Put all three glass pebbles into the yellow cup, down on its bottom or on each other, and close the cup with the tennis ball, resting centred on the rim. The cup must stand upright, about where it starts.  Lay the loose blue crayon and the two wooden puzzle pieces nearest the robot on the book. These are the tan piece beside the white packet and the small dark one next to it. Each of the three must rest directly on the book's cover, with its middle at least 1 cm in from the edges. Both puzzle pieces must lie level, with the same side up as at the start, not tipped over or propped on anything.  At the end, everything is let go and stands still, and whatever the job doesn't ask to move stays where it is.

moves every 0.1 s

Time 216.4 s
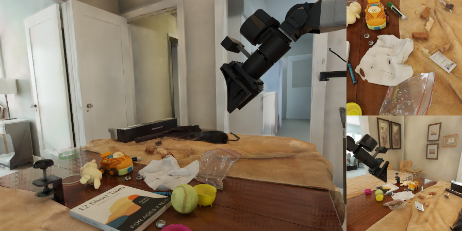C507 R540516397441567544558497581073

R495505498499497499495
R490511496498495498495
R480522492497489495485
R470534488495484492492
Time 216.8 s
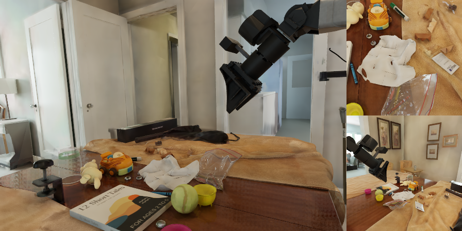C507 R538517396440568542555497583057

R458550482492477488477
R451559479491473487489
R448560479492473488481
R446557479493475491500
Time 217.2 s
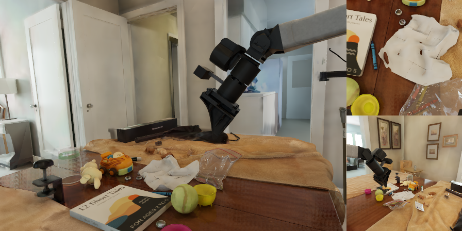C507 R524535390444580521534500594030

R448549482496480494489
R450544485497485497500
R456539489499491499500
R459537492499494500500
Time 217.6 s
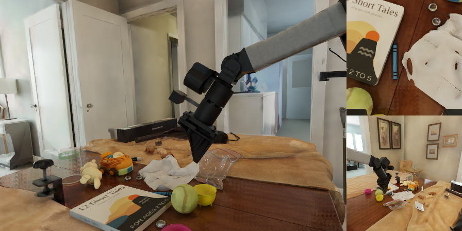C507 R510549384445583510520502598023

R467531494500497501500
R473526496
R483518498
R490513500
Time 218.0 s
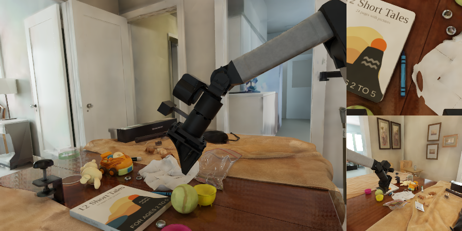C507 R503554383443582508517502599023

R495510501
R497510500
R498511499498501498500
R499511499498501497500
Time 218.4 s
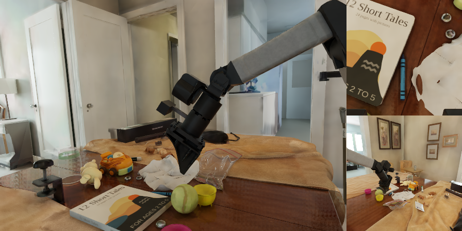C507 R502554383443582509517502599023

R499511499499501497500
R501508499
R501504498
R501501499
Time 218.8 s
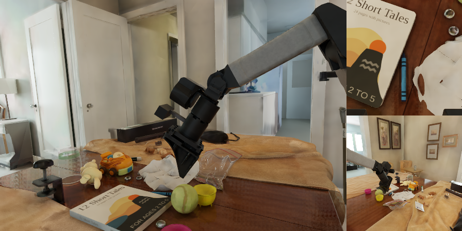C507 R502556383444583508517503598023

hold
R502501501
R502501501
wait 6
R497503500500500501500
R493505501500500502500
R484508503501500505500
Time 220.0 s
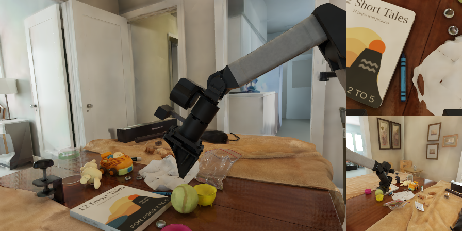C507 R501557383444583508518502598023

R475511505502500507500
R467512505503500510496
R462511505504500512500
R463510505504500513495
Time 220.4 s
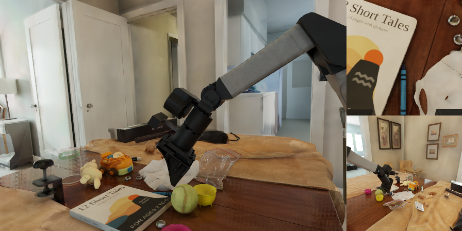C507 R494563384440580509517501599017

R466509505503500512500
R475511504502500509500
R483515503501500505500
R489513501
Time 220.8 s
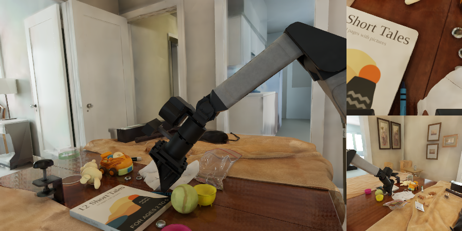C507 R488568385436576511517501599017

R493510499500500502500
R495506499
R496505498500500501500
R497507498
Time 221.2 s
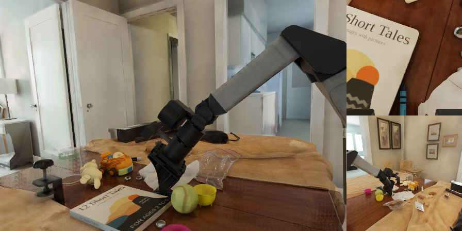C507 R488569385436576511517501599017

R498508498
R498507498
R498507498
R498507498
R498507498
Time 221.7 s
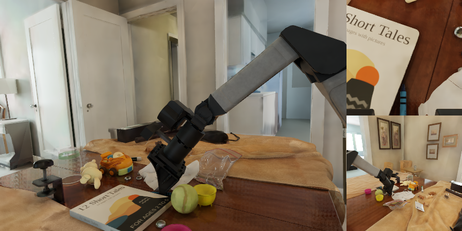C507 R487570385435576511517500599017

R499507498
R500507498
R502507498
R503507498
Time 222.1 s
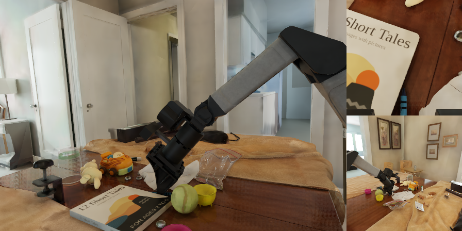C507 R486570385434574511517500599017

R504507498
R504507498
R504507498498500497500
R504507498
R504506498
R504504498499500498495
R503501498499500499495
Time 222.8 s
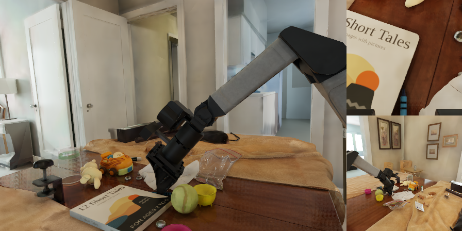C507 R486570385434574512517500598013

R504502498499500498495
R505502498499500498495
R505502498499500498495
R505502498499500498495
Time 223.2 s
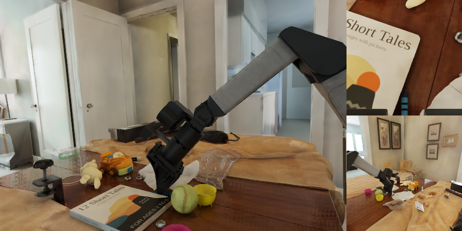C507 R485569385434574511517500598006

R504494500500500499495
R504486502500500501495
R503474503501500503505
R502463504502500505500
R501460504502500505500
R500457503502500506500
R500458503502499506500
R500460503502500506500
R501462503502500505500
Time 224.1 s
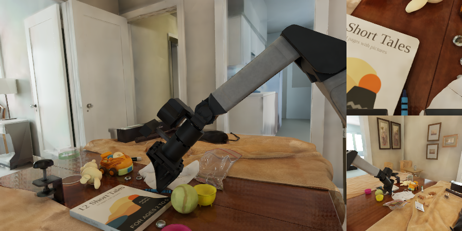C507 R485568385433573512517500598006

R501464503502500505500
R501465503502500505500
R501465503502500505500
R500467502502499504500
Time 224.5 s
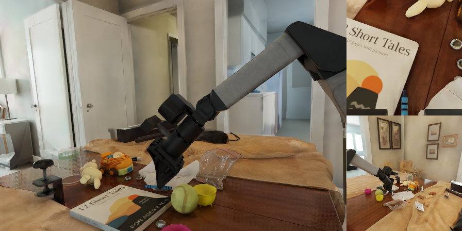C507 R485565385432572512517500598006

R500475502501499503500
R500486503
R499495503
R499499503
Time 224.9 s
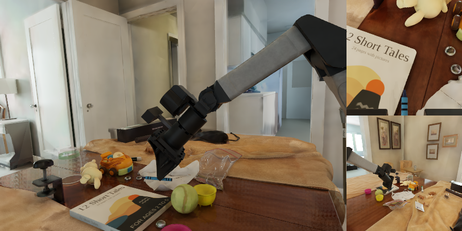C507 R486559385431571513518500598006

R498499502
R497499501
R497500500
R498501500
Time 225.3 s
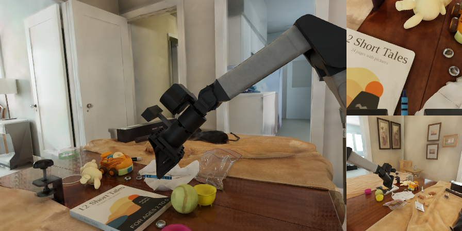C507 R485558386430570513517500598006

R499502500
R499503500
R500503500
R500503500
R500503500
R501496500500501501500
R502490499501501502500
R498488493
R494487486
R485486474500502501500
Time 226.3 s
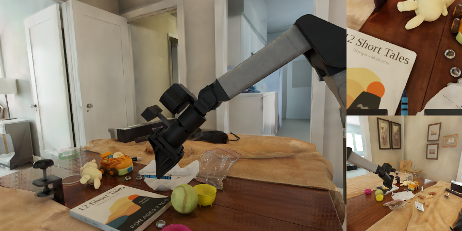C507 R485558386430570512517500599006

R477485462500503500500
R468486449499504500500
R466496442498506497500
R473515448497508493500
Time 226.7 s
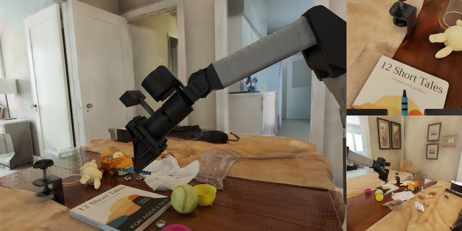C507 R472547368425565510513500599006

R480529455496510490500
R491541471497510489500
R496544482498510490500
R501543494499509491500
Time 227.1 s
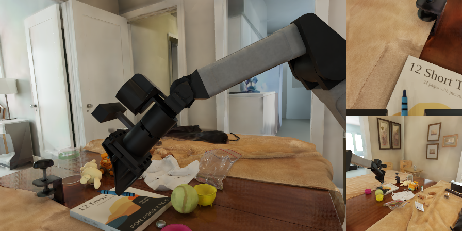C507 R466555356430570510516502599006

R502538500500507493500
R502531501500506495500
R502525501500505497500
R501520500500505498500
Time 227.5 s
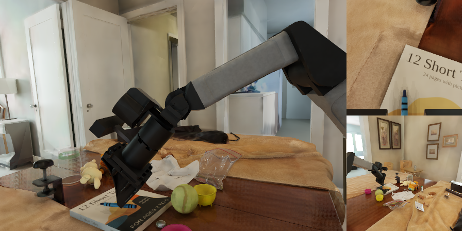C507 R467561357433573511518501598006

R501518500501504498500
R501518500501504498500
R501518501501504499500
R501517501501504499500
R501518500500504499500
R502517499500503498500
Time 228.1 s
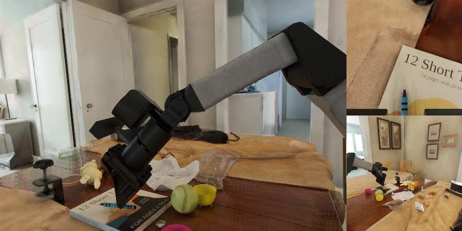C507 R466561357433573513520501598006

R503515498
R502508498
R500501497
R499498498
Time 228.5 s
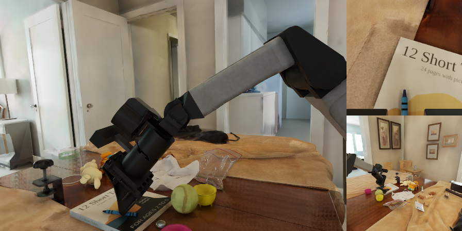C507 R467566357435574515522500597006

R500498499
hold
R500498500
R500498500
R500498500
R500498500
R500498500
R500498500
R500498500500500500514
R500498500500500500514
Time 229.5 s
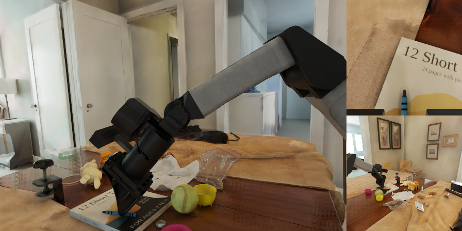C507 R467566357435574514522501598008

R500498500500500500511
hold
hold
hold
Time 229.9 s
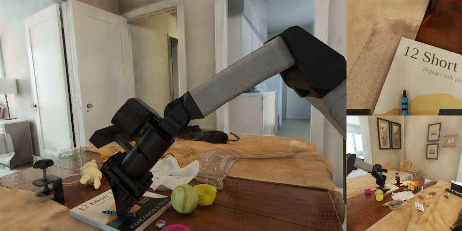C507 R467566357434574514522501598020

hold
R501491500500500501500
R502484500500500502500
R504468499500500504500
R507452499501500506500
R510434499501500509500
R512422500501501510500
R516430507500505509500
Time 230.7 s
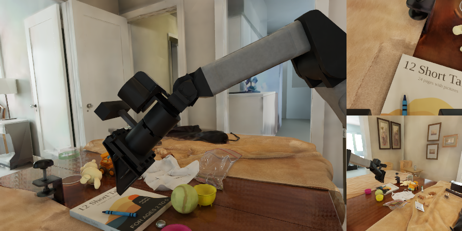C507 R468549357428568515522502597020

R519446514499509506500
R525468528498516502500
R530484540496521499500
R538495561494530498509
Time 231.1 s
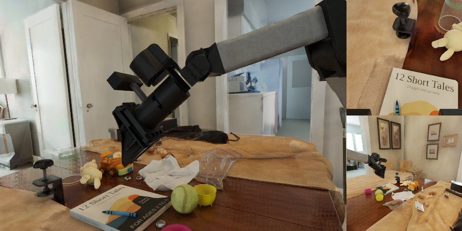C507 R472539363427564522534506594021

R544500574493537497509
R548500582492543498512
R550498583491546499505
R551497582491547500510
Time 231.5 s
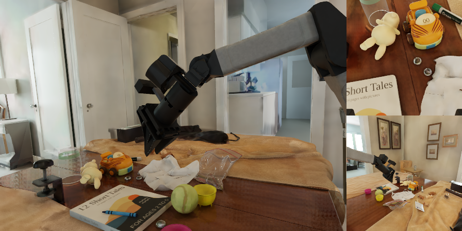C507 R484542389443569545569511571034

R551496581491547500506
R548493581492547501510
R544495581492547502506
R542507575491544500509
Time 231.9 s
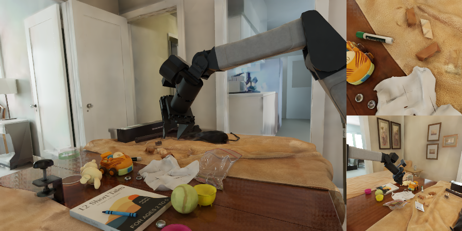C507 R496537417465571562593519531045

R544518567489541497505
R542526559489535495506
R539529554490530495500
R533531547492522496500
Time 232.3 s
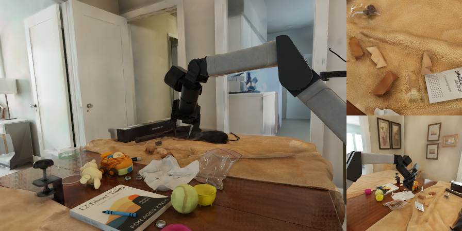C507 R506543438488576564598520495050

R529533541494516496500
R522530530495510496500
R515526523497505497500
R508515513498502498500
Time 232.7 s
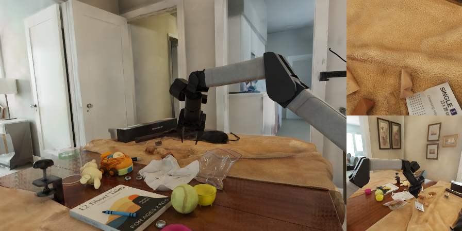C507 R512552448497579561597516483050

R503507507
R501503505
R500503504
R501504503
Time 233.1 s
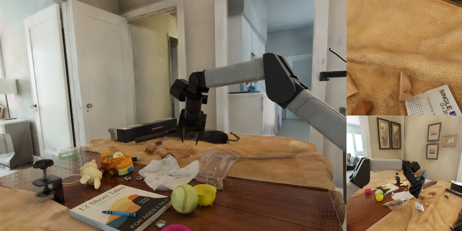C507 R512552449497579562597516483050

R501505503
R502505502
R503504501
R503502501
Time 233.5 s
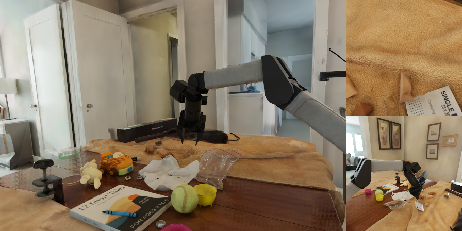C507 R512553450498579561597516483050

R502500500
hold
hold
R499501498
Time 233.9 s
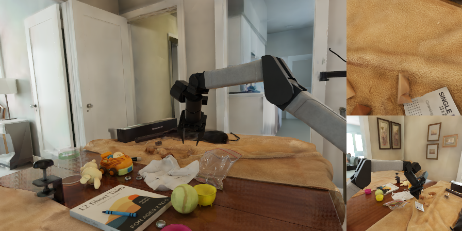C507 R513553450498579561597515482050

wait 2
R499501505501500501500
R499502512502499502500
R499503524504499504500
R498502537507498507500
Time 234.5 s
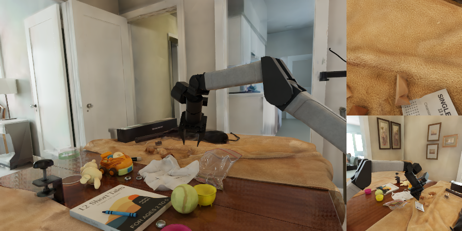C507 R514555452498580560598515484050

R497502542509498508496
R495501542510498509500
R493509531507498506495
R491520520504497503500
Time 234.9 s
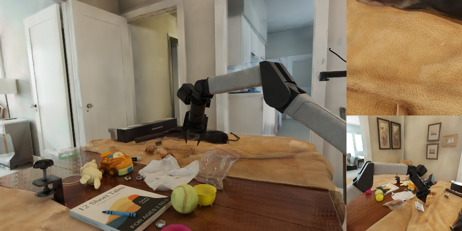C507 R516557462494576564597520485044

R491526510501498501495
R492526506500498500495
R493516505501499501495
R493508506
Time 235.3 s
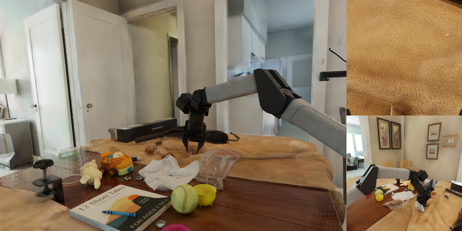C507 R515565463496579562598517486037

R493501506503500503500
R493499506503500503500
R494500505503500503500
R494500505503500503500
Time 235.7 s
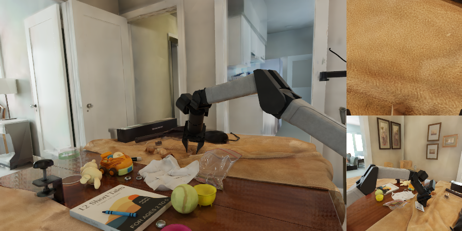C507 R515566463495578562598517486037

R494500505503500502500
R495500505502500502500
R496501504
R497501503
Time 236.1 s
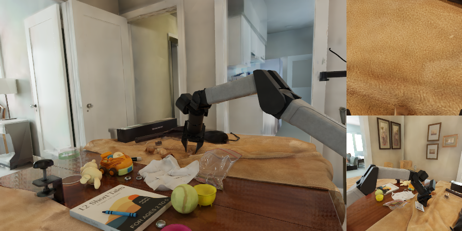C507 R514566464494578563597518486037

R497500502
R498498501
R499498501
R499498500
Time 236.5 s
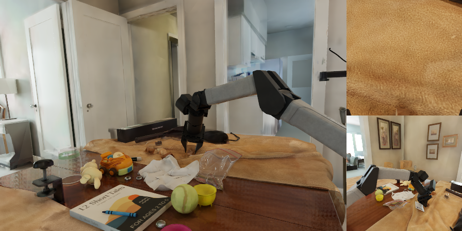C507 R514566464494577563597519486037

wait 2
R500500500500500500495
R500501500500500500495
R500501500500500500490
R500502500500500500490
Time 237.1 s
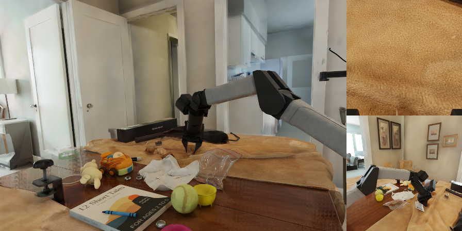C507 R514566464494577563597519486023

R500501500500500500495
R500501499500500500492
R500493500501500501490
R499485500502500501492
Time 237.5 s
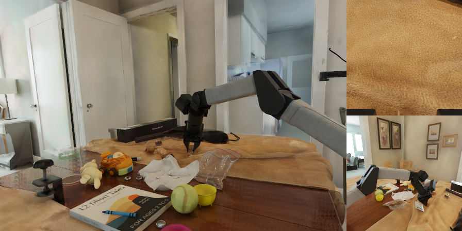C507 R513566464493577564597519487016

R499474500503500502493
R500463501504500504495
R500460501505500504495
R500459500505500504505
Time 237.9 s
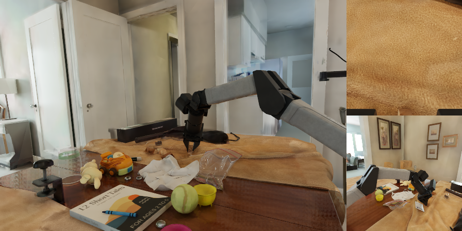C507 R513565465493577564597520487015

R500459500505500504500
R500459500505500504500
R501460500504500504500
R501461500504500504500
R501464500504500503500
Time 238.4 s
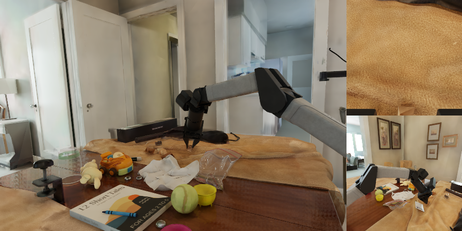C507 R513560465491575566597522487015

R501473499503500502500
R502486498
R503500497
R503510497497500497500
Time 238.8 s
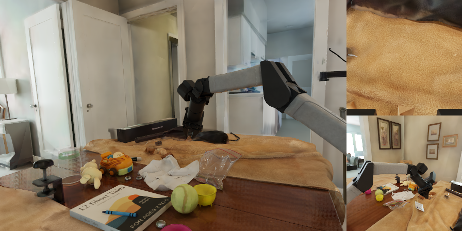C507 R513552465489572568596526488015

R503512498497500497500
R501510499
R500513500
R501515500
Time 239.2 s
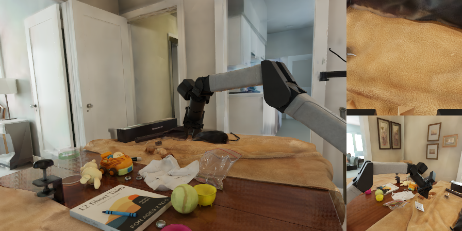C507 R513551465489573568596526488015

R501514500
R500514500
R500513500
R500510500
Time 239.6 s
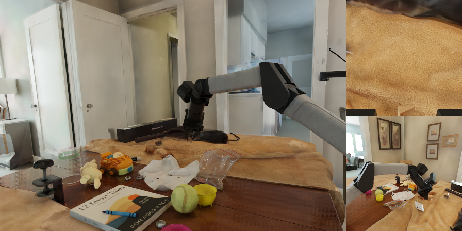C507 R513554465490574567596524488015

R500504501
hold
R500497501
R500497500
R500497500
R500497500
R500497500
R500498500
R500497500
R500498501
R500498501
R500489499502501501500
R501481498503500502500
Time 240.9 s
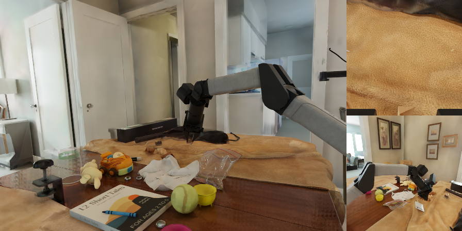C507 R513555465491574566596523488015

R501472495503500503500
R502463493504500504500
R497459488506498504500
R493460482505496504500
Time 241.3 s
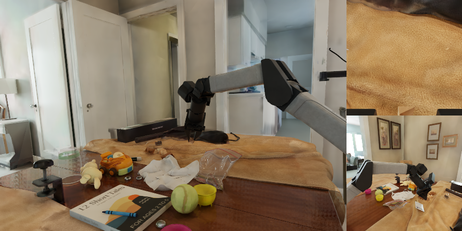C507 R515553462491575566597523488015

R484469470505492504500
R476478461505489504500
R468485443504485503500
R460484433504481504500
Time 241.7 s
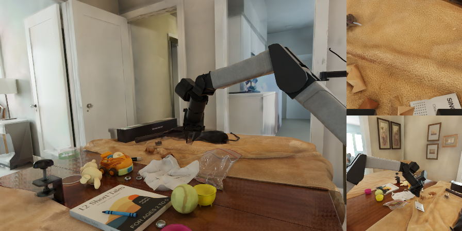C507 R511552447485576564598520499015

R455481427504479506500
R452478424504477507500
R453477425504478508500
R454480424503478508500
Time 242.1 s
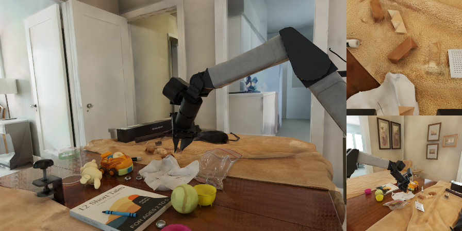C507 R498552420471576559596519522015

R456483423502478507500
R458486421501478506500
R460487422501478505500
R461487423501479505500
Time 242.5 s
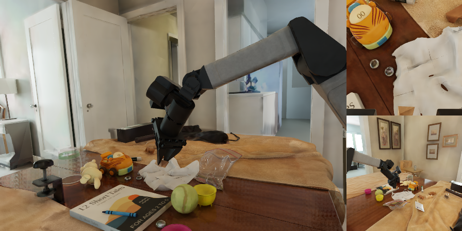C507 R486553394458576550587519545015

R466491434500481505500
R470496444500484505500
R475507462499489504500
R479518475499492502500
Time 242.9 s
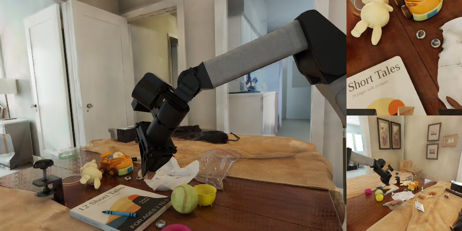C507 R479552376449575543579521558015

R484526489499496501500
R489532495499497499500
R492528497
R494524497
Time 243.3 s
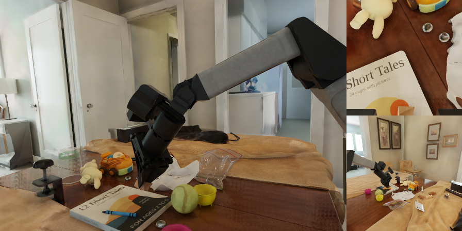C507 R476559374449575542578520560015

R495518497
R495514497
R495512497
R496511497
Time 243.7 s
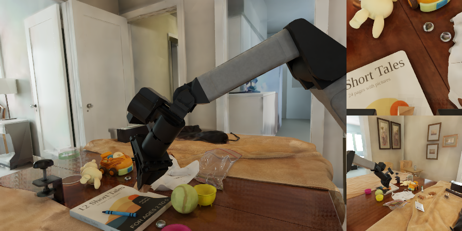C507 R476560374448575542577520560015

R497512496
R497512496
R498512497
R499508497
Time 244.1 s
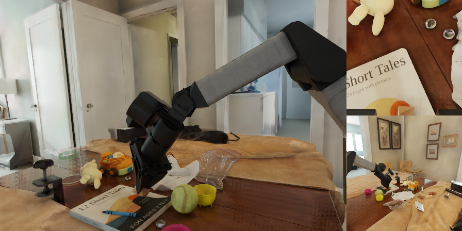C507 R475563374448575541577521561015

R500503498
R499498499
R499497499
R499497499
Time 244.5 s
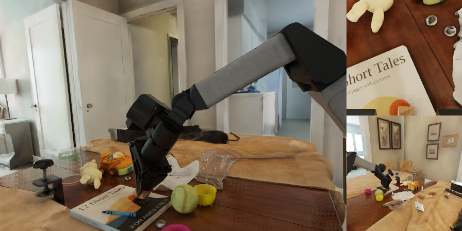C507 R475563374448575540577521561015

R500497499
R500498500
R500497500
R500498500
R500498500
R500497500
R500498500
R500498500500501500519
R500498500500501500519
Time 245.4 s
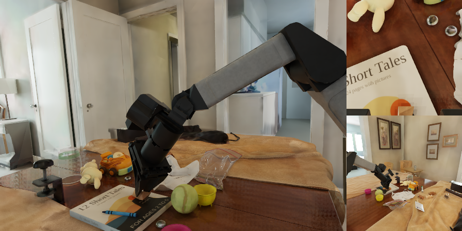C507 R475563373448575540577521561028

R500498500500500500513
hold
R500499501
R500498501
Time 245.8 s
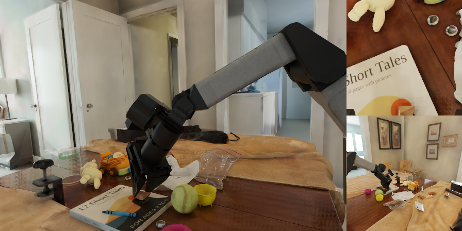C507 R475563373448575540576521561033

R500498501
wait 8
R501491501500501501500
R502484500500501502500
R504468499501501504500
R506451499501501507500
R507435500502500510500
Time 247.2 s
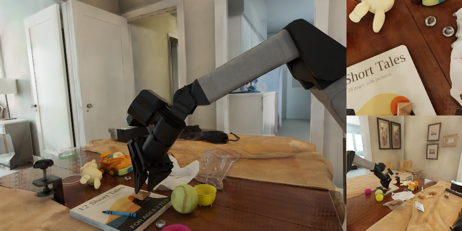C507 R476561373448576540577520561033

R508426501502500512500
R511438509502500509500
R514455516502499504500
R518477530502497498509
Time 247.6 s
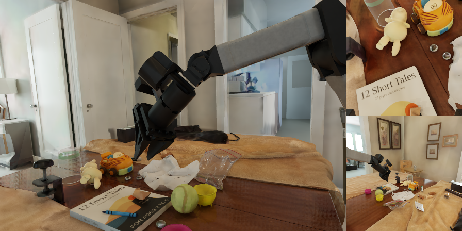C507 R477540374439568541573528562033

R523491542502496493509
R528498558503495490514
R529498566504493489507
R529501572504490488514
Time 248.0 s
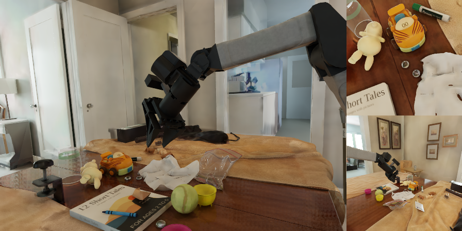C507 R485537395444570543575521563051

R530509575504488486509
R530522575503487483515
R532532572501486481508
R529539564500487482511
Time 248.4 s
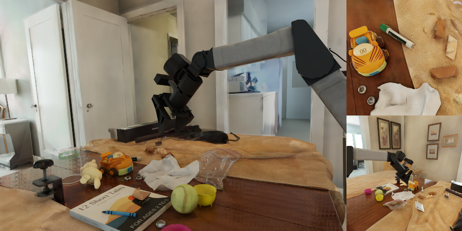C507 R494536424448573545572509568068

R525541558499488484505
R518543547499490488505
R512544539498491491500
R508542526498493494500
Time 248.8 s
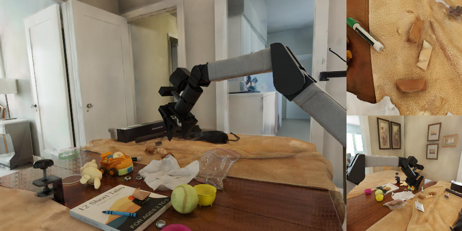C507 R499546441453577543569501573072

R503537520498494496500
R500525511498496498500
R497516507499497499500
R497510504
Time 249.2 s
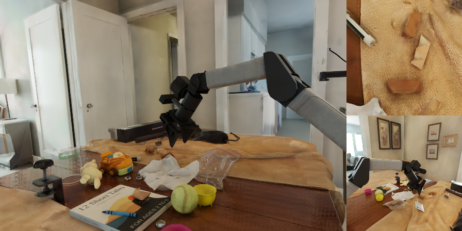C507 R500551444454579541567500575072

R498509503
R499512502
R500513501
R500512502
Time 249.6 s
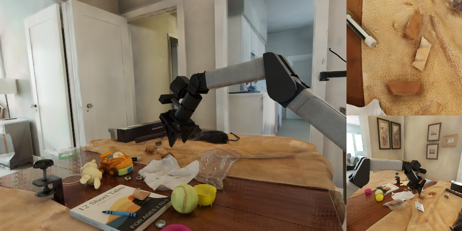C507 R500552445454579540566500575072

R500509502
R501504502
R501499502
R500497502
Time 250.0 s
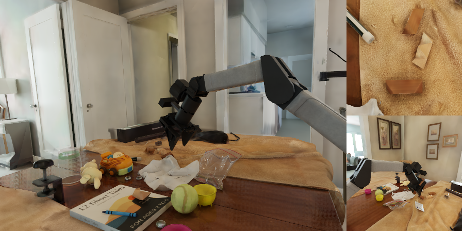C507 R500554445454580539566501575072

R500497501
R499497500
R499497500
R499497500
R499497500
R499497500
R499497500
R499497500
R496498503502499502500
R493499506503499503500
R486500512505499506500
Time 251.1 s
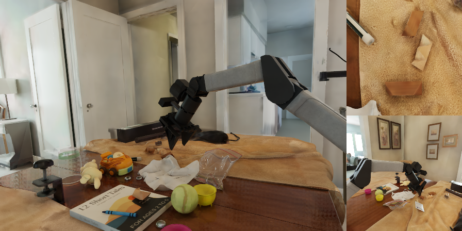C507 R499554446453579540565501576072

R480502516507499508500
R475505520509498510500
R472509523509498510500
R475518521508498508500
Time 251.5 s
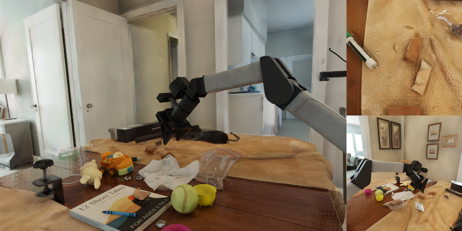C507 R493551451445570546565500576072

R478525517506498506500
R485531512503498503500
R489534507501498501500
R494537503498499498500
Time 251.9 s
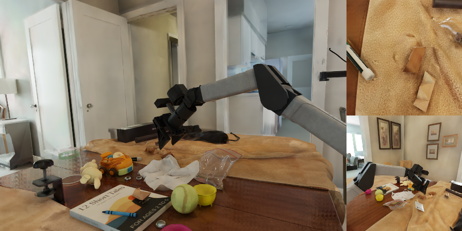C507 R488556455442565548564500577072

R498540500497499497500
R500535499497499496500
R500526499498499498500
R499518499
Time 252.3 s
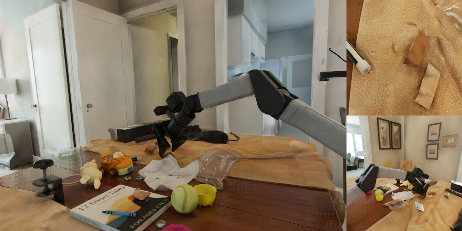C507 R488563455443568547563500577072

R499516499
R500517499
R501518498
R501518498498500498500
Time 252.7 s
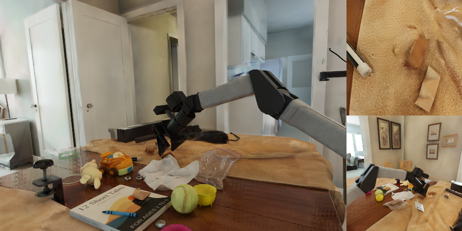C507 R488562455442567547563500577072

R502518498498500498500
R502518497498500498500
R502517497497500497500
R501512498
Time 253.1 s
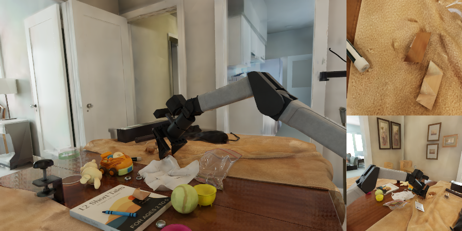C507 R488567455443568546563500577072

R500504499
R500497499
R500497499
R500497499
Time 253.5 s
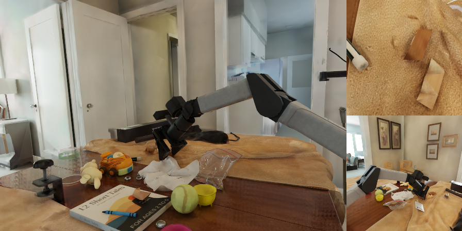C507 R488567455444569546563500577072

R501497499
R501497498
R501498498
R501498499
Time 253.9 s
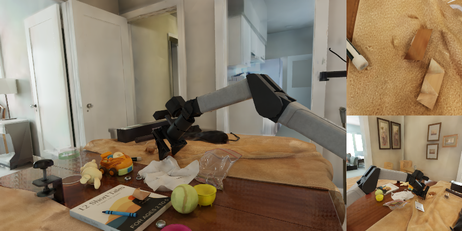C507 R488567455444569546563500578072

R501498499
R500498499
R500498499
R500498499
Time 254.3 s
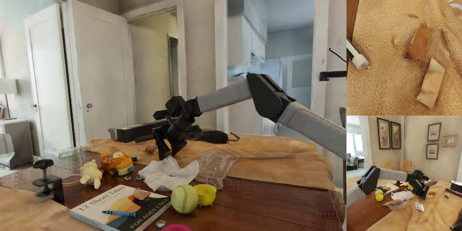C507 R488567455444569545563500578072

R500498500
R500499500501500501495
R500500499500500500495
R500501499500500500495
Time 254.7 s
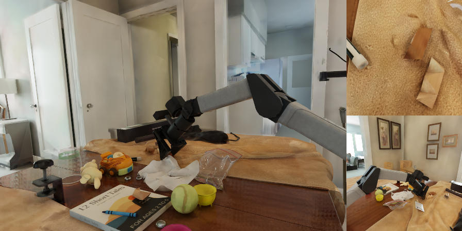C507 R488567455444569545563500578064

R500501500500500500490
R501500500500500500490
R500500500500500500490
R500492501501500501490
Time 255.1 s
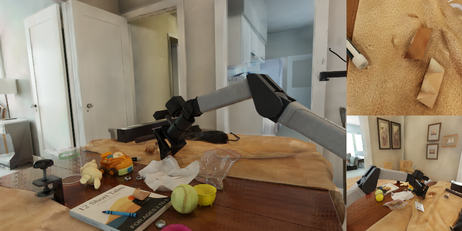C507 R489567455444570545563500578058

R499484501502500502495
R499472502503500503490
R498461502504500505495
R498458502505500505495
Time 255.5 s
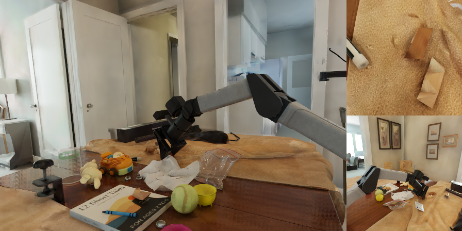C507 R489567454444570545563500578058

R498455502505500505495
R497456503506500506505
R496458504506500506500
R496460504506500506500
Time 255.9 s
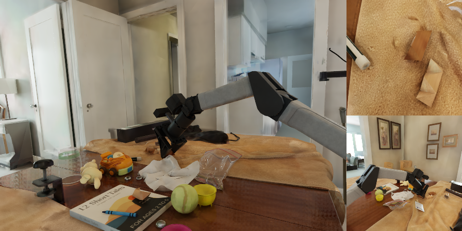C507 R489565454444569545563500578058

R496464504505500505500
R497466504505500505500
R496466504505500505500
R496467505505500505500
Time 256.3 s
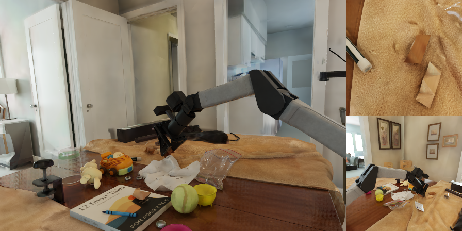C507 R489561454443568546563500578058

R496474504504500504500
R497485503503500503500
R499497501
R500506501
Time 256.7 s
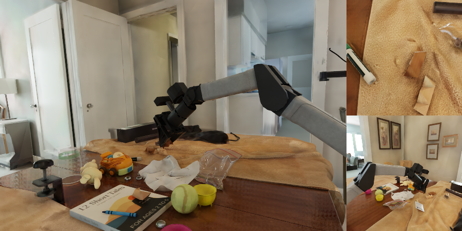C507 R488554455440564548563500578058

R500509500
R500509500
R500509500
R500509500
R500509500
R500508500
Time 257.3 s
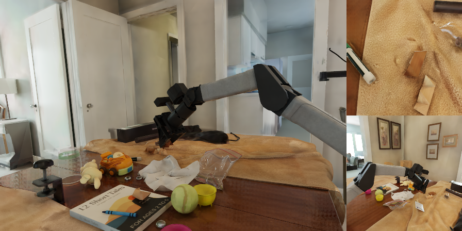C507 R488554455440564548563500578058

R500506501
R500505500
R500506500
R500506500
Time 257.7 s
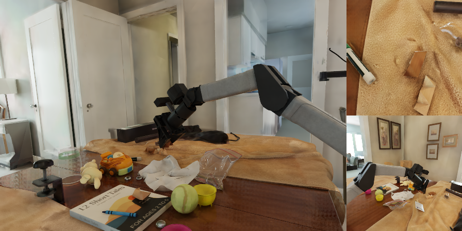C507 R488555455440564549563500578058

R500505500
R500505500
R502496499
R503487498500500500500
R505474495501500501500
R506460492502500502500
R503457484502498502500
R501454476502497502500
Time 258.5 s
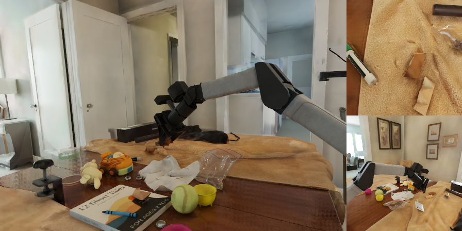C507 R488551455440563549563500578058

R493462461501494501500
R484473447500491500500
R473484430500487499500
R466489421500485499500
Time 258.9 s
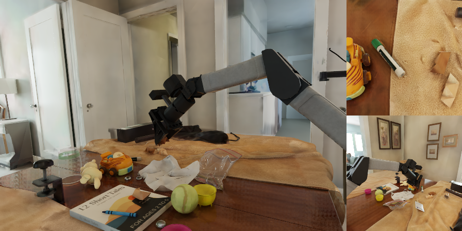C507 R485547442437564544557500582058

R462488417501484500500
R461482418502484502500
R462477420502484503500
R463475422502485504500
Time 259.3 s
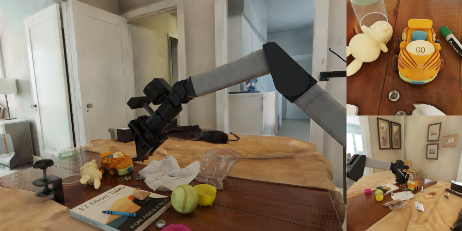C507 R470552409432568527537500593058

R465476425502486504500
R466478427502486503500
R470486440501489503500
R473495453501491502500
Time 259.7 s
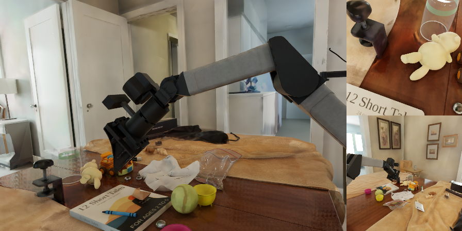C507 R459548384426566515520500598058

R481518471500495499500
R486539483499497496500
R492545495499500495500
R495539499499500496500
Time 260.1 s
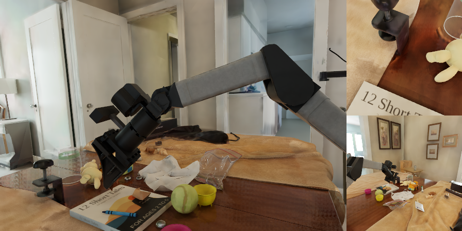C507 R456558378428569511516500599058

R496525501
R496516502
R497512502
R498512501
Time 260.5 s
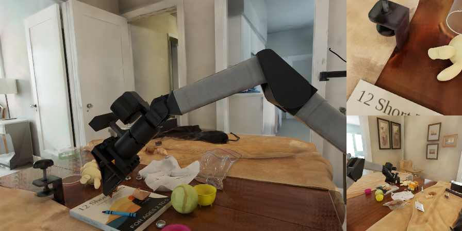C507 R455561378427568511516500599058

R499511501
R500510501
R501511501
R501511500
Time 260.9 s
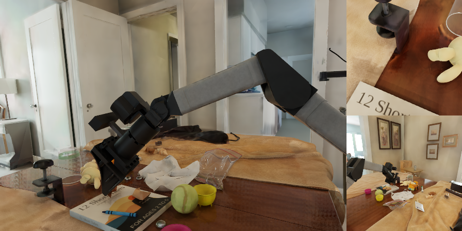C507 R454561378427567511516500599058

R501511500
R502510500
R501505501
R501500500
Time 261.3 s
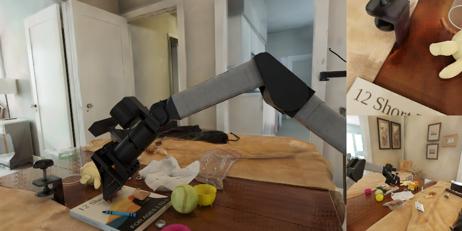C507 R455564378428569511516500599058

R500498500
R500497500
R500498500
R500497500
R500497500
R500498500
R500498500
R500498500
R500498500
R500498500500500500517
R500498500500500500517
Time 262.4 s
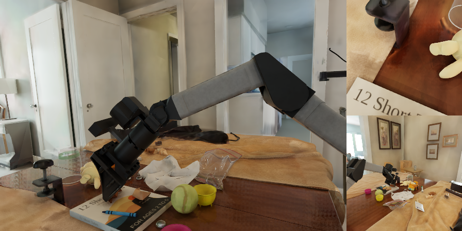C507 R455564378428569511516500599069

R500498500500500500512
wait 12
R501491500
R502484500500500501500
R505468499501500503500
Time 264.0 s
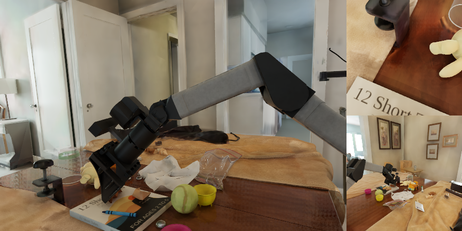C507 R455564378429569511516500599075

R507453499501500505500
R510436497501501507500
R513425495502502508500
R520435490501504505495
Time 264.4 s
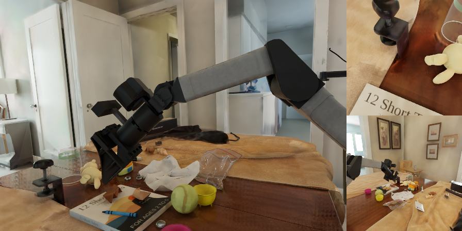C507 R456553377426566512516501599075

R527453485499507500495
R538482475496512492492
R546505466494515486495
R559519456491521480495
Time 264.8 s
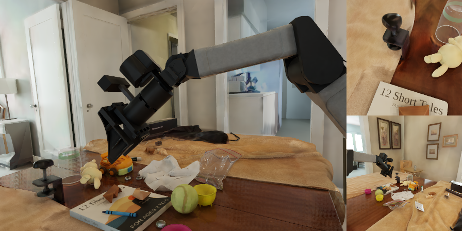C507 R464540370428567517526504597060

R568521451490526478493
R571516453491528479490
R570510457492529481490
R562512467494526484494
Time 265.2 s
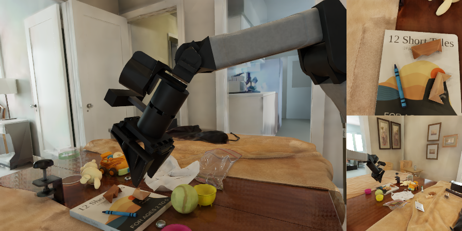C507 R482546352448583523547505588045

R556517474495522485490
R545521484498516488500
R536521489500511490500
R523511496501507495500
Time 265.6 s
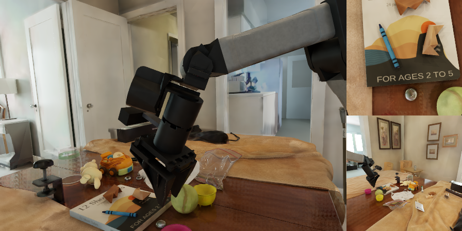C507 R494554346464589526559501580039

R514501499501504499500
R508494502501503501500
R506493502
R506492502
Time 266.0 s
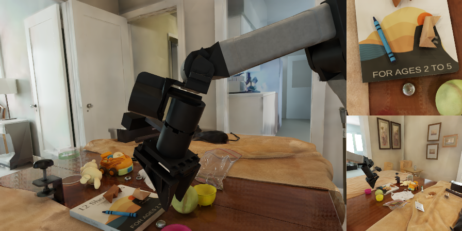C507 R495555345465590526561501579039

R506492502
R505493502
R503497501
R502501500
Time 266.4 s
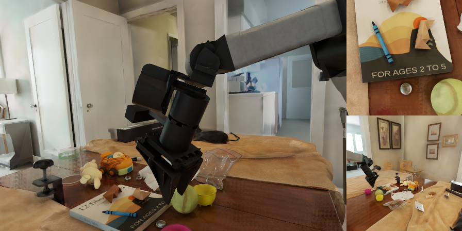C507 R496552346464589528562501578039

R502504499
R501503499
R501503499
R501503499
R500502499
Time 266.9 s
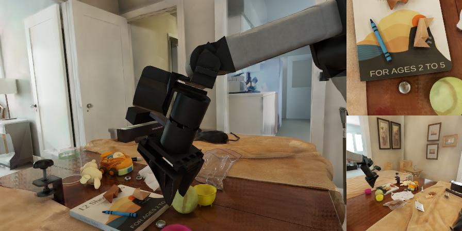C507 R497553346464589528562500578039

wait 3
R494502503501500502500
R489503507501500503500
R480505513502500507495
R472508519502500510495
R468514521503500510495
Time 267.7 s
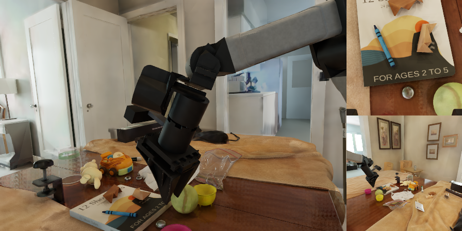C507 R494552347460587528562503578032

R470521523503500508500
R477532518503499502500
R486544513503499497500
R493546509502498494500
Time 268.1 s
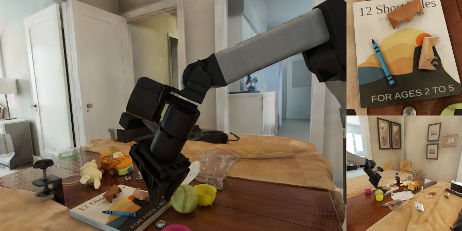C507 R489559350459586530563503578033

R497543508502498493500
R496532508501499495500
R495524507
R494518507
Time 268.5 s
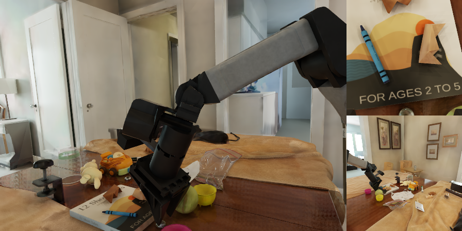C507 R490566350464588530563499578033

R494516507501499500500
R494517507
R496519507501499498500
R496519507
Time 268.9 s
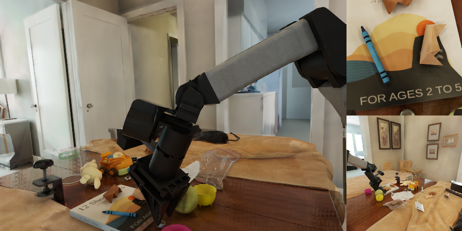C507 R490566350463588530563500578033

R496518507
R496515507
R495513507
R495513507
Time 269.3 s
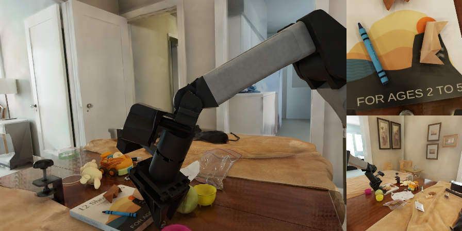C507 R490568351465589530562498578033

R495511507
R495506505
R495502503
R495502503
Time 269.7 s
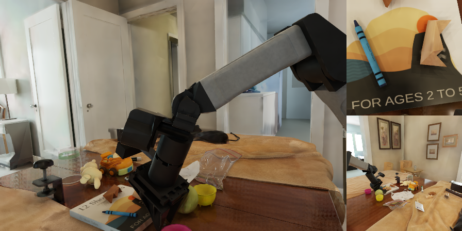C507 R490570351465589530562497579033

R495502503
R495502503
R495502503
R495502503
R496502503
R496502503
R496502503
R496502503
R496500503500501502495
R495499503500501502495
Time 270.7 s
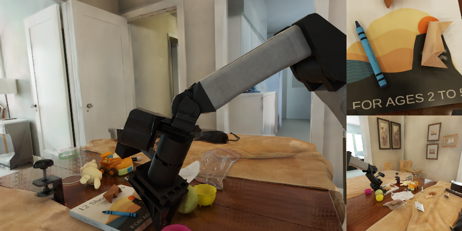C507 R489570351464589530561498579028

R496500503500501502490
R500500502501501500490
R500500501501501500495
R503499501501501499491
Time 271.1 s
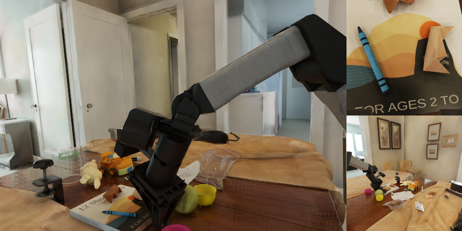C507 R488570352463588530561499579018

R503491500501501501495
R504483499501501503495
R505472496500501505495
R505461493500500507505
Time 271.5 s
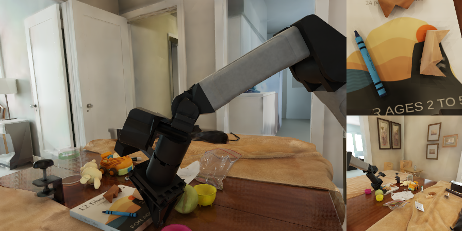C507 R488570353463587532562498578018

R505458492499500507500
R504456492499499508500
R504462491499499506500
R505470491498499504500
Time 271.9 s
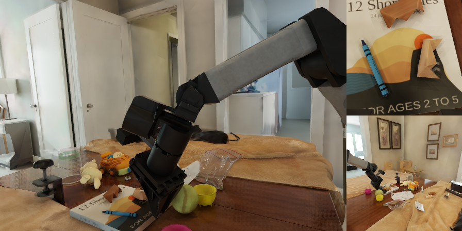C507 R487564353459585532562500578018

R506476491498499503500
R506476491498499503500
R506476491498499503500
R506476491498499503500
R507478492498499502500
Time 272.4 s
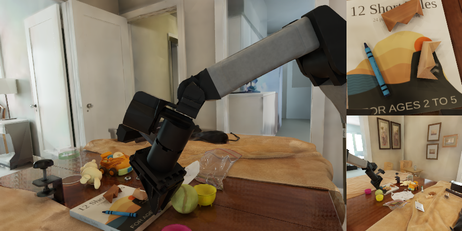C507 R487561353457584532562502578018

R507483493
R507493493
R506503494
R505508494499499497500
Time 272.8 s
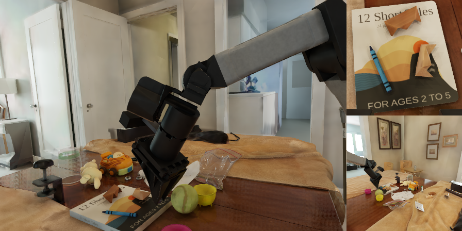C507 R488557353456584532562503578018

R503507496
R501506498
R500504500
R499503500
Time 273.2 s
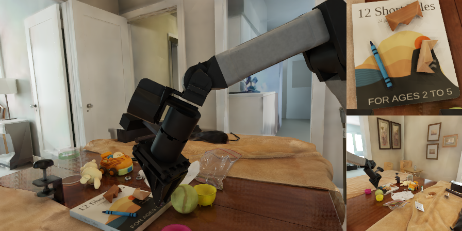C507 R489557352457585531562503578018

R499503501
R499503501
R499503501
R499503501
R499503501
R499503501
R499503501
R499503501
R499503501
R500495500500500501500
R500486500500500503500
R502473500500500505500
R503460500500500507500
R508456503501497508500
R512453507501494508500
R520463514501488505500
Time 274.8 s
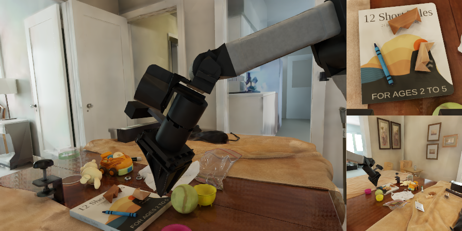C507 R491551351453583529560506580018

R524475521502483503500
R534487532503476500500
R538491538504470500500
R536492537504466501500
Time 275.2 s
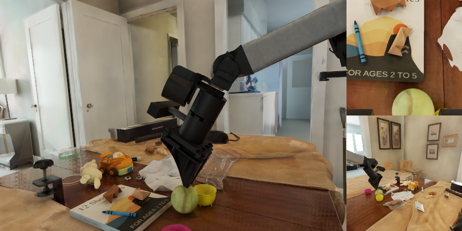C507 R506553362455587520545502589018

R529491534505465503500
R518499526504468504500
R512507519504471504500
R503513511503479504500
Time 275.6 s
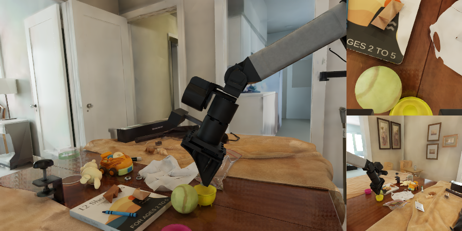C507 R516558371456589508521502598017

R497515507503485505500
R490509505503490506500
R487507505503494506500
R488508506503496505500
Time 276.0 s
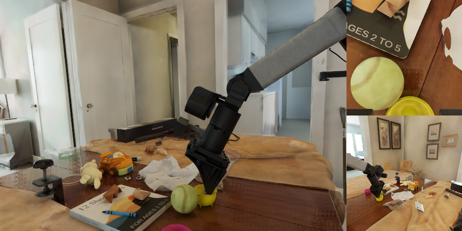C507 R517563371455589504513502599017

R491510506502497503500
R493506505502498503500
R493502505502498503500
R493498505502498504500
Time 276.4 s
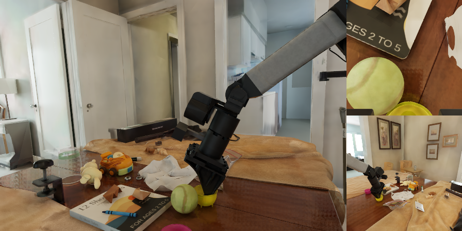C507 R516566371455589504512502599017

R493497505502498504500
R494497505502498503500
R495498505502498503500
R495498505502499502500
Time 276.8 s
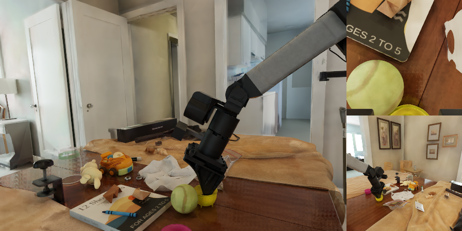C507 R515565371453588504511501599017

R497498504
R498499502
hold
hold
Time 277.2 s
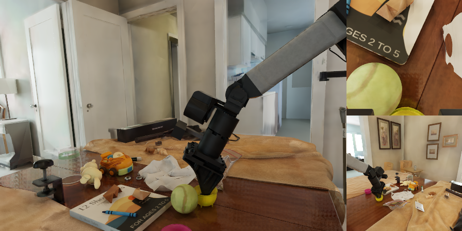C507 R515565372452588505510500600017

hold
hold
R500500501500500500514
R500500501500500500510
R500500500500500500506
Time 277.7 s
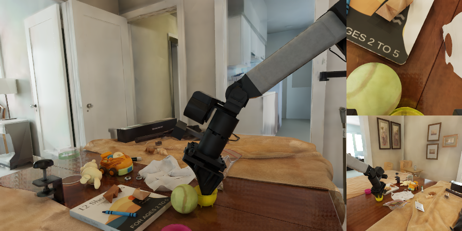C507 R515565372452588505510500599028

R500499500
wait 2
R500491500500500502500
R500483500501500504500
R501467500502500507500
R502451500503500510500
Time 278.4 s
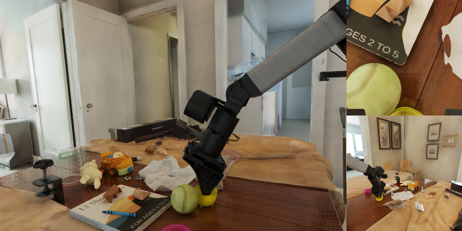C507 R514563372451587505510500599025

R500440502503501512500
R499439503503501512500
R491453509502503508500
R486466514501505505500
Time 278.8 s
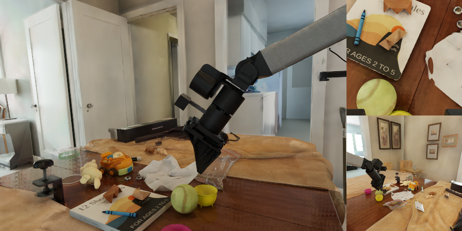C507 R511548375440579510512497599025

R476480522499507502506
R469495528498510500506
R464507533497512497506
R463510535496514497500
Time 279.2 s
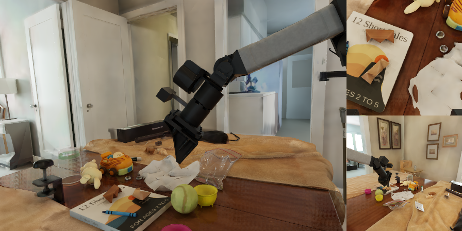C507 R498547384438578513518498598031

R463505535497514498506
R465500535497515499500
R470499531498514498505
R474501528497513497500
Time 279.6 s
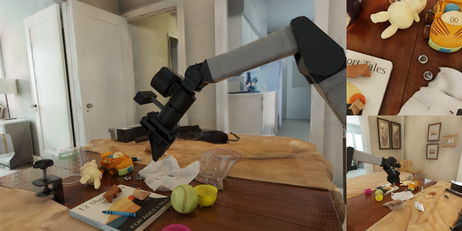C507 R482548396438576519529499596035

R479507524497512496500
R482512522497511496500
R487516519497510496500
R489518517498508496500
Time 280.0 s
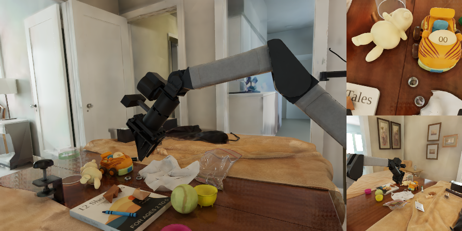C507 R472551404438575523535500594036

R492517513498507496500
R494515511498506497500
R500510506498505497500
R505505503498504497500
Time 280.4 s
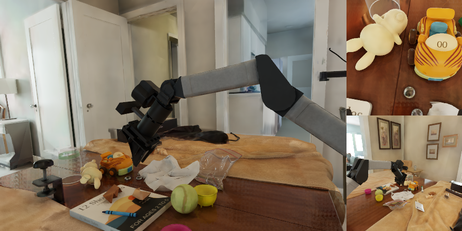C507 R468555407439576524537501593036

R507501501499504497500
R506499501499504497500
R506499500499504498500
R505499500499504498500
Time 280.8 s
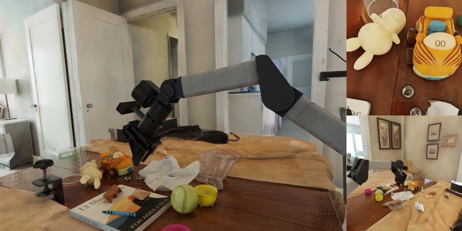C507 R469555407440576524538500593036

R505501500499503498500
R504500500499502498500
R502499499
R500499500
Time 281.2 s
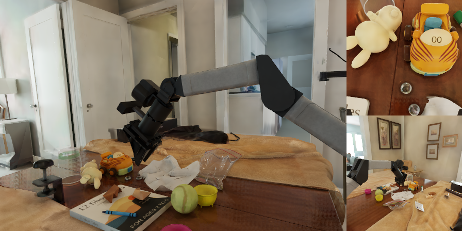C507 R470555407442577525540500592036

R500502500
R500503500
R500502500
R500502500
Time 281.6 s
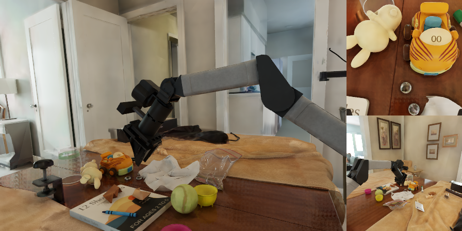C507 R470555407442578525540500592036

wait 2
R496503501501500501500
R492505503501500503500
R485509507502500505500
R478510511504500508500
R470511515505500512500
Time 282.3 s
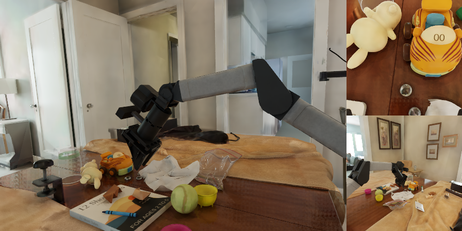C507 R468560408442577525540500592036

R465508517507500514500
R466507517507500515496
R469507516506500514500
R476508513505500511500
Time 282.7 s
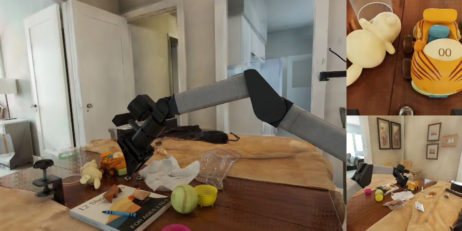C507 R461565411435571528540500592030

R482512510504500507500
R488511507502500505500
R492509505502500504500
R493502504502500504500
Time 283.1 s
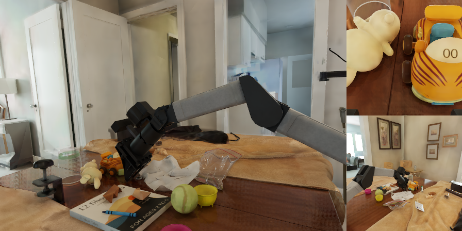C507 R459569412434569529540500591030

R494502504502500503500
R496505503
R496507503
R496505503
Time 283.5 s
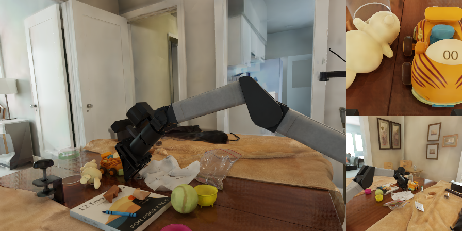C507 R459569412433569529540500591030

R496504503
R496504502
R496504502
R496504503
R496504503
R497504502
R499505501
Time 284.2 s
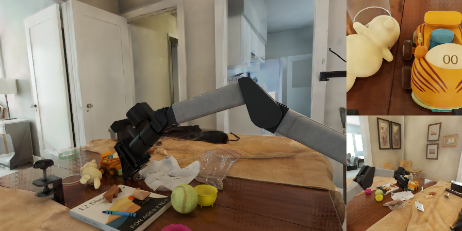C507 R457569413432567530541500591030

R501504500
R502504499
R503504499
R504504498
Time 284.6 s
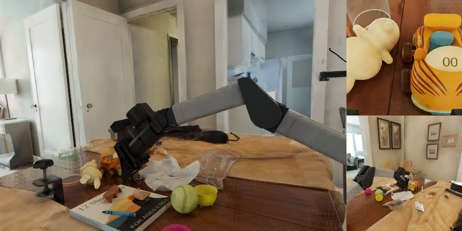C507 R457569414431566531541500591030

R504504498
R504502498499500498495
R503500499499500499495
R503500498499500499495
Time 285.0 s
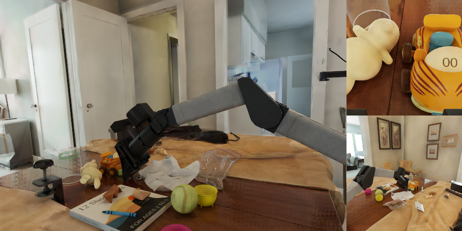C507 R457569414431566531541500591023

R504500498499500498490
R504500498499500498495
R504500498499500498490
R503492499499500499492
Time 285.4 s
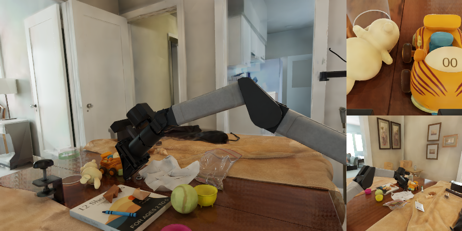C507 R456569414431565531541500591017

R502484499500500500495
R501472500501500502492
R501461500501500503495
R501458500501500504495
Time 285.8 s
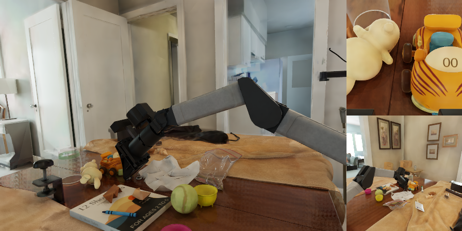C507 R456569414431565531541500591016

R500455500502500504495
R500455500502500504505
R500455500502500504500
R500455500502500504500
R500455500502500504500
R499456501502500505500
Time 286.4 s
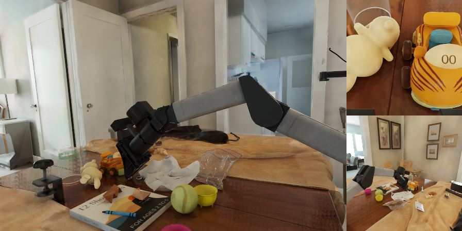C507 R458567413432567530541500591016

R495460503503500507500
R495471503502500506500
R496488502501500503500
R498505501
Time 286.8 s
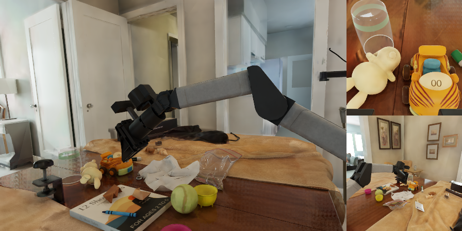C507 R456554414428561532541500591016

R501515500
R501517500
R501516499
R501516499
R501516499
R501516499
R501515499
R501515499
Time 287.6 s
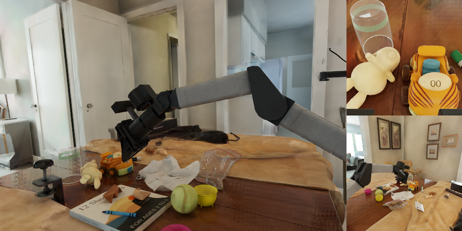C507 R456555414428561532541500591016

R501513499
R501508499
R500503499
hold
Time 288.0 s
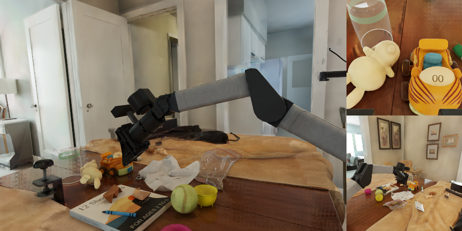C507 R457558414429563532541500591016

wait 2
R501491499
R503483498501500502500
R506471497
R509458495502499503500
R509444494503498505500
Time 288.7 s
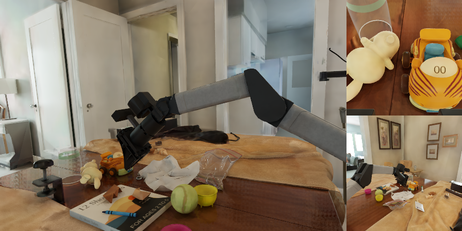C507 R459561413431565531541500591016

R512439491503498506500
R517442488503496505500
R520450484503494504500
R525459478503491502500
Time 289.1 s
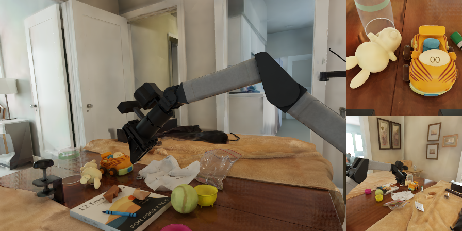C507 R466555409432568529540501592016

R527464475503489502500
R531465470504486502500
R533462466504484503500
R537461461505482503500
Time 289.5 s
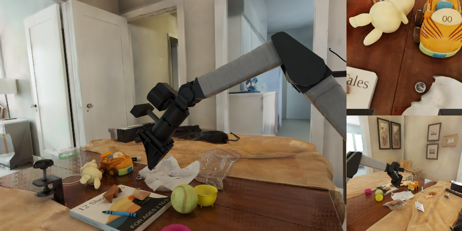C507 R481557400437575520531501595016

R539460459505481503500
R544464454504479502500
R548468448504477501500
R548476446503476499500
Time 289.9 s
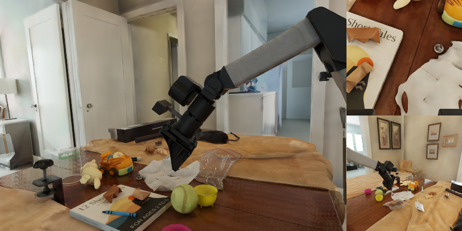C507 R499554387438578510516500599016

R547482448502477498500
R538494458501481497500
R532504466501484496500
R520512477501488497500
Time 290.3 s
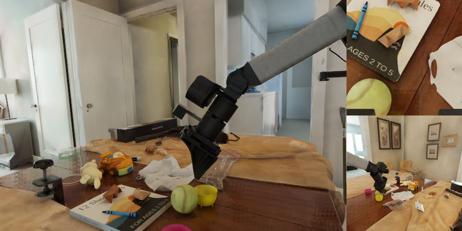C507 R511557376443582500501500600016

R511515483500491498500
R502508490501493501500
R494503494502494503500
R490502496502494504500
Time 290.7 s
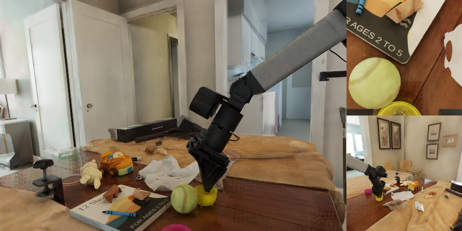C507 R516563374447585497498502600016

R490504496502495504500
R491503495502495504500
R492499495502495504500
R490494496502495504500
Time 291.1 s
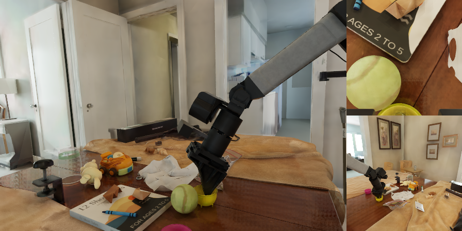C507 R516565374448585497497502600016

R490492497502496505500
R491493497502496505500
R490492497502496505500
R492493496502496504500
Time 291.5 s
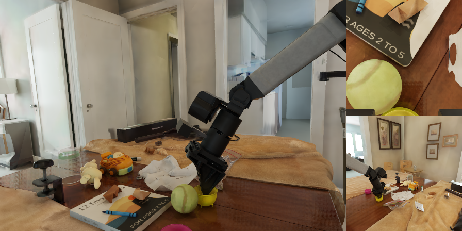C507 R514565373446584497496501600016

R495494497501497503500
R497495499
R499496501
R500496501
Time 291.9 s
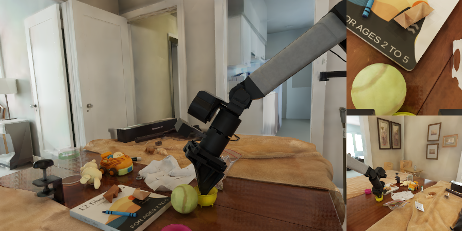C507 R513565372445583496493501600016

R500496501
R501497501
R501497501
R501497501
R501497500
R500497500
hold
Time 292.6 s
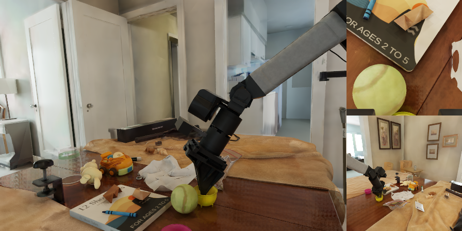C507 R513564372444583496493500600016

hold
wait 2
R501501500500500499514
R501501500500500499510
R501501500500500499506
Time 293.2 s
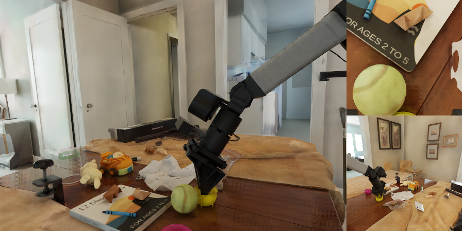C507 R513564372444583496493500600027

hold
hold
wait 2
R501493500500500501500
R502485500501500502500
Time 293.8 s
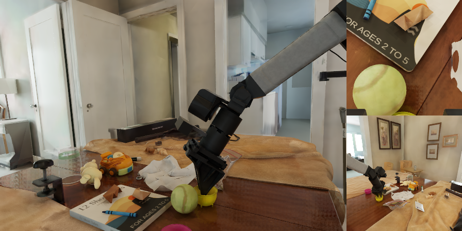C507 R513563372444583496493500600024

R503469500502500506500
R504456500502500508500
R502452502503502509500
R500456504502503507500
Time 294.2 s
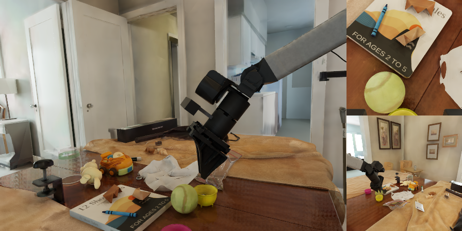C507 R513551372436577499493496600024

R492470511500508504500
R485479518499513501500
R475491527498521499500
R468504534497526496500
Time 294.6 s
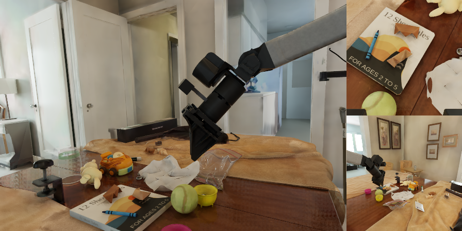C507 R506542376432573505502495600024

R465518540496531493506
R465523542496534491506
R468520541496534492505
R470516539497533493500
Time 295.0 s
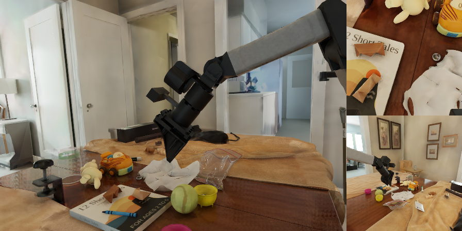C507 R492546387439576520529498596029

R475514535497530494500
R479516532497529494500
R484519528497526493500
R489521525496523492500
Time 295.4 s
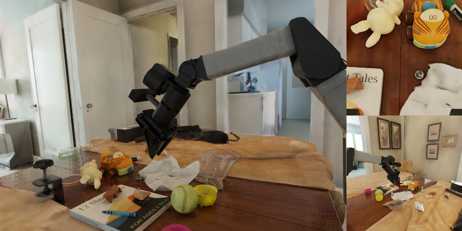C507 R482546396445577532550499587029

R492524523497519493500
R495525521497517493500
R498527519498513494500
R497528518499511495500
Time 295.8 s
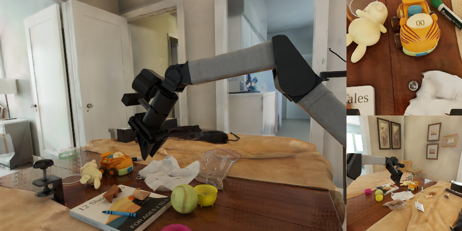C507 R477549400450579537559499581029

R501525514499508495500
R502520511499506496500
R504516508499505497500
R503513507499505497500
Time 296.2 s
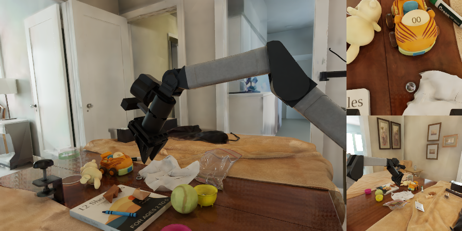C507 R476552402452579538561499579029

R503513507500505497500
R503513507500505497500
R503513506500504497500
R503511504499503497500
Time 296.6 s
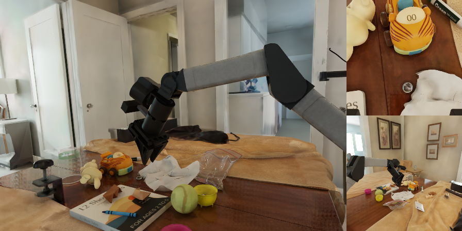C507 R477554403454580539563498578029

R502505502
hold
R499496499
R499497499
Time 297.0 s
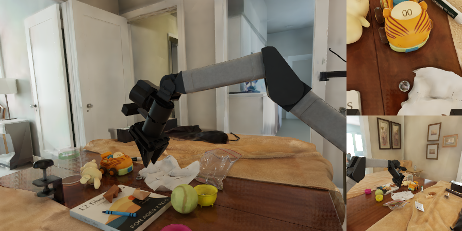C507 R477555404457581539565497576029

R499498499
R499498499
R499498499
R499498499
R499498499
R499498499
R499498499
R495501503501501503500
R491504507502503504500
R482510514504507508500
R473516522506511512500
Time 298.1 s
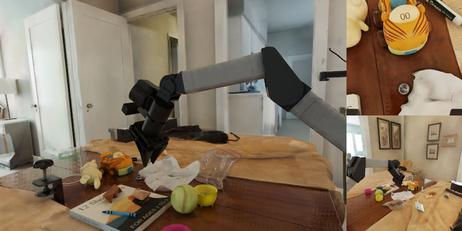C507 R476555405456579542567498574029

R469523526507513514500
R469528527507514514500
R476529522505511511496
R483529517504509508500
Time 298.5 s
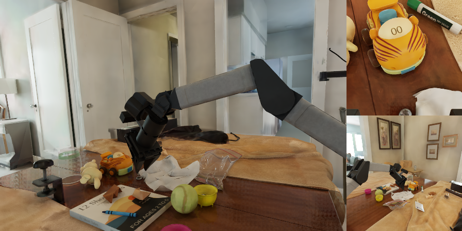C507 R469563410454573550575501567026

R489523512502506505500
R493519509502504503500
R496517506
R497515505
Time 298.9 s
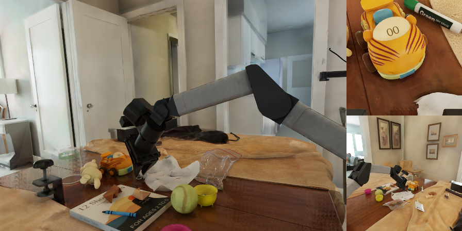C507 R468566412454572553577502564023

R498515504500501501500
R499517503
R500518503
R500518503
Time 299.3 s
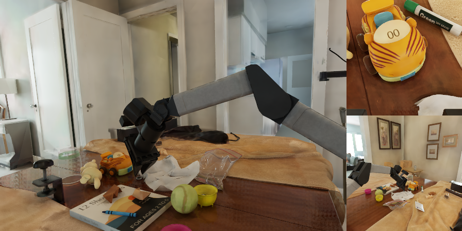C507 R467566412454571553577502564023

R500518503
R500517503
R500517503
R501516502
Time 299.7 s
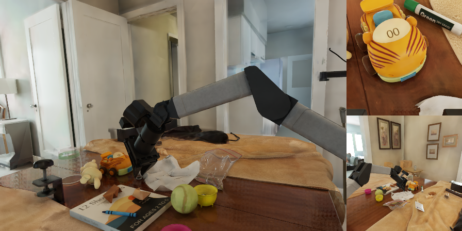C507 R467568412454571553577502564023

R502512501
R501506501
R501504500
R501503500
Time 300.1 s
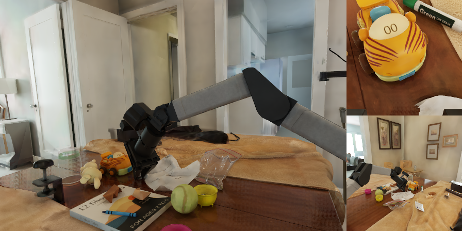C507 R467569413454571553577502564023

R502504500
R502504499
R502503500
R502503499
R502503499
R502504499
R502504500
R502503500
R502504499500500499495
R502503499500500499495
R502503500500500499495
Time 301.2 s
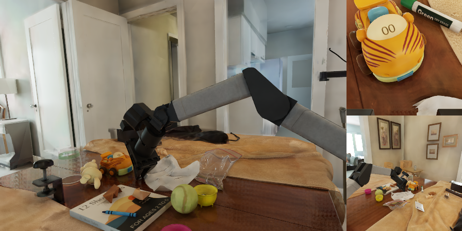C507 R467569413454570554578502563017

R501503498499499499492
R500503498499499499495
R500503498499499499492
R500503498499499499495
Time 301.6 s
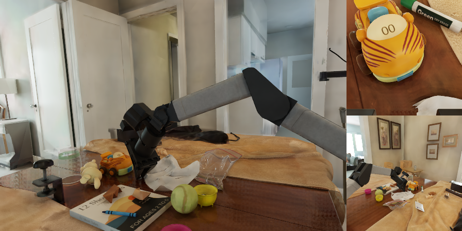C507 R467569413454570554578502563015

R500503498499499499495
R500503498499499499505
R501503498
R501503499
R501503499
R501503499
R501503499
R501502499
R501503499
R501502499
R501503499
R501502499
R501503499
R501503499
R500493499500500501500
R499483500501500502500
R498471500501500504500
R497460500502500505500
R497457501502500506500
R497454501502500506500
R497454500502500506500
R497454500502500506500
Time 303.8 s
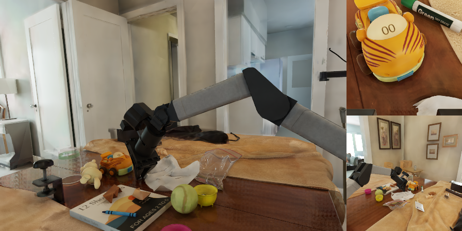C507 R467569413454571554577502563015

R496454500503500506500
R496454500503500506500
R496454500503500506500
R495455501503500507500
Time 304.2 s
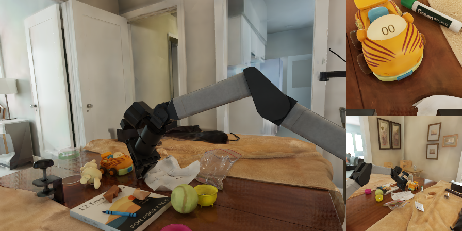C507 R468568413454571553577502563015

R495459501503500507500
R495466501503500506500
R495478501502500505500
R498495500
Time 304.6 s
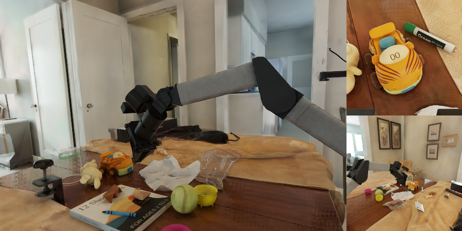C507 R466555414449566555577506563015

R500508499
R500513499
R500513499
R500513499
R501513499
R501512500
R501512500
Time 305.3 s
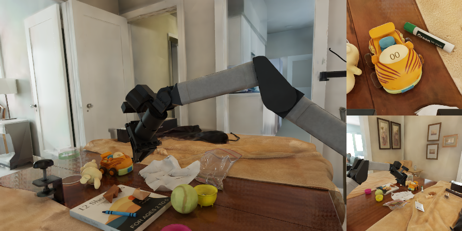C507 R466556413450566555577506563015

R499508500
R499507500
R499506501
R499507501
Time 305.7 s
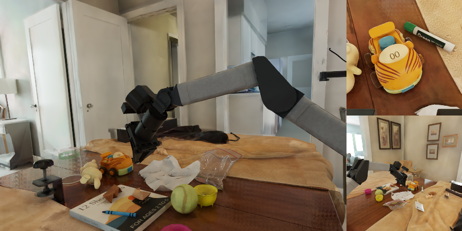C507 R466556413450566555577506563015

R500506500
R500506500
R500505500
R500504500
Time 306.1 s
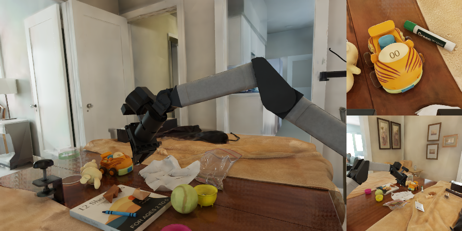C507 R466558413450567555577506563015

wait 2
R500496500
R500496500
R501488499
R502479498501500502500
R505466495
R509453493502499503500
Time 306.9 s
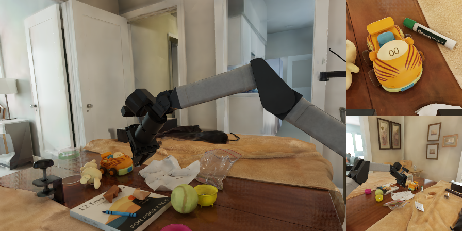C507 R466559413450567555577505563015

R515450488501498502500
R520447483500496501500
R529454474498493498500
R536466467496490495500
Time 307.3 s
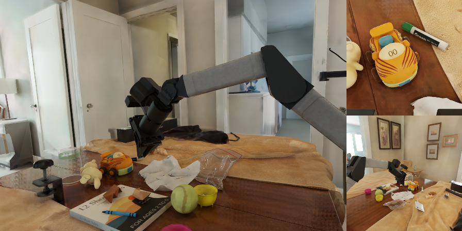C507 R471551410450568554576506564015

R550480453493486489500
R560488444492482485500
R570491436490478482500
R574489432489476482500
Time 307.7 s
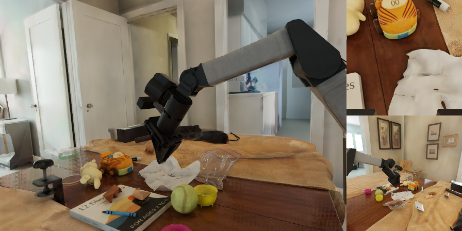C507 R490552396455580540568501573015

R573488433489476483500
R572490436489476483500
R562500446490479485500
R554509454491482485500
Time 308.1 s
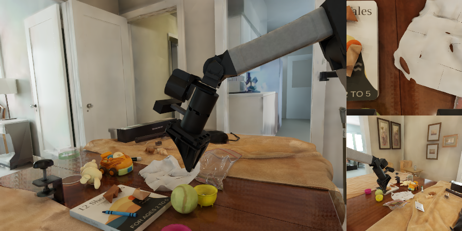C507 R508553379462590523553500585015

R539518468493487488500
R527522478495490491500
R517516487497493495500
R508511493498495498500
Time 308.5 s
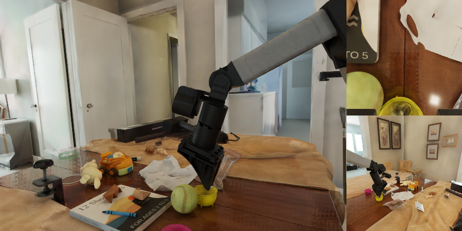C507 R518561373472595516548500588015

R501507496499495500500
R497508497500496501500
R498507497500496501500
R500506497500496500500
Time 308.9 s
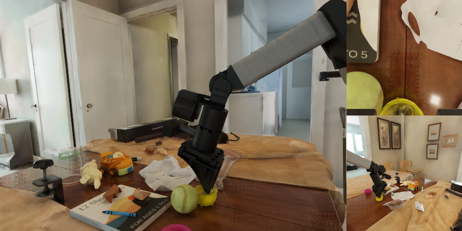C507 R517563372471595515547500588015

R500503497500496500500
R500501497500496500500
R500501497500496500500
R500501497500496500500
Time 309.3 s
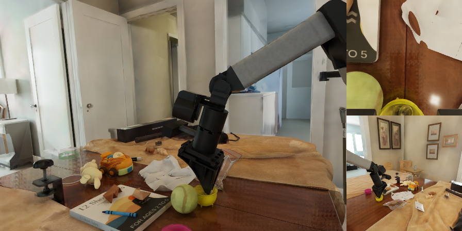C507 R517563372471595515547500588015

R500501497500497500500
R501500498
R500500499
hold
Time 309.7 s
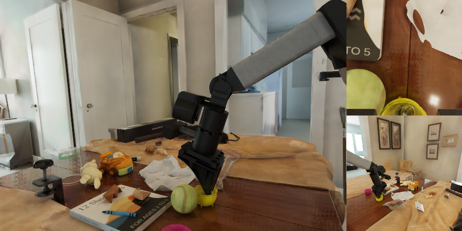C507 R517564372471595514544500590015

hold
hold
R500499500500500500514
R500500500500500500510
R500500500500500500506
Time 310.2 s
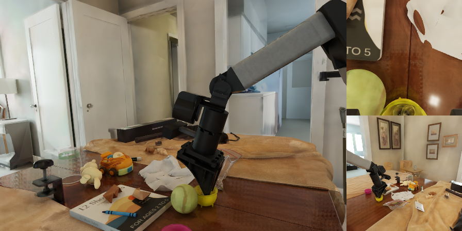C507 R517564372471595514544500590026

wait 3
R500492500500500502500
R500484500501500504500
R500468500502500507500
R499453501503500510500
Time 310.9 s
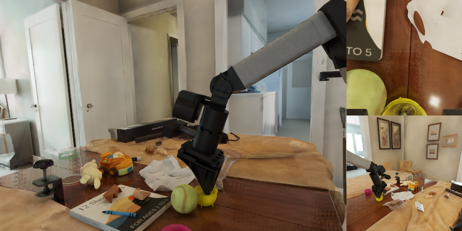C507 R517562372469594515544501590023

R499440498504497512511
R500435495503494511511
R500443489502488505526
R500452485501483500520
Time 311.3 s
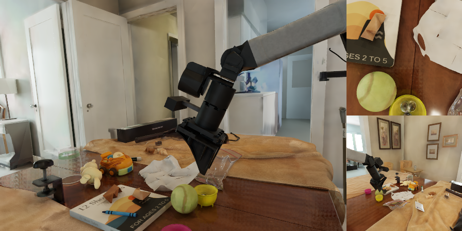C507 R515547371459590515538502593050

R503467480500481495527
R507479478500481492513
R509495479499486491513
R509507480499490490500
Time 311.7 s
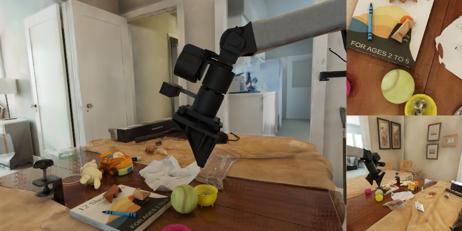C507 R513541364458590509521500598072

R509508487499494491500
R508504494499497493500
R507499499499499496500
R506496501
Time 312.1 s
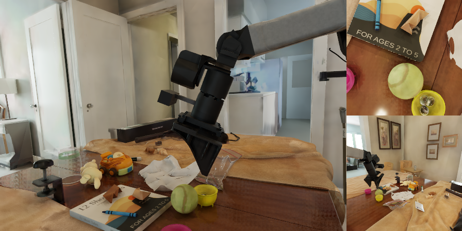C507 R514544362462592506517500599072

R505496501
R505496501
R504496500
R501496500
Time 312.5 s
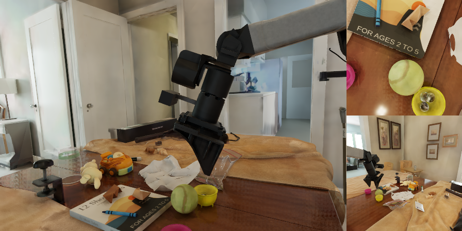C507 R515543361464593506517500599072

R500497500
R499498501
hold
hold
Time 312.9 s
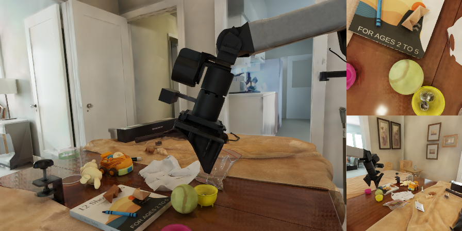C507 R515543361464593506517500599072

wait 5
R494502502500501502500
R489504503501501503500
R478508506501501506500
R467511508502501509500
R459512510502501512500
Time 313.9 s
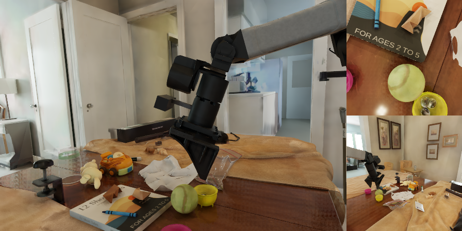C507 R512547362464593506517500599072

R456512511502501514500
R462515510502502511500
R468519509501501508500
R478525506501501503500
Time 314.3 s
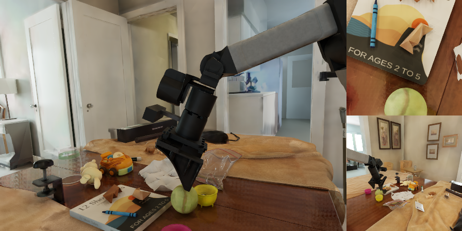C507 R504554364460592506517501599072

R486529505500501499500
R490525504500501498500
R492521503500501499500
R492513503
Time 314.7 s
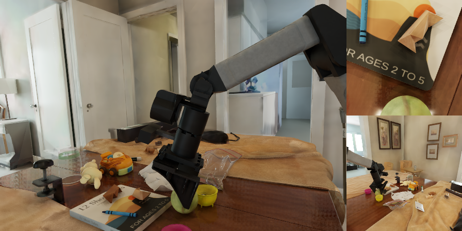C507 R504563364467594505517501599072

R491507503501501502500
R491503503501501503500
R492503503501501503500
R493501503501501503500
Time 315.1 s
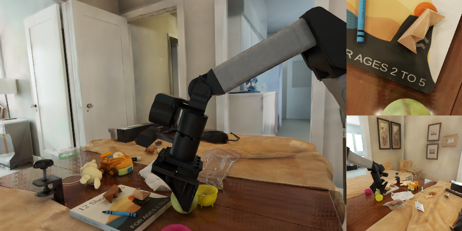C507 R504564364468594505517501599072

R492500503501501504500
R493500503501501504500
R492500503501501504500
R494500503501501503500
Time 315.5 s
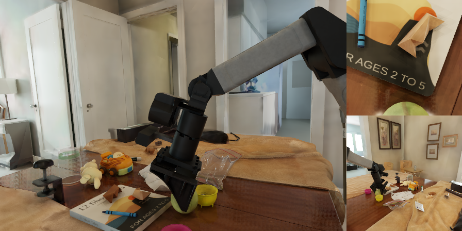C507 R503564364466594505517501599072

R497500502
R499501502
R501501501
R502502501
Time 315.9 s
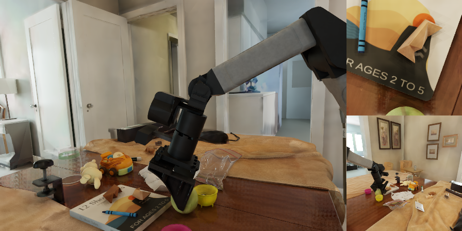C507 R501564364464593506517501599072

R503502500
R503502500
R503502499
R503502499
R503502499
R503502499
R502501499
hold
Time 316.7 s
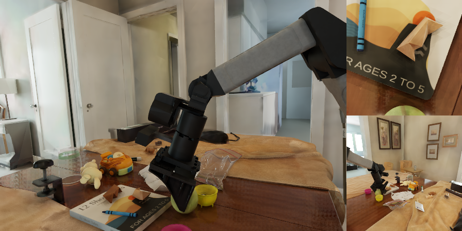C507 R502565364464593506517501599072

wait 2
R501500500500500500495
R500500500500500500495
R500500500500500500495
R500501500500500500490
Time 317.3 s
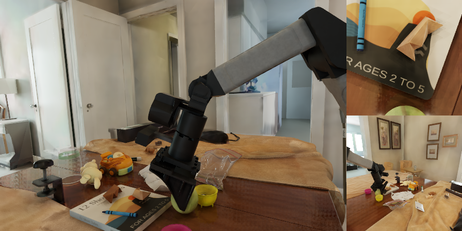C507 R502565364464593506517501599064

R500500500500500500490
R500500500500500500490
R499492500500500502495
R498484500501500503495
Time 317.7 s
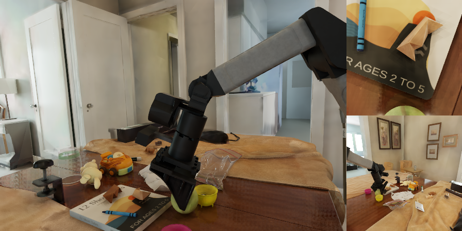C507 R502565364464593505517501598062

R497472501501500506495
R495461501502500508505
R495458501502500509500
R495457501502500509500
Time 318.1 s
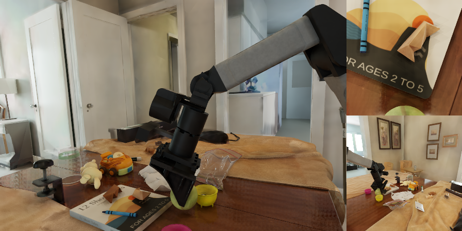C507 R501561364462592506517501598062

R496463501501500508500
R497470501501500506500
R498475501501500504500
R498476500501500504500
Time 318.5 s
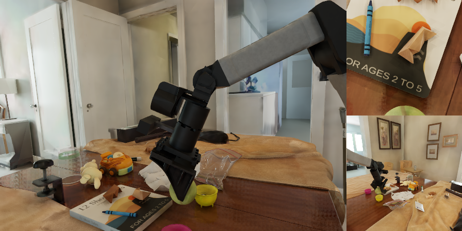C507 R501559364460591506517501598062

R498476500501500504500
R497476501501500504500
R496477501501500505500
R496481501501500504500
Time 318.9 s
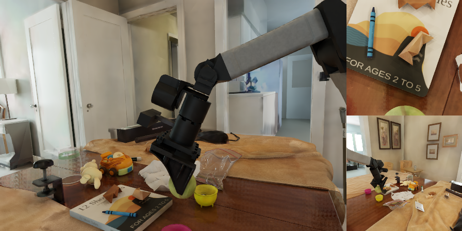C507 R501556364458591507517501598062

R498490500
hold
R502506500
R503507500
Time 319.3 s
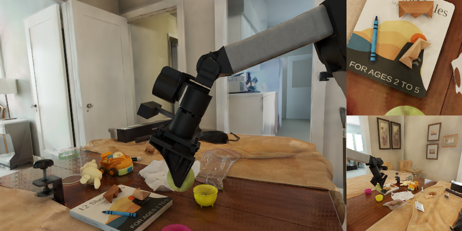C507 R500552365455589507517501598062

R502506500
R501506500
R501506500
R501506500
R501506500
R501505500
R501505500
R508504503499500498500
R515503507499500497500
R529501514499500494500
R540498518498500493500
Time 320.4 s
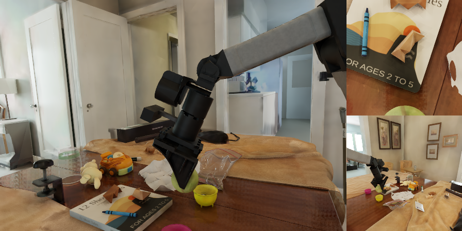C507 R504554368460591508520501598062

R540496516499498494500
R535492512499497496500
R522499504499495499500
R513509500499495500500
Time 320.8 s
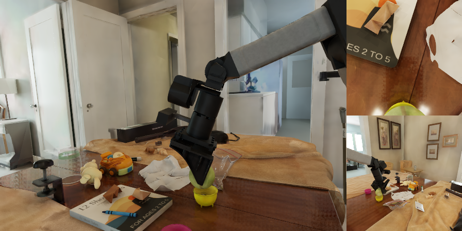C507 R514556373467594508522499598062

R507512497499495501500
R499509498499496504500
R492501500500496507500
R492499501500497507500
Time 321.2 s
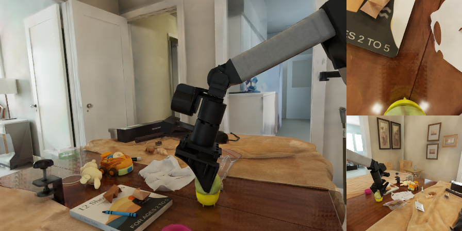C507 R516559372469595507521499598062

R494499500500497505500
R495498500500497505500
R496498500500497504500
R496498500500497504500
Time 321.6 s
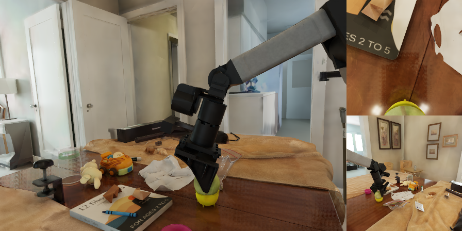C507 R516559372468594507520500598062

R496498500500497504500
R497498500500498503500
R497498500
R497498500
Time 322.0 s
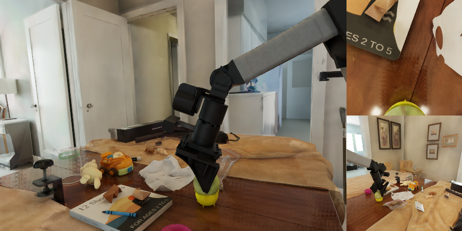C507 R516559373466594506518500598062

R497498500
R498498500
hold
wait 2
R500499500500500500514
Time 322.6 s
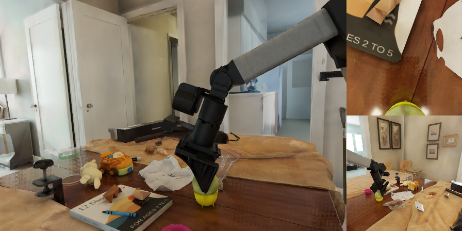C507 R515559372465593506518500598062

R500499500500500500513
R500499500500500500510
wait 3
R502494499
R505488499
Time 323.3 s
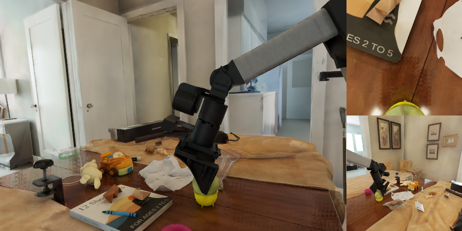C507 R515559372464593506518500598075

R510476498
R514466497
R520456496
R522450496
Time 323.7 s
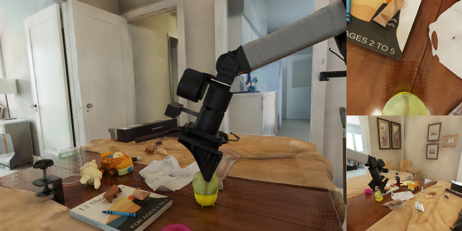C507 R517550372462592507518500598075

R523454496
R524462495498500496500
R522476495498500494500
R521485495498500493500
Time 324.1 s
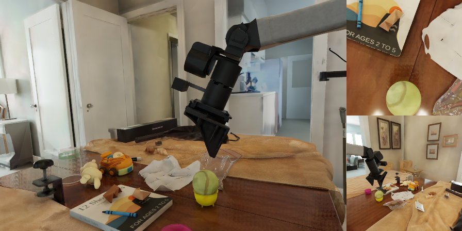C507 R520537372460591507518500598075

R517493495498500494500
R513496497498500495500
R509496498499500496500
R507496498499500497500
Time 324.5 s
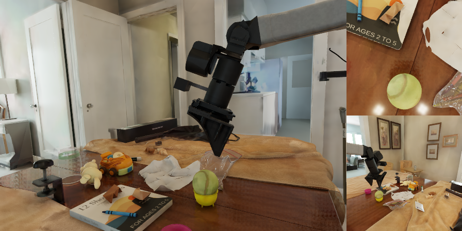C507 R523537371463593506518500598075

R506496499
R505496499
R504496499
R503498500
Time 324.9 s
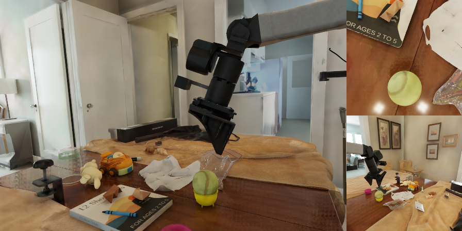C507 R524536371464593506518501598075

R502500500
hold
hold
hold
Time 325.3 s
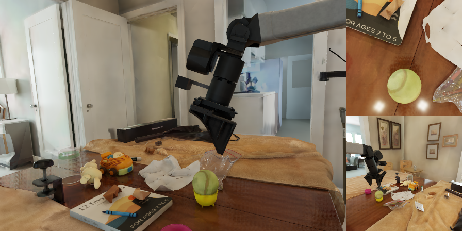C507 R524536371465593506518501598075

hold
hold
hold
hold
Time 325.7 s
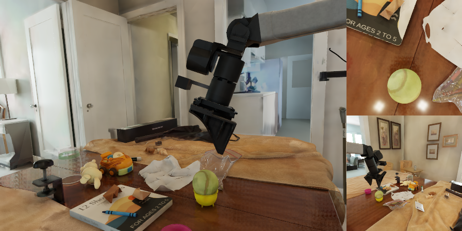C507 R524536371465593506518501598075

hold
hold
hold
hold
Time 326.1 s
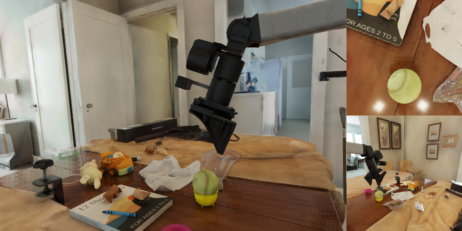C507 R524536371465593506518501598075

hold
hold
hold
hold
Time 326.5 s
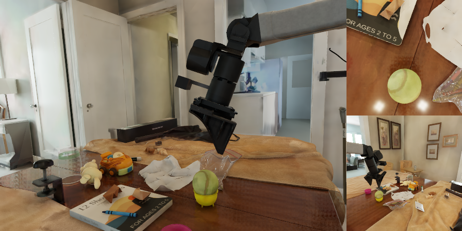C507 R524536371465593506518501598075

done
